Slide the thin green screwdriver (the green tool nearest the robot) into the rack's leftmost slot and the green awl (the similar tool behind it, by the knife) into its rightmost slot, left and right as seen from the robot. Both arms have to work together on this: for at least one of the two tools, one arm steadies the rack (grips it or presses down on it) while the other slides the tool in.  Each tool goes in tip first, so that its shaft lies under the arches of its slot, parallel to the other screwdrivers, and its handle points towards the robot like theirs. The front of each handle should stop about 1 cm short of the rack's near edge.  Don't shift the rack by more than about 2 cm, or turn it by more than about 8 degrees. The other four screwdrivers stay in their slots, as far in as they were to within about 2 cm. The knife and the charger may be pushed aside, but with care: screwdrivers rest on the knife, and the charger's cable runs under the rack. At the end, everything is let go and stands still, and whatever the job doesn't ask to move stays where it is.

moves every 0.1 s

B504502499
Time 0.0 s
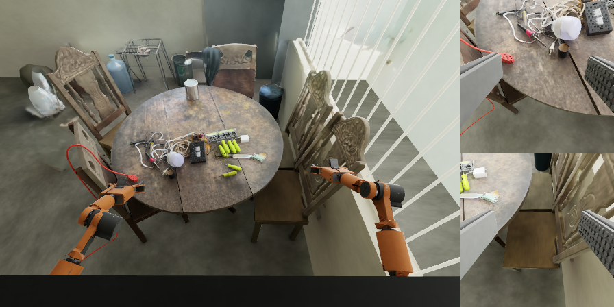C550 R601692394499566575600501501073e608649256 L401702376496565576600505501072e400652235 E500550

L497499501 B509503499
L497499501 B514505499
B517506499
B518507499
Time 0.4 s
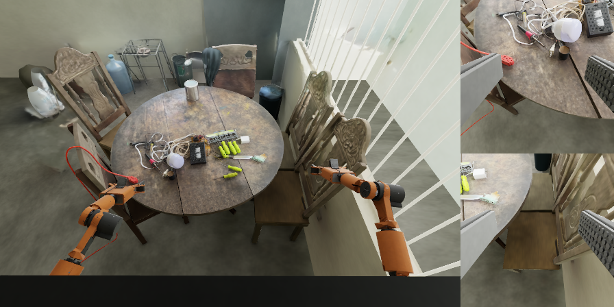C550 R601692394499567575600501501073e608649256 L402702376496565576600505501072e401652235 E500550

B519507499
B519507499
B519507500
B519506499
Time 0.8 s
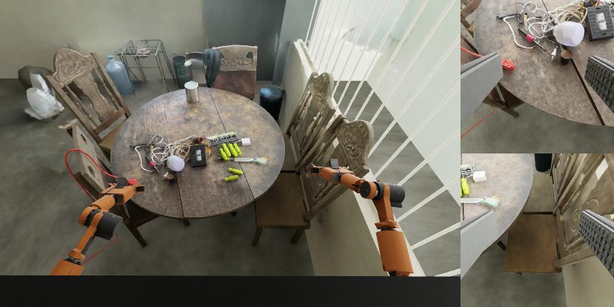C550 R601692394499567575600501501073e608649256 L401702376496565576600505501072e401652235 E500550

B518506499
B518506499
B518507499
B518507499
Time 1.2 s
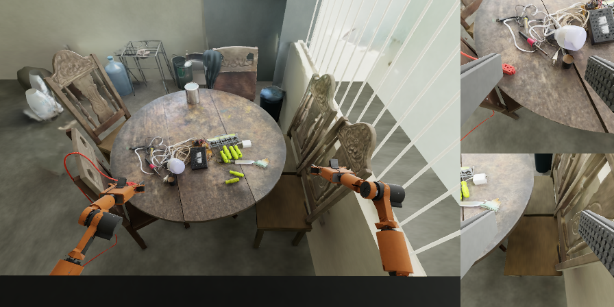C550 R601692394499567575600501501073e608649256 L401702376496565576600505501072e401652235 E500550

B519507499
B519507499
B519507499
B519507500
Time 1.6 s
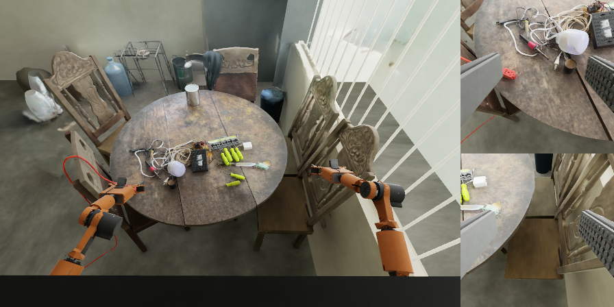C550 R601692394499567575600501501073e608649256 L401702376496565576600505501072e401652235 E500550

B519507500
B518507499
B518506499
B518506499
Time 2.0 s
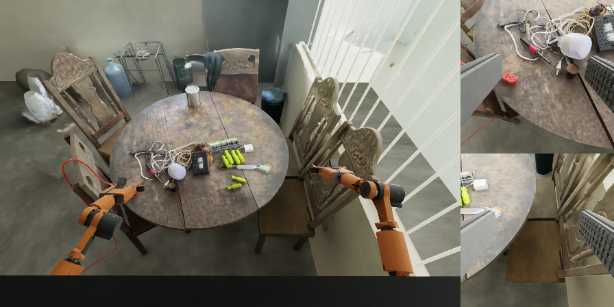C550 R601692394499567575600501501073e608649256 L401702376496565576600505501072e401652235 E500550

B518506499
B519507499
B519507499
B519507499
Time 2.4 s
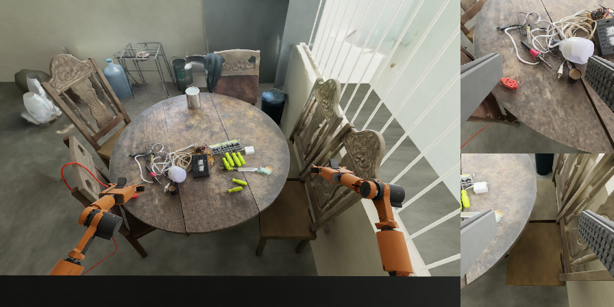C550 R601692394499567575600501501073e608649256 L401702376496565576600505501072e401652235 E500550

B519507500
B518507500
B518507499
B518507499
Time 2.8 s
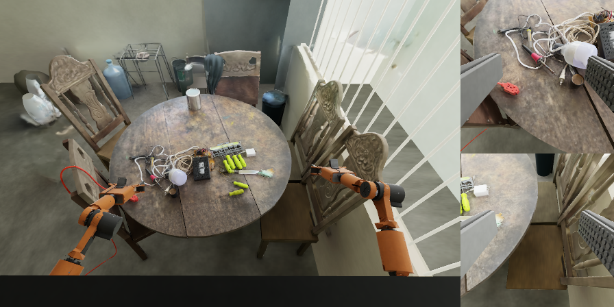C550 R601692394499567575600501501073e608649256 L401702376496565576600505501072e401652235 E500550

B519507499
B519507499
B519506499
B519506499
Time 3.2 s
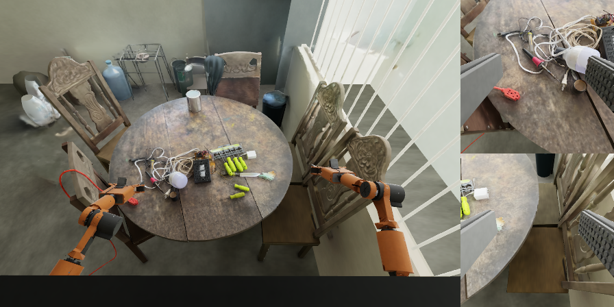C550 R601692394499567575600501501073e608649256 L401702376496565576600505501072e401652235 E500550

B519506499
B518507500
B518507499
B518507499
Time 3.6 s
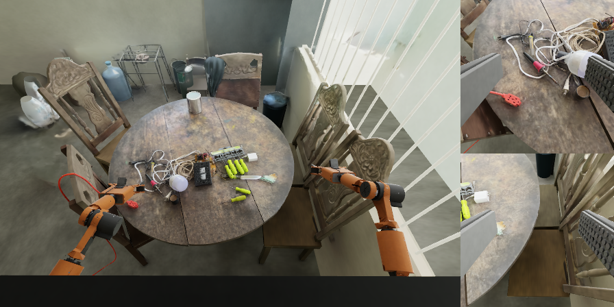C550 R601692394499567575600501501073e608649256 L401702376496565576600505501072e401652235 E500550

B519507500
B519507499
B519507499
B519507499
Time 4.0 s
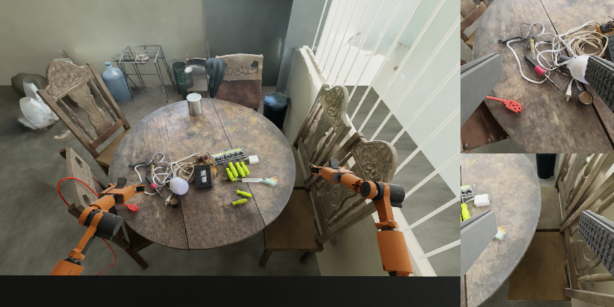C550 R601692394499567575600501501073e608649256 L401702376496565576600505501072e401652235 E500550

B518507499
B518507499
B518506500
B518506500
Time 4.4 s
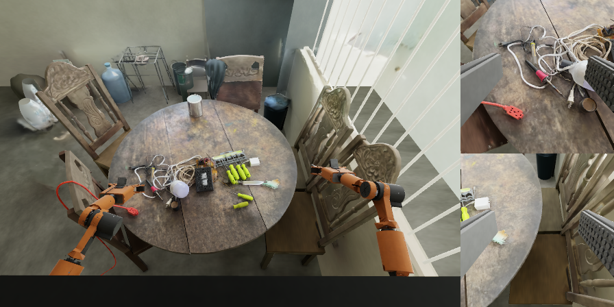C550 R601692394499567575600501501073e608649256 L401702376496565576600505501072e401652235 E500550

B519506499
B519507499
B519507499
B519507499
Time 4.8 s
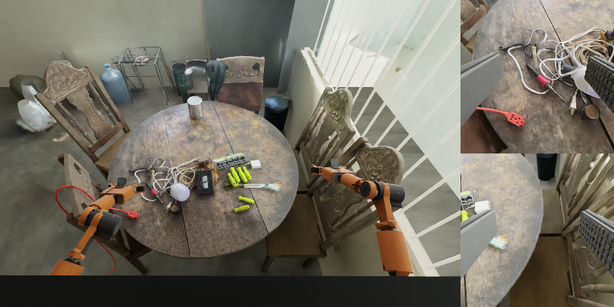C550 R601692394499567575600501501073e608649256 L401702376496565576600505501072e401652235 E500550

B518507499
B518507499
B518507499
B519507500
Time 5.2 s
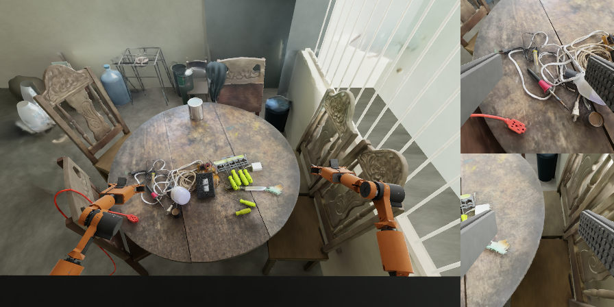C550 R601692394499567575600501501073e608649256 L401702376496565576600505501072e401652235 E500550

B519507500
B519507499
B519506499
B518506499
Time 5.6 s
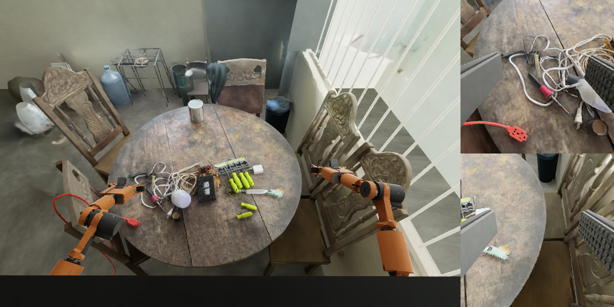C550 R601692394499567575600501501073e608649256 L401702376496565576600505501072e401652235 E500550

B518506499
B518507499
B518507500
B519507499
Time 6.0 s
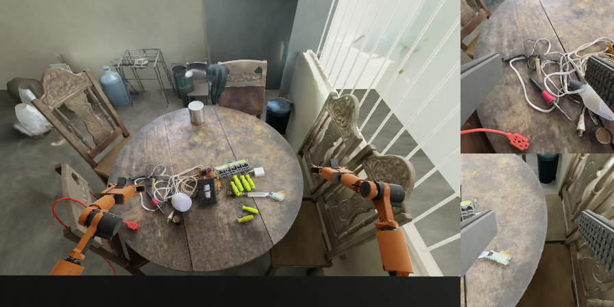C550 R601692394499567575600501501073e608649256 L401702376496565576600505501072e401652235 E500550

B519507499
B519507499
B519507499
B519507499
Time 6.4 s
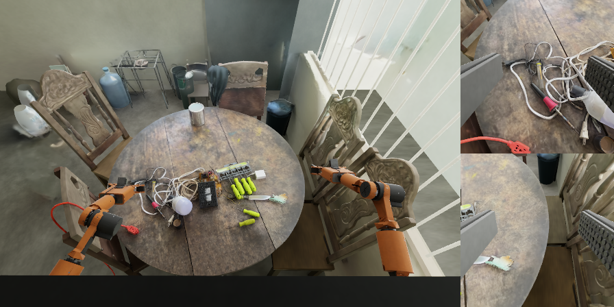C550 R601692394499567575600501501073e608649256 L401702376496565576600505501072e401652235 E500550

B518507499
B518507499
B518507500
B519506500
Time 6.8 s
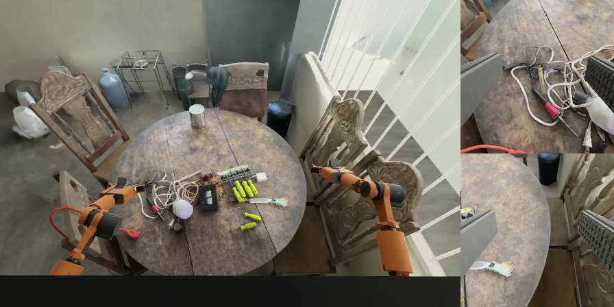C550 R601692394499567575600501501073e608649256 L401702376496565576600505501072e401652235 E500550

B519506499
B519506499
B519507499
B518507499
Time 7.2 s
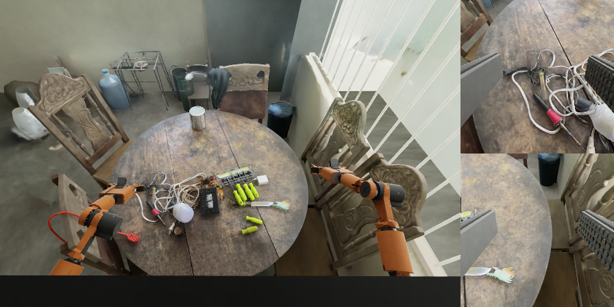C550 R601692394499567575600501501073e608649256 L401702376496565576600505501072e401652235 E500550

B518507499
B518507499
B518507499
B519507500
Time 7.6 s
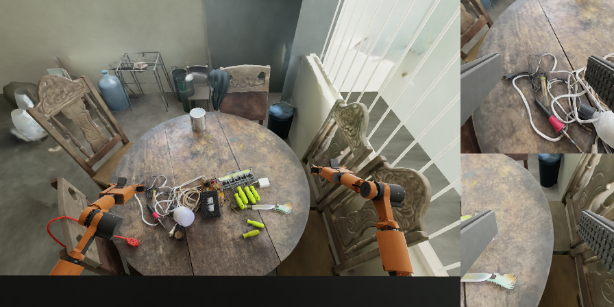C550 R601692394499567575600501501073e608649256 L401702376496565576600505501072e401652235 E500550

B519507500
B519507499
B519507499
B518506499
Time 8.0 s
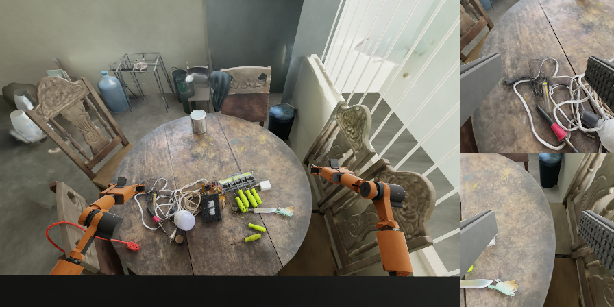C550 R601692394499567575600501501073e608649256 L401702376496565576600505501072e401652235 E500550

B518506499
B518506499
B519507499
B519507500
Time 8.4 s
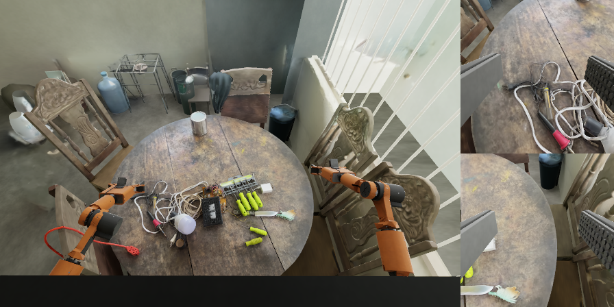C550 R601692394499567575600501501073e608649256 L401702376496565576600505501072e401652235 E500550

B519507499
B519507499
B518507499
B514505500
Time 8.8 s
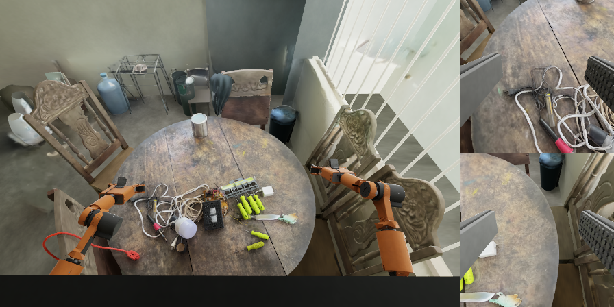C550 R601692394499567575600501501073e608649255 L401702376496565576600505501072e401652235 E500550

B509504500
B505502500
hold
hold
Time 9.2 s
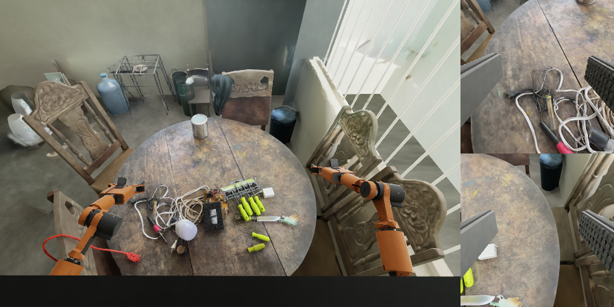C550 R601692394499567575600501501073e609649255 L401702376496565576600505501072e401652236 E500550

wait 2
R494500494500495501500 L511499503500502500500
R488500488501489501500 L521498506500504500500
R481501480502482502494 L534497510500507499489
R474502473502477503494 L546496513500509499489
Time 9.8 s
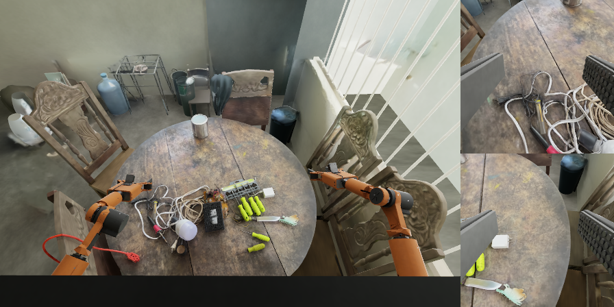C550 R594692388481565574597502523070e619648251 L412701379502565576600504493065e401652240 E500550

R469502466502472504491 L556494516499511499482
R465501462502468505495 L564494518499513499490
R465501461502468505492 L566493520500513499484
R464501461502468505494 L565493519500512499490
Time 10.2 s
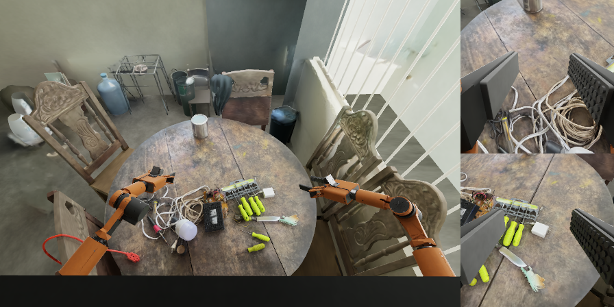C550 R578692371444560558574505567059e634644247 L440699387517566573597503474044e405650252 E500550

R463500461502468505492 L565492520500513499484
R462499461503467505495 L566492520500513499490
R462500461502467505492 L565492520500513499484
R462499462502467505495 L565492519500513499490
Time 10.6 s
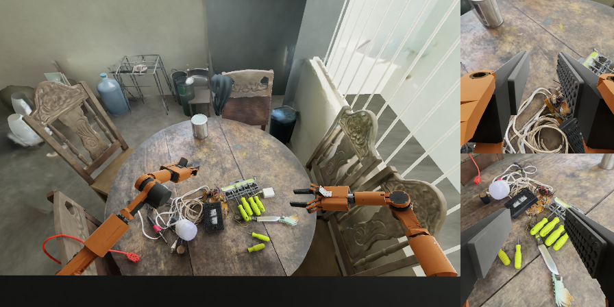C550 R563693353419554524531505595050e635642257 L468697396532566568589502455024e411646268 E500550

R462498462503467505492 L565492519500513499484
R462499463502467504495 L566492520500513499490
R466499467502471503493 L558492518500511499490
R471498472502475503500 L550492515500509499500
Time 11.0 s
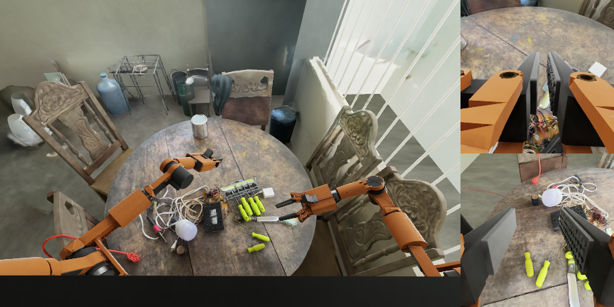C550 R547693337414548485484501599041e627640273 L494694403545566560580501440005e419637285 E500550

R479500479501481503500 L536494511499507499492e509478531
R485499486501487502500 L526495508500505499500e504481525
R493499493500494501500 L512497505
R498499499 L503499502
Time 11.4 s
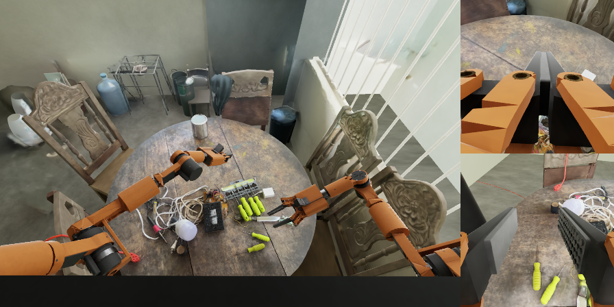C550 R542693332416546472468500595040e621638281 L503692407549565558576501435000e421631293 E500550

hold
hold
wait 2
R500507500e500507500 L500507500e500507500
R500514500e500514500 L500514500e500514500
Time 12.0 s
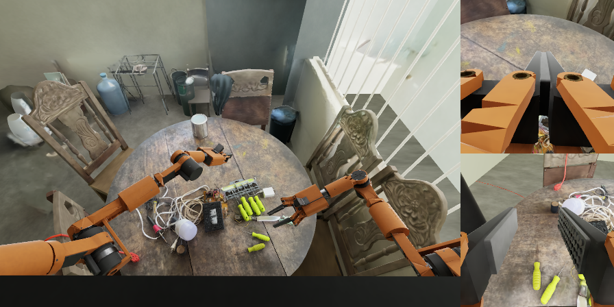C550 R542693332416546472468500595040e621638281 L504692407549565558576501435000e421631293 E500550

R500518500e500518500 L499517500e500517501
R500518500e500518500 L500518500e500517500
R500517500e501518500 L500518500e501517500
R500517500e501518500 L500517500e500517500
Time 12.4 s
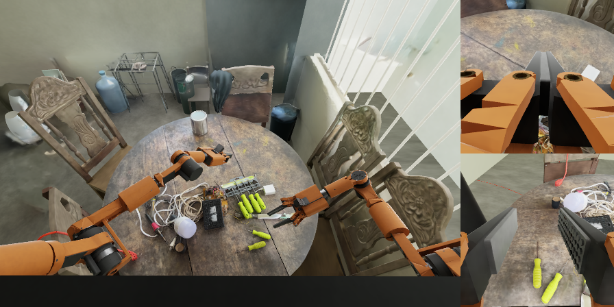C550 R542693331416546472468500595040e621638281 L504692407549565558576501435000e421631293 E500550

R500518500e500518500 L500517500e500517501
R500518500e500518500 L500518500e500517500
R500517500e500518500 L500518500e500517500
R500517500e500518500 L500517500e500517500
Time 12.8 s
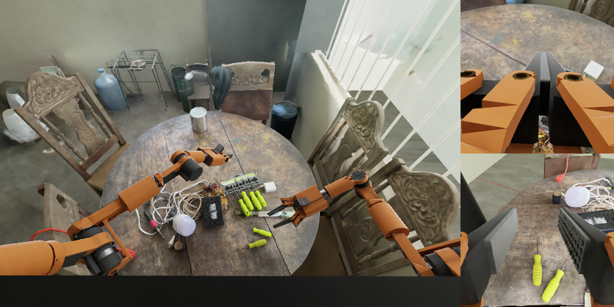C550 R542693331416546472468500595040e621638281 L504692407549565558576501435000e421631293 E500550

R500518500e500518500 L500518500e500518500
R500518501e500518500 L500518500e500518500
R500518501e500518500 L500518500e500518500
R500517500e500518499 L499518500e500517500
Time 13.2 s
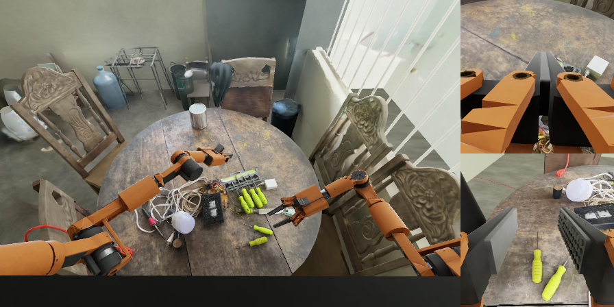C550 R542693332416546472468500595040e621638281 L504692407549565558576500435000e421631293 E500550

R500517500e500517499 L500517500e500517500
R500518500e500517500 L500518500e501517500
R500518500e500518499 L500518500e501517500
R500517500e500518499 L500517500e500517500
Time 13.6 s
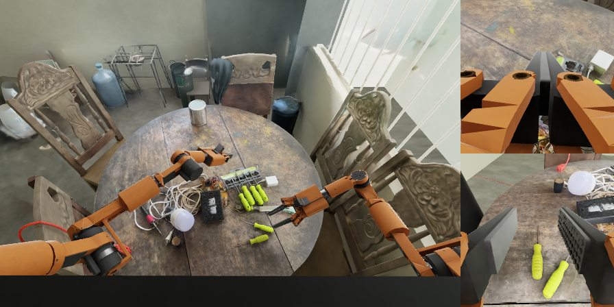C550 R542693332416546472468500595040e621638281 L504692407549565558576500435000e421631293 E500550

R500517500e501518499 L500518500e500517500
R500518500e501518499 L500518500e500517500
R500518500e500518500 L500517500e500517500
R500517500e500518499 L500517500e500517500
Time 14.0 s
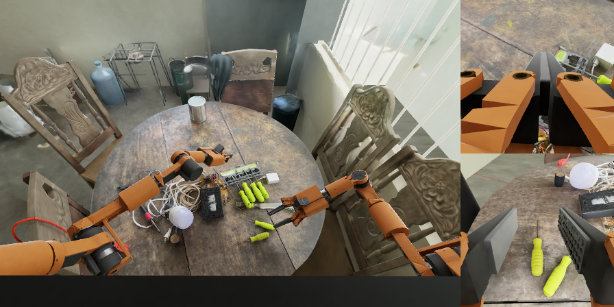C550 R542693331416546472468500595040e621638281 L504692407549565558576500435000e421631293 E500550

R500517500e500518499 L500518500e500517500
R500518500e500518499 L500518500e500517500
R500518500e500518500 L500518500e500518500
R500518500e500518500 L499518500e500518500
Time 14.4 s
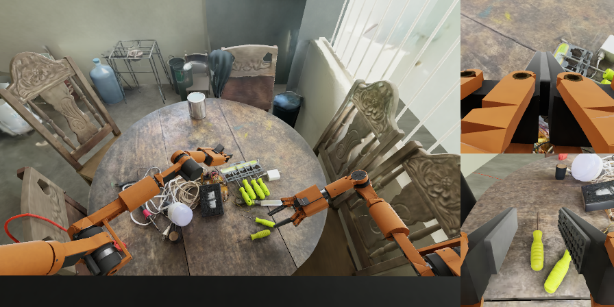C550 R542693332416546472468500595040e621638281 L504692407549565558576500435000e421631293 E500550

R500518500e500518500 L499518500e500517500
R499517500e500518500 L500518500e501517500
R500517500e501518500 L500517499e501517500
R500518500e501518500 L500517499e500517500
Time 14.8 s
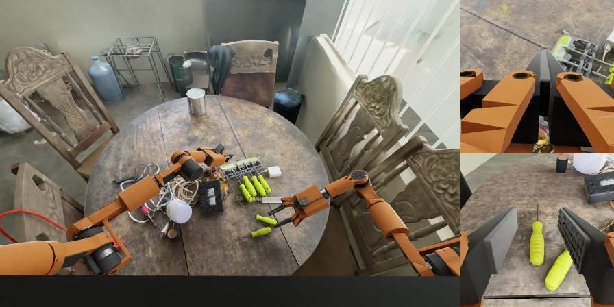C550 R542693331416546472468500595040e621638281 L504692407550565558576500435000e421630293 E500550

R500512500e500512500 L500512500e501511501
R500505500e500506499 L500506500e501505501
R500502500e500504499 L500503500e501503501
R500503500e501505499 L500503500e500504501
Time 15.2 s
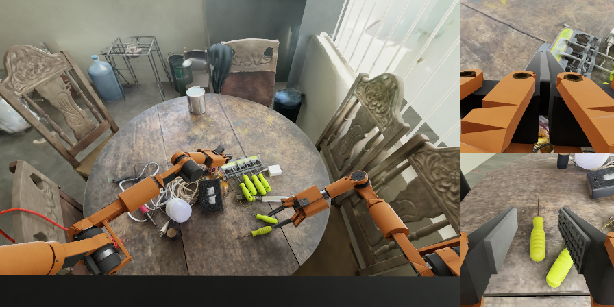C550 R542694331416546472468500595040e621638281 L504693406549565557576500435000e421631293 E500550

R500503500e501506499 L500503500e500505501
R500503500e501505500 L500503501e501504501
R500503500e501504500 L500503500e500503501
R500503500e501505499 L500503500e500504501
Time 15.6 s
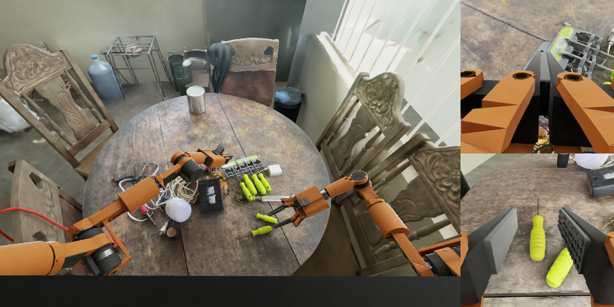C550 R542693331416546472468500595040e621638281 L504693406549565557576500435000e421631293 E500550

R500503500e501506499 L500503500e500505501
R500503500e500505500 L500504500e500504501
R500503500e500504499 L500503500e500503501
R500503500e501505500 L500503500e500504501
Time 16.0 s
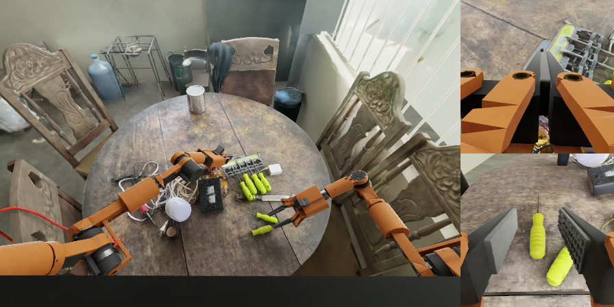C550 R542694331416546472468500595040e621638281 L504693406549565557576500435000e421631293 E500550

R500503500e502506499 L500503500e500505501
R500503500e501504500 L500503500e500504500
Re500503499 Le501502500
Re500503499 Le500502500
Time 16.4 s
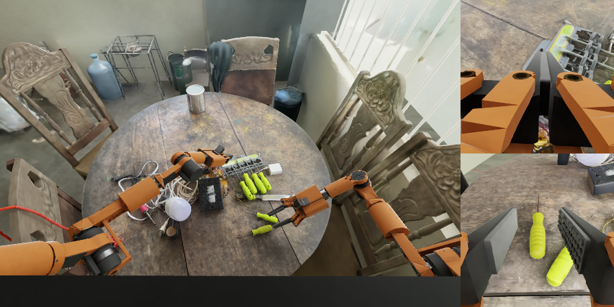C550 R542693331416546472468500595040e621638281 L504693406550565557576500435000e421631293 E500550

Re501503500 Le500502501
Re501503500 Le500502501
Re501503500 Le500502501
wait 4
R498506499 L501509503
R496510499 L503517506499501500500
R493515497500501499500 L505520507
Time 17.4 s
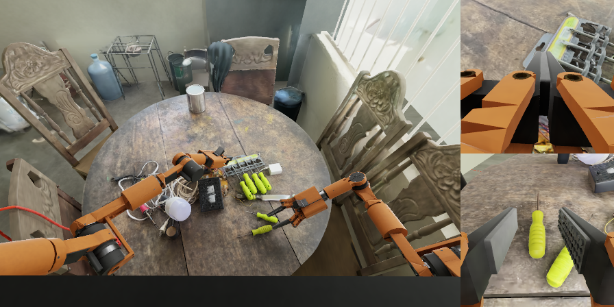C550 R541696331416546472469500595040e620638281 L504698408550566556575500434000e423629296 E500550

R490520496 L506520509500501500500
R491520496 L504517505e506487514
R493517497 L501511502e501492509
R494515498 L500508500
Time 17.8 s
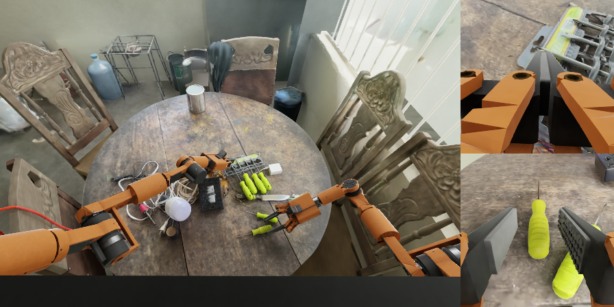C550 R538704329416547473469500595040e616640280 L506705409550566556575500433000e426624300 E500550

R495514498 L498507498
R496512499 L497507497
R496510499 L497507497
R498505499 L499504498
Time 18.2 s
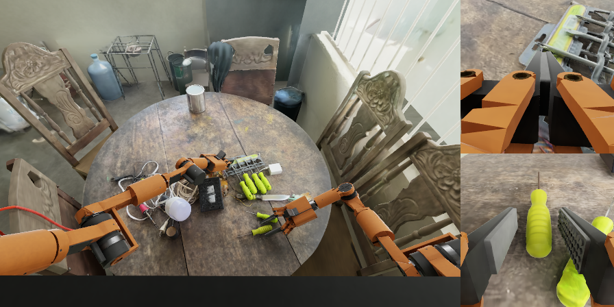C550 R536708329416547473469500595040e614640282 L506705410551565557575500433000e426624300 E500550

L500502499
L499502499
L499503499
L499503499
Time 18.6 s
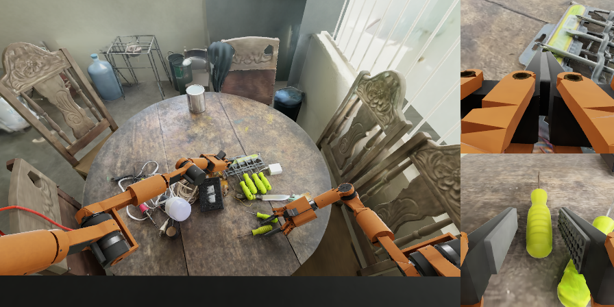C550 R536708329416547473469500595040e614640282 L506705410551565557574500433000e426625300 E500550

hold
L499502499
L499502499
L500502499
L500502499
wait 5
R500501500501500500460
R500500501501500500460
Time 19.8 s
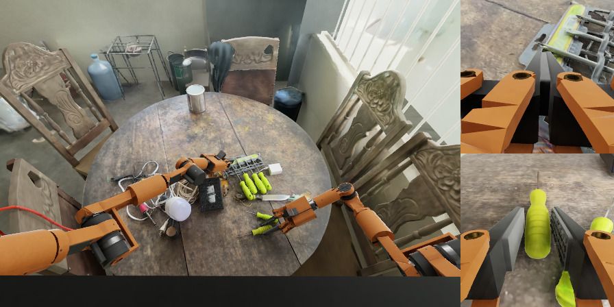C550 R536708329416547473469500595024e614640281 L506705410551565557574500433000e426624300 E500550

R500500500500500500474
R500501500500500500478
R500501500500500500478
R499500500500500500478
R500492500
R500484500
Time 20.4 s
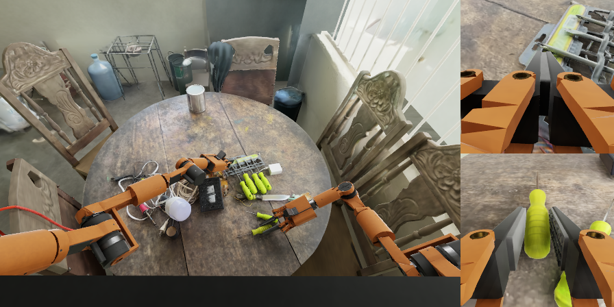C550 R536706329416548473469500595022e615640280 L506705410551565557574500433000e426625300 E500550

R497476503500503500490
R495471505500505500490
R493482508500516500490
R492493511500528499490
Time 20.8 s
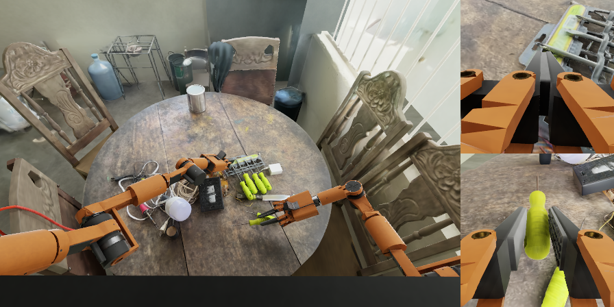C550 R533696333413547489488500599011e620644268 L506705410551565557574500433000e426625300 E500550

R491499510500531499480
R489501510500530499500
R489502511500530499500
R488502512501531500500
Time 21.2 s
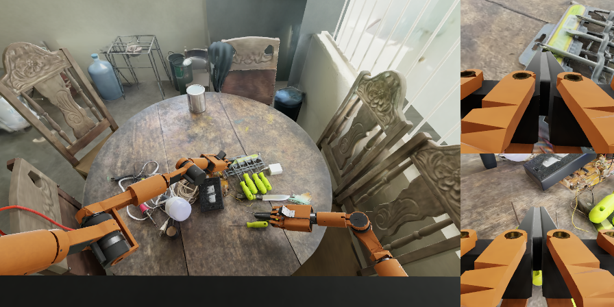C550 R528696338418549530535501594000e620650242 L506705410551565557574500433000e426625300 E500550

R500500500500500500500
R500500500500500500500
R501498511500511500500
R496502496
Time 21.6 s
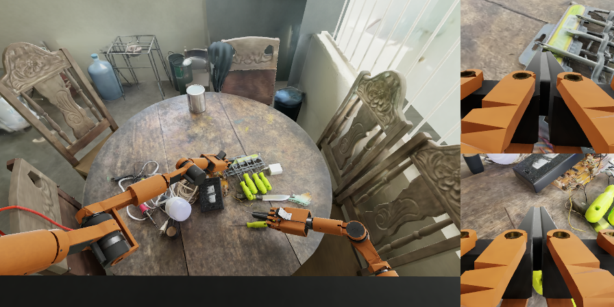C550 R527696339420549535540501592000e618651237 L506705410551565557574500433000e426625300 E500550

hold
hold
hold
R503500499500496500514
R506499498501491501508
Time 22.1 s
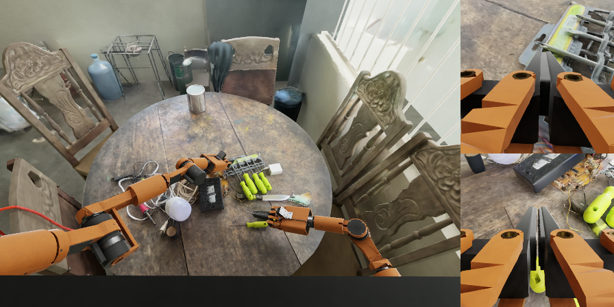C550 R528696339419549532537500593004e619650240 L506705410551565557574500433000e426625300 E500550

R512498497501484501515
R516497496500479501508
R516496496500479501517
R516496497500479501513
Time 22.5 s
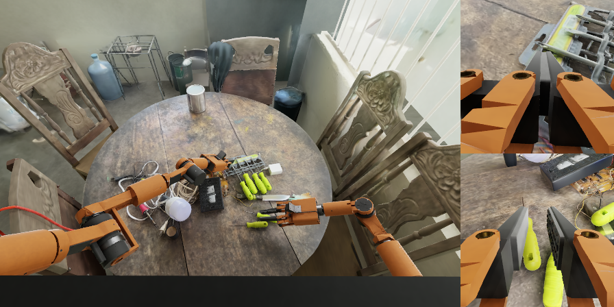C550 R534695337412547510511500599018e623647254 L506705410551565557574500433000e426625300 E500550

R512498497500484500513
R508497500500490500507
R504499499500495500500
hold
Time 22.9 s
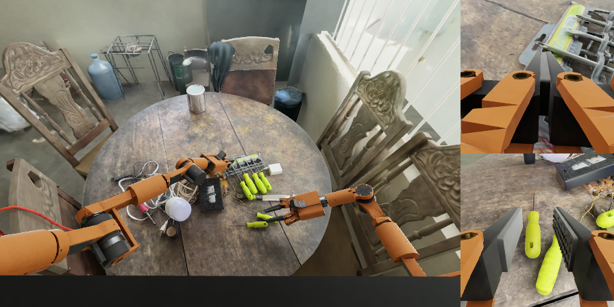C550 R538694336412547494494500600030e624644266 L506705410551565557574500433000e426625300 E500550

hold
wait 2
R497507498
R494513497
R490519495
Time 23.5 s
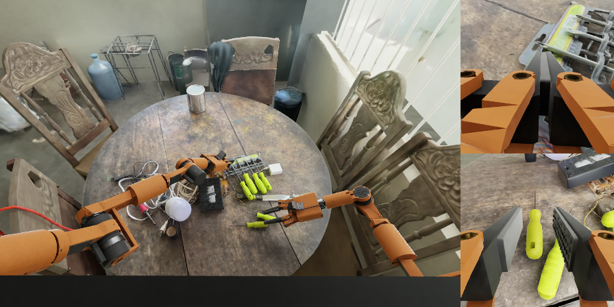C550 R537696336412547494493499600030e623644266 L506705410551565557574500433000e426625300 E500550

R488523494
R491521496
R493517498
R494515499
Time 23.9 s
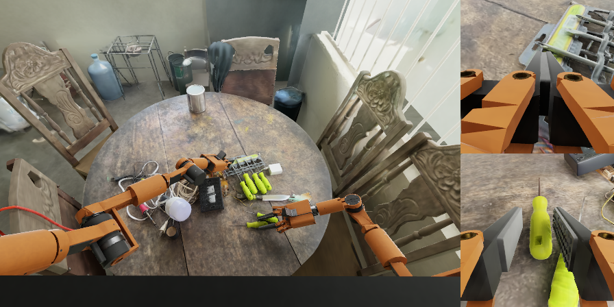C550 R532706334412547494493500600030e619645266 L506705410551565557574500433000e426625300 E500550

R495513500
R497507500
hold
hold
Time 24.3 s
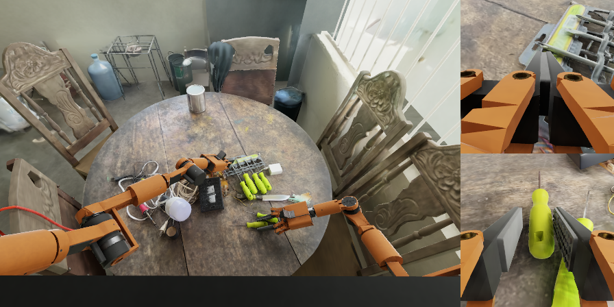C550 R531709333412547494493500600030e617646266 L506705410551565557574500433000e426625300 E500550

hold
R500500500500499501470
R500501500500499501470
R500500500500500500479
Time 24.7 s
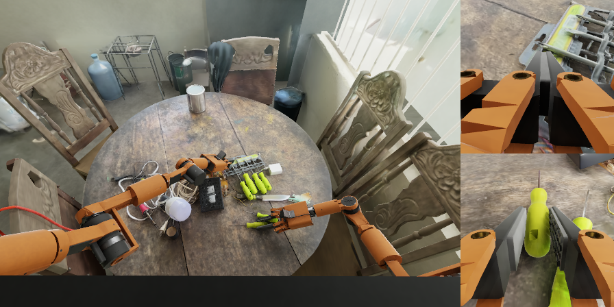C550 R531709334412547494493500600022e617645267 L506705410551565557574500433000e426625300 E500550

R500500500500500500479
R500501500500500500479
R500492500
R501484500
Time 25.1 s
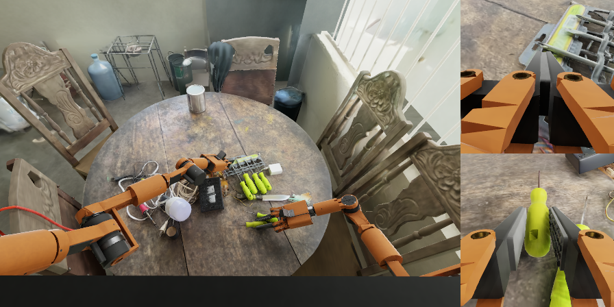C550 R531706334412547494493500600022e617646266 L506705410551565557574500433000e426625300 E500550

R498477503500502500490
R495470506500505500490
R494481508500517499490
R494494509500528499490
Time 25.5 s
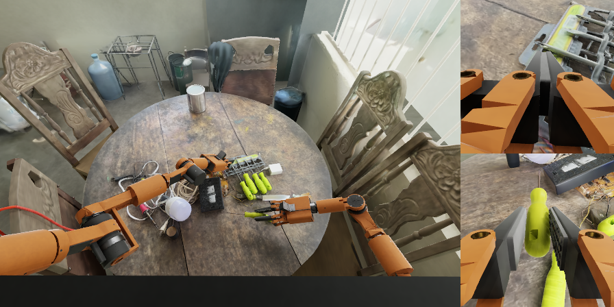C550 R529696338413547511512500599022e620648255 L506705410551565557574500433000e426625300 E500550

R492499508500530499490
R491501509499530499490
R490501510499530499490
R489502510500530499490
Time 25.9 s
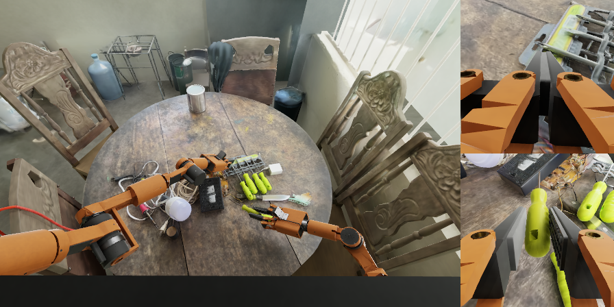C550 R525697342428550548556502583021e611651230 L506705410551565557574500433000e426625300 E500550

R488501511500530499490
R488501510499530499490
R489501510500529499490
R490502509500528499490
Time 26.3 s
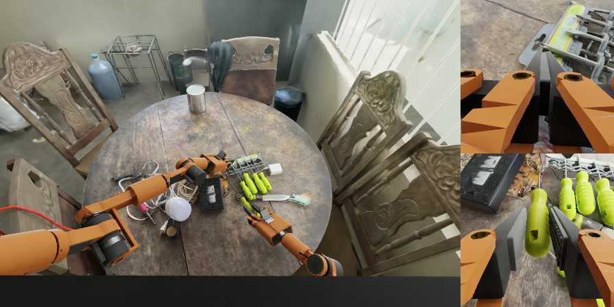C550 R521697348457551575587500549021e581648213 L506705410551565557574500433000e426625300 E500550

R489505512499519500490
R487508515499511501490
R492509515500505500490
R494509513e506507516
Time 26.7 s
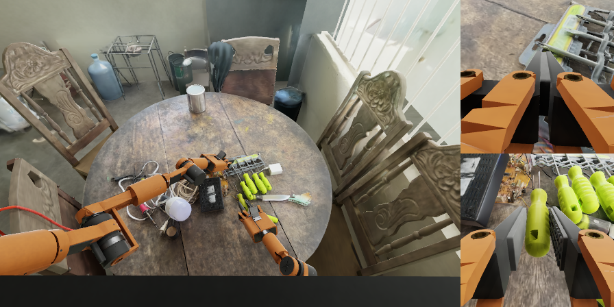C550 R517701353469552580593501536021e562643212 L506705410551565557574500433000e426625300 E500550

R498505508e510507510
R500501503
hold
hold
R499504503502498500490
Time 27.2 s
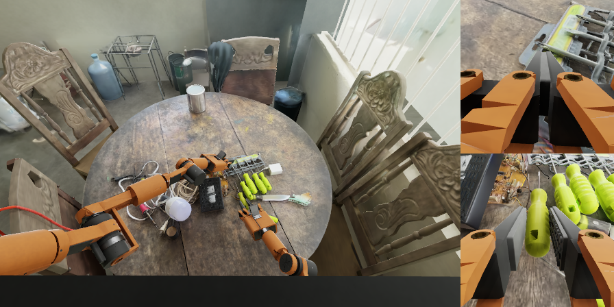C550 R517702355468551580593501536021e565645215 L506705410551565557574500433000e426625300 E500550

R498508507503496500490
R499506509502497500490
R499502510
R497501507
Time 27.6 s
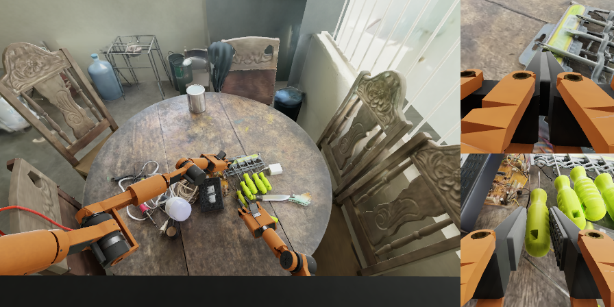C550 R516704358466549580592499539021e571648220 L506705410551565557574500433000e426625300 E500550

R498501506
R498501505
R498500505
R499500503
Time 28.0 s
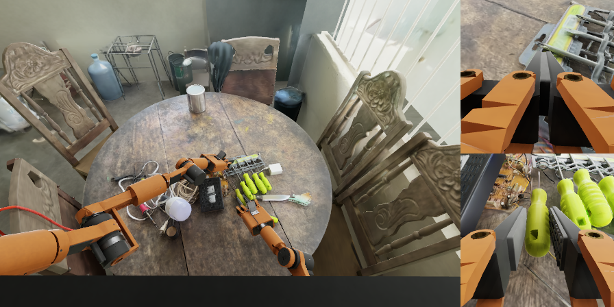C550 R515704360466549580592499540021e570648222 L506705410551565557574500433000e426625300 E500550

Re505502502
Re505502501
hold
hold
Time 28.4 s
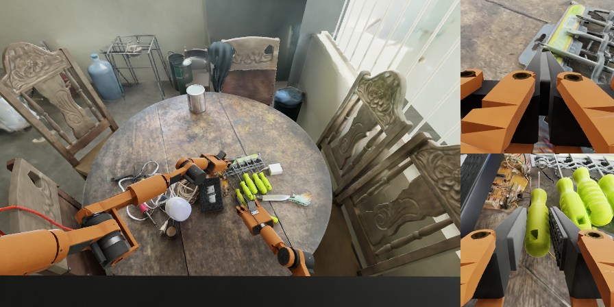C550 R515704360466549580592500539021e571648222 L506705410551565557574500433000e426625300 E500550

hold
R501501503
R501501506
R500501507
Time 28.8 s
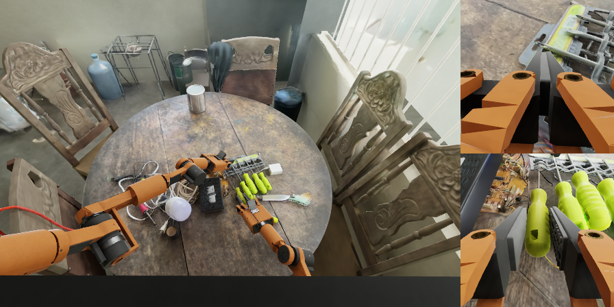C550 R515704362466549580592500539021e571648224 L506705410551565557574500433000e426625300 E500550

R498501506
R498500505
R498500505
R499501503
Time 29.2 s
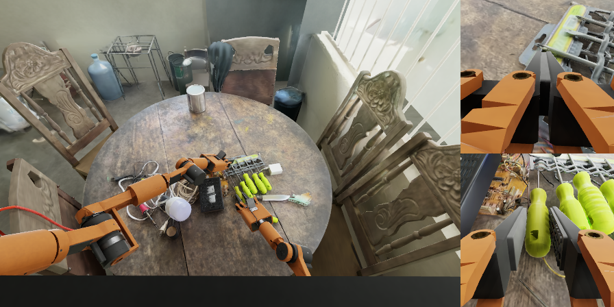C550 R514705364466549580592500540021e570648226 L506705410551565557574500433000e426625300 E500550

hold
hold
hold
R503500495
R505500490
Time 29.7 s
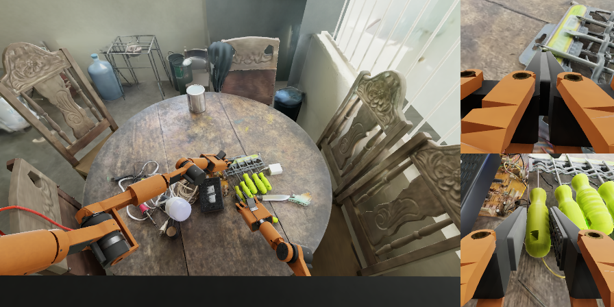C550 R515704363466549580592500539021e571648225 L506705410551565557574501433000e426624300 E500550

R506502488
R507504487
R504504493
R501503499
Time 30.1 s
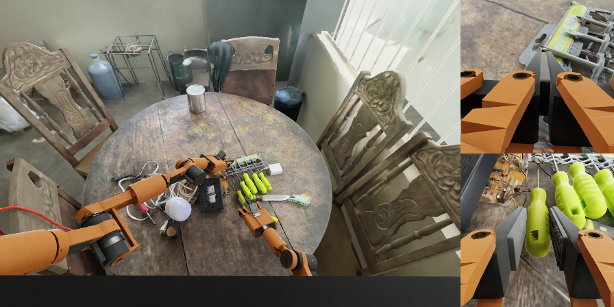C550 R517705359466549580592500539021e573648221 L506705410551565557574501433000e426624300 E500550

R500501503
R499500505
R498500505
R498501504
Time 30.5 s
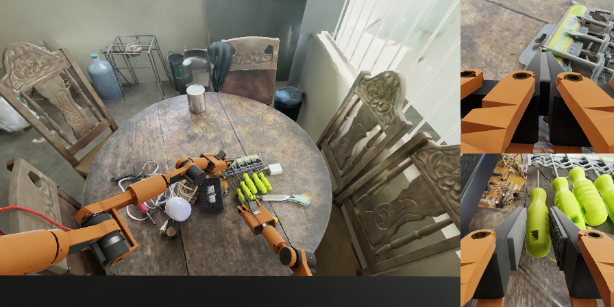C550 R516705361466549580592499539021e573649223 L506705410551565557574500433000e426624300 E500550

R499501502
Re505502502
Re505502501
hold
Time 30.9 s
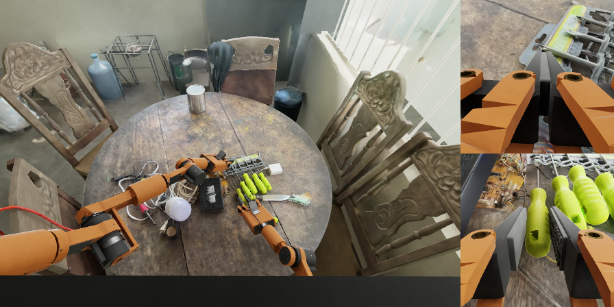C550 R516705361466549580592500539021e574649224 L506705410551565557574500433000e426625300 E500550

hold
hold
R498501502
R496501505
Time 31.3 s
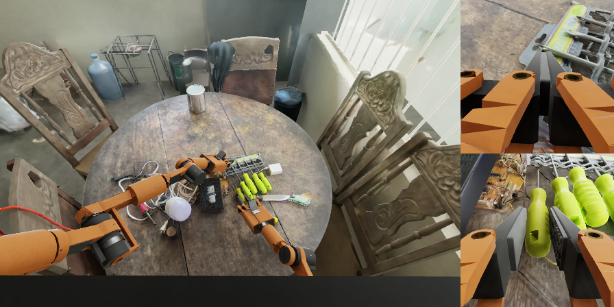C550 R516705362466549580592500539021e573649225 L506705410551565557574500433000e426625300 E500550

R497500506
R498500505
R498500505
R498500506
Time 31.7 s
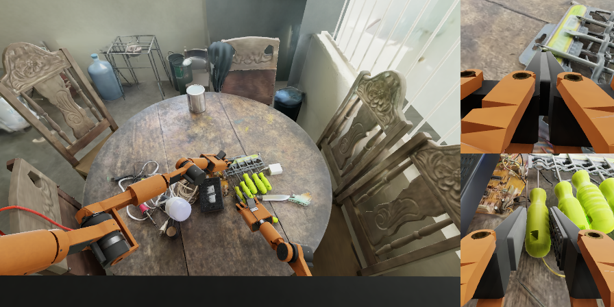C550 R515705364466549580592500540021e572649227 L506705410551565557574500433000e426625300 E500550

R499500504
hold
hold
hold
R498501505 L499502499
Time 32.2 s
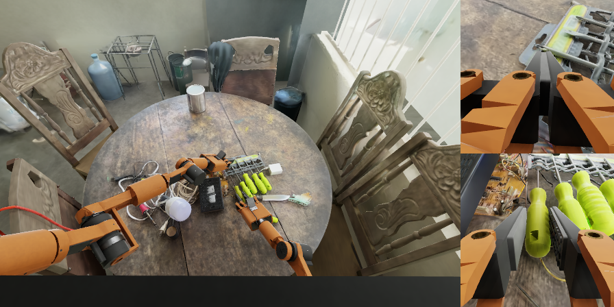C550 R514705365466549580592500540021e572649228 L506705410551565557574500433000e426625300 E500550

R496501510 L498504498
R495500512 L499504499
R494500513 L500503499
R494500513 L500502499
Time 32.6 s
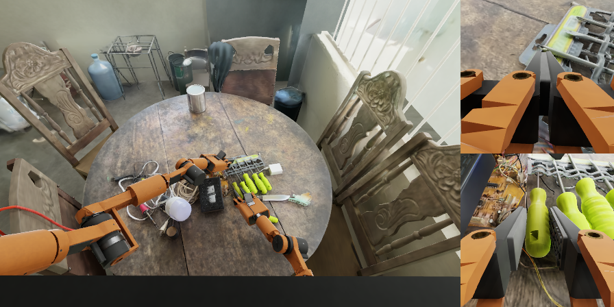C550 R512706370466549580592500540021e570649233 L506705410551564557574500433000e426624300 E500550

R495500513 L499502499
R496500512 L499502499e495498504
R496500511 L499503499e495498504
R497500509 L499501500
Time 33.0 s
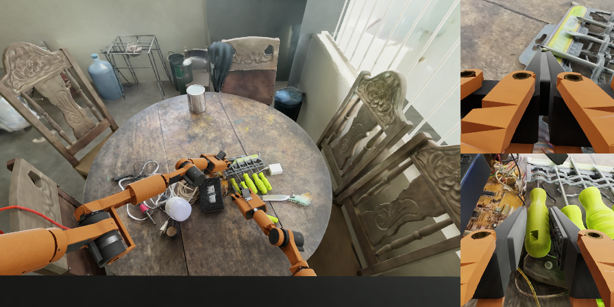C550 R510706375466549580592500540021e569648238 L506705410551564557574500433000e425624301 E500550

R498500507 L501498500
R499500504e504502506
Re505502503
hold
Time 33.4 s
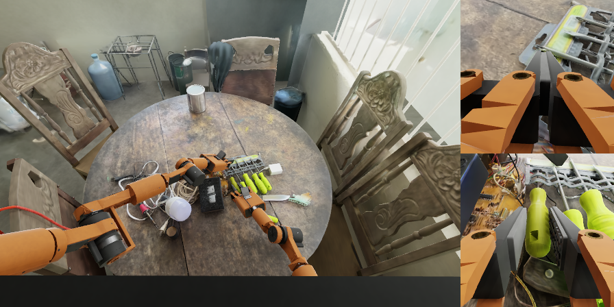C550 R509706376466549580592500539021e569648240 L506705410551565557574500433000e425624301 E500550

hold
hold
R500501500500500500514
R500501500500500500509
R500500500500500500508
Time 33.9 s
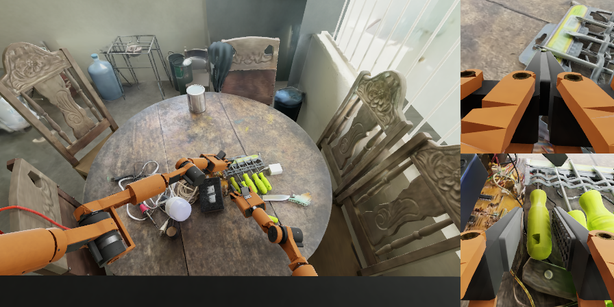C550 R509706376466549580592500539028e569648240 L506705410551565557574500433000e425624301 E500550

hold
hold
hold
R501493498
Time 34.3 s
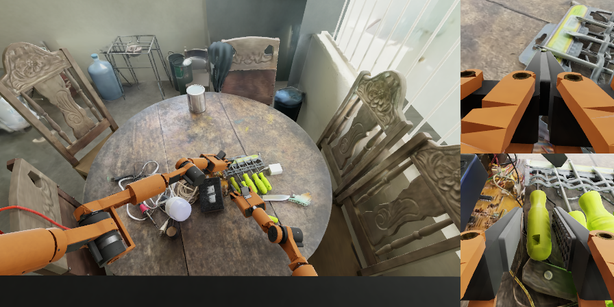C550 R509705376466549580592500539029e569648239 L506705410551565557574500433000e425624301 E500550

R502485497
R506476491
R509469486500498500500
R523482474500486500500e572517495
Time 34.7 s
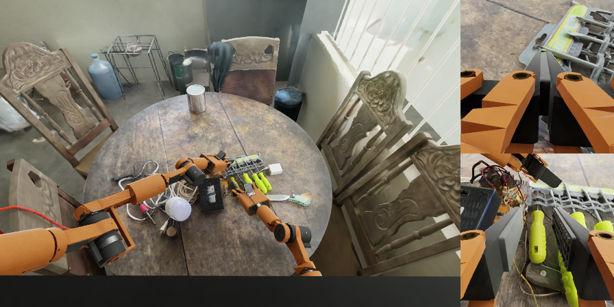C550 R512693371461548579590500544029e575648235 L506705410551565557574500433000e425624301 E500550

R536495465500475501500
R548505462500473499505
R549504462500474499505
R547504464500475499506
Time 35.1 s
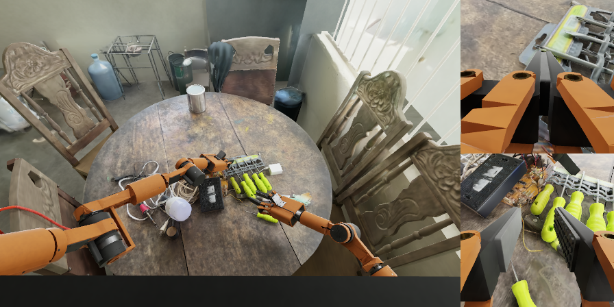C550 R530693355433548557565499576032e626648243 L506705410551565557574500433000e425624301 E500550

R530503480499486501500
R530501479499486501500
R531501470500480501500
R534502472499482501500
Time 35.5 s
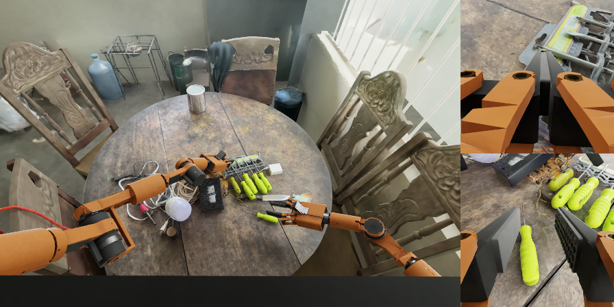C550 R543694344420547537541499591034e645640246 L506705410551565557574500433000e425624301 E500550

R524500479499486501500
R516500487499491501500
R508501494500496500500
R502501499
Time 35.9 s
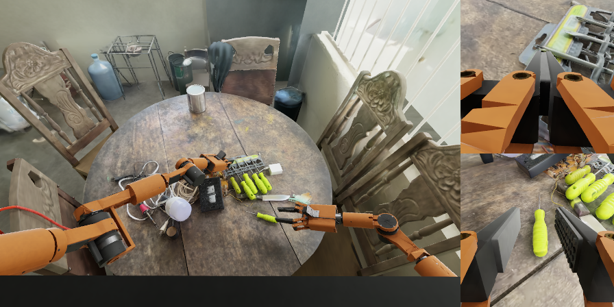C550 R549695338416547527531500595034e648638247 L506705410551565557574500433000e425624301 E500550

hold
hold
R496506501
R493512503
R489518505
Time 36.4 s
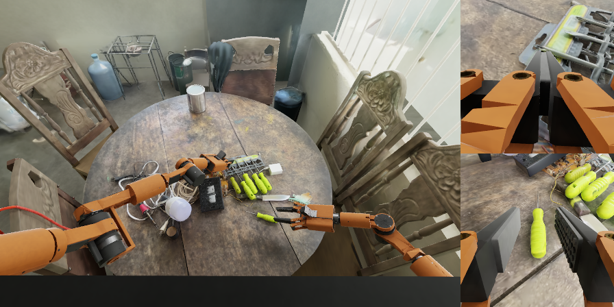C550 R547698340416547527531500595034e645639248 L506705410551565557574500433000e425624301 E500550

R487522506
R489520505
R492517503
R494514502
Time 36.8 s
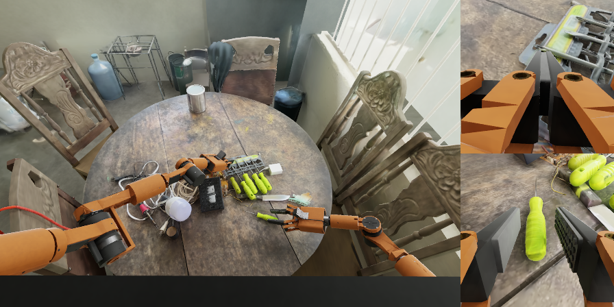C550 R543706342416547527531500595034e639642250 L506705410551565557574500433000e425624301 E500550

R495513502
R497507501
R498501500
hold
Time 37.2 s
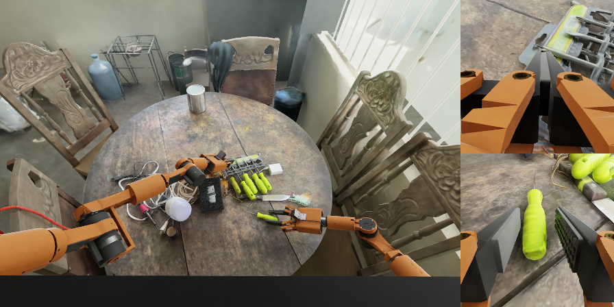C550 R543709342416547527531500595034e637643251 L506705410551565557574500433000e425624301 E500550

hold
hold
R500501500500499500466
R500501500500499500466
R500500500500500500478
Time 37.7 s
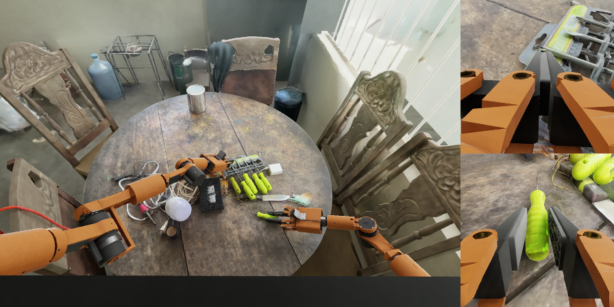C550 R542708342416547527530500595020e637643251 L506705410551565557574500433000e425624301 E500550

R500501500500500500480
R500501500500500500480
R500500499500500500480
R501492500
R501484500
R504476504500502500490
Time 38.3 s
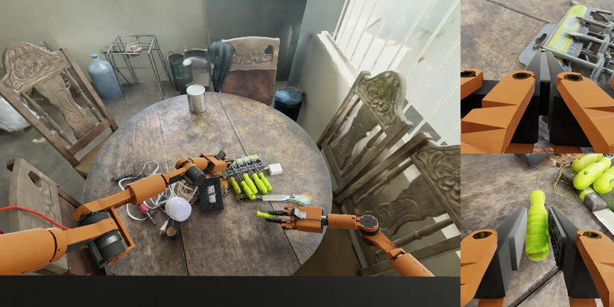C550 R542703342416547527530501595020e639642250 L506705410551565557574500433000e425624301 E500550

R507469509500505500490
R515480519500517499490
R522494527499528498490
R525501529499530497490
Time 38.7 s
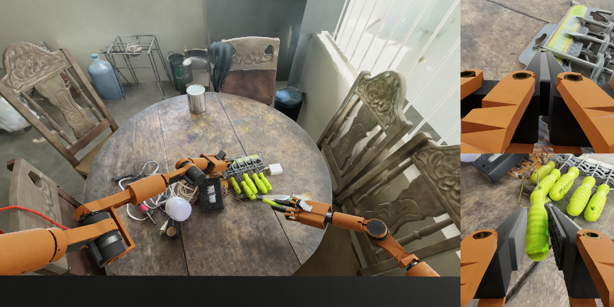C550 R549697351429549550558503581020e642642243 L506705410551565557574500433000e425624301 E500550

R525502529499530497490
R524501530500529497490
R521501528501527496490
R512506525500519498490
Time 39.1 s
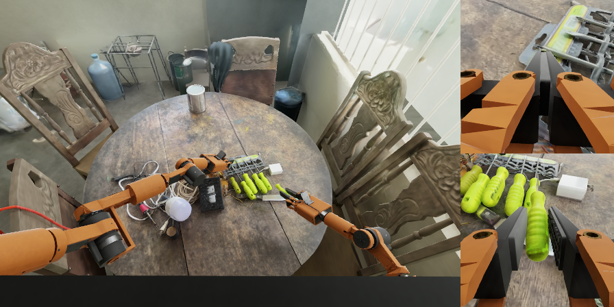C550 R559697365457552574587500550020e629647235 L506705410551565557574500433000e425624301 E500550

R502511521499511499490
R497511518500505500490
R493510513
R498506507
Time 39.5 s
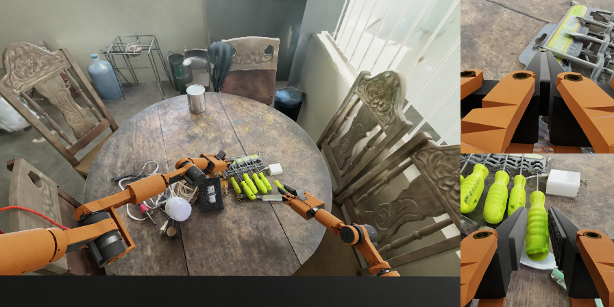C550 R558702372463553577590500543020e620650237 L506705410551565557574500433000e425624301 E500550

R500501502
hold
hold
R497505504
R494511509501500500490
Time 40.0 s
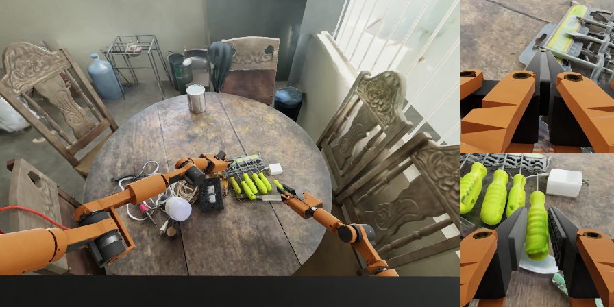C550 R557703373463552577590500543020e619650238 L506705410551565557574500433000e425624301 E500550

R494508510
R495504509
R496501507
R497501506
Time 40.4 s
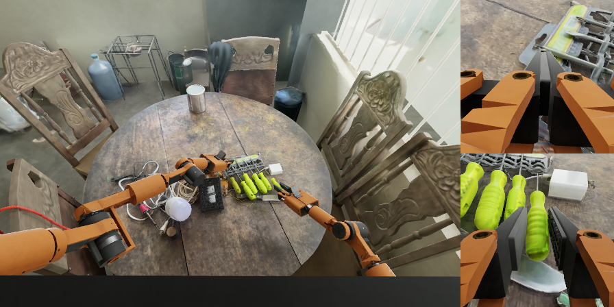C550 R555705377463552577590500543020e618650242 L506705410551565557574500433000e425624301 E500550

R498501505
R498500505
R499500503
hold
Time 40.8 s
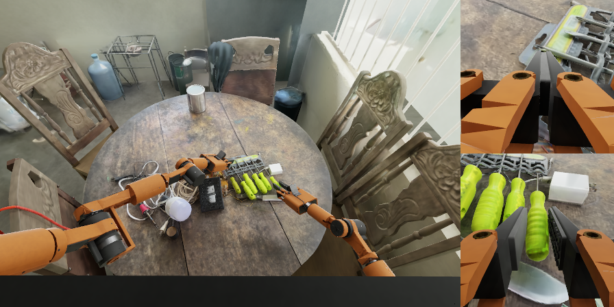C550 R555705378463552577590500543020e617651244 L506705410551565557574500433000e425624301 E500550

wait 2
R499502503
R498504505
R497502505
R497501505
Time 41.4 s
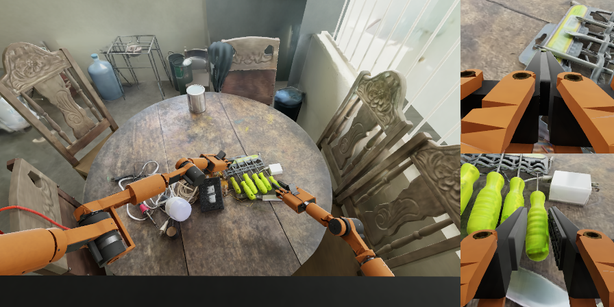C550 R554706380463552577590500543020e616651245 L506705410551565557574500433000e425624301 E500550

R497501506
R498501506
R499500503
hold
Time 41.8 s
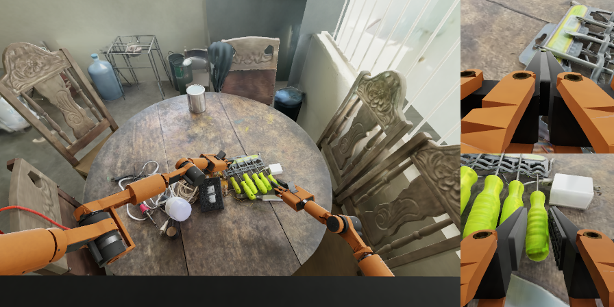C550 R553706382463552577590500543020e615650248 L506705410551565557574500433000e425624301 E500550

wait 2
R498501505 L499503499
R495501510 L499504499
R494500513 L499503499
R494500514 L499503499
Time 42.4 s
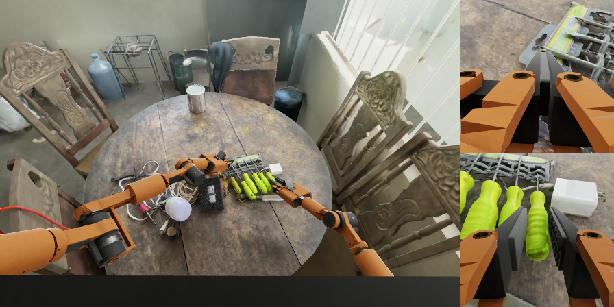C550 R551706386463552577590500543020e613650252 L506705410551564557574500433000e425624301 E500550

R494500514 L500502499
R493500513 L500502499
R494500512 L499503499
R495500511 L499502499
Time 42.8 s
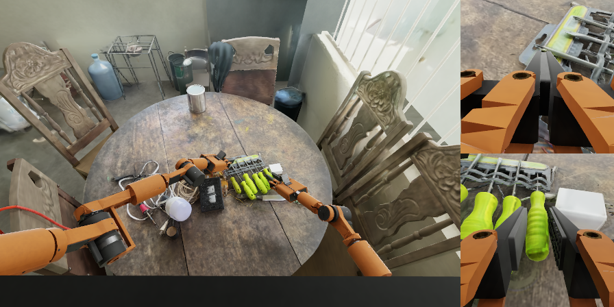C550 R549706391463552577590500543020e611650257 L506705410551564557574500433000e425624301 E500550

R496501509 L500500499
R497500507 L501499500
R498500504
hold
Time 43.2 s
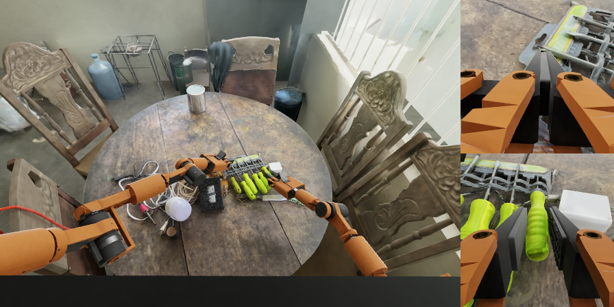C550 R547707394463552577590500543020e610649260 L506705410551565557574500433000e425624301 E500550

hold
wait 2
R500500500501500500514
R500500500501500500510
R501501500500500500509
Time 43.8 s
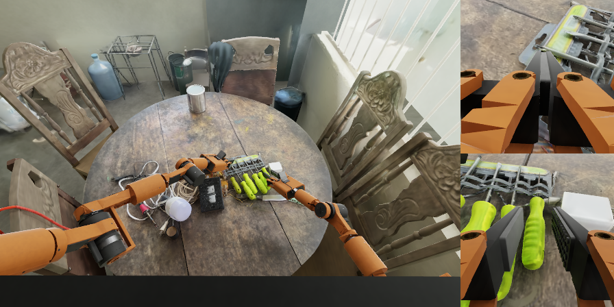C550 R547706394463551578590500543028e610649260 L506705410551565557574500433000e425624301 E500550

hold
hold
hold
R501494498 L500493500
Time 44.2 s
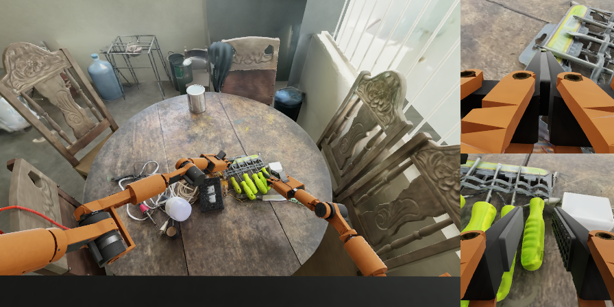C550 R547706394463551578590500544028e609649259 L506705409551565557574500433000e424624300 E500550

R501488496 L500485500
R503480494 L498473499500500500514
R505472492 L497462497500500500506
R508468484500500500511 L493465492501501500515
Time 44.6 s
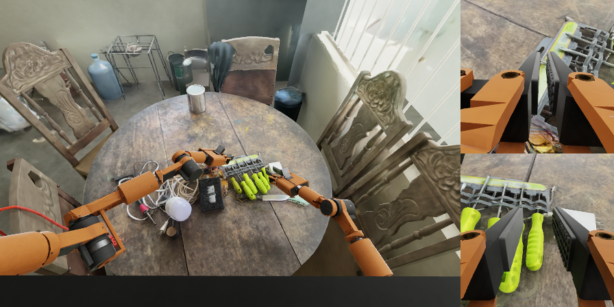C550 R548695390462551578590500544030e610650255 L504694407550566556575499433007e417627298 E500550

R510467477500500500511 L488470488501501500511
R511472478500500500515 L485473486500500500524
R510477481500500500509 L485474485500500500518
R507485486500500500509 L489480488501500500518
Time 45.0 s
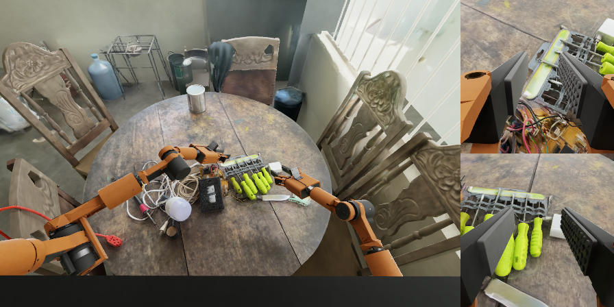C550 R552683382462550578590500544045e612651246 L498682401550566556575499433031e407630295 E500550

R505490490500500500505 L493485492501500500510
R503495495 L496493496500500500506
L500497500
L501498501
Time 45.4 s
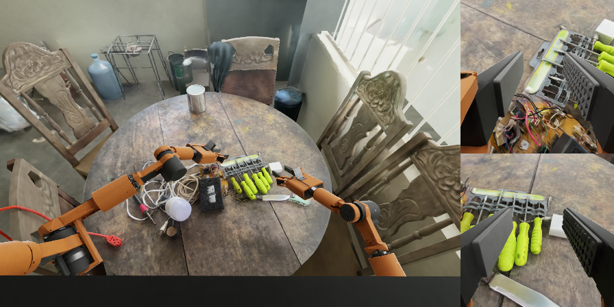C550 R553681380462550578590500544048e613651245 L496680399550566556575500434038e404631294 E500550

hold
hold
hold
hold
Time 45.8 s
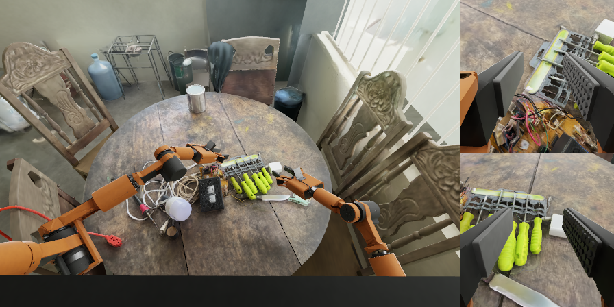C550 R553681380462550578590500544048e613651245 L496680399550566556575500434038e404631294 E500550

hold
hold
hold
hold
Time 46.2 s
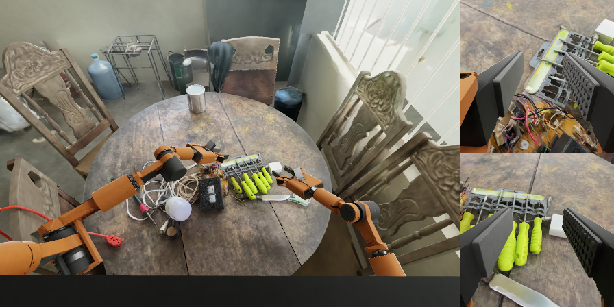C550 R553681380462550578590500544048e613651245 L496680399550566556575500434038e404631294 E500550

hold
hold
hold
hold
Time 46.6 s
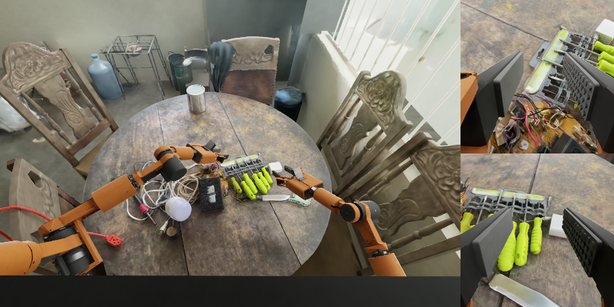C550 R553681380462550578590500544048e613651245 L496680399550566556575500434038e404631294 E500550

done
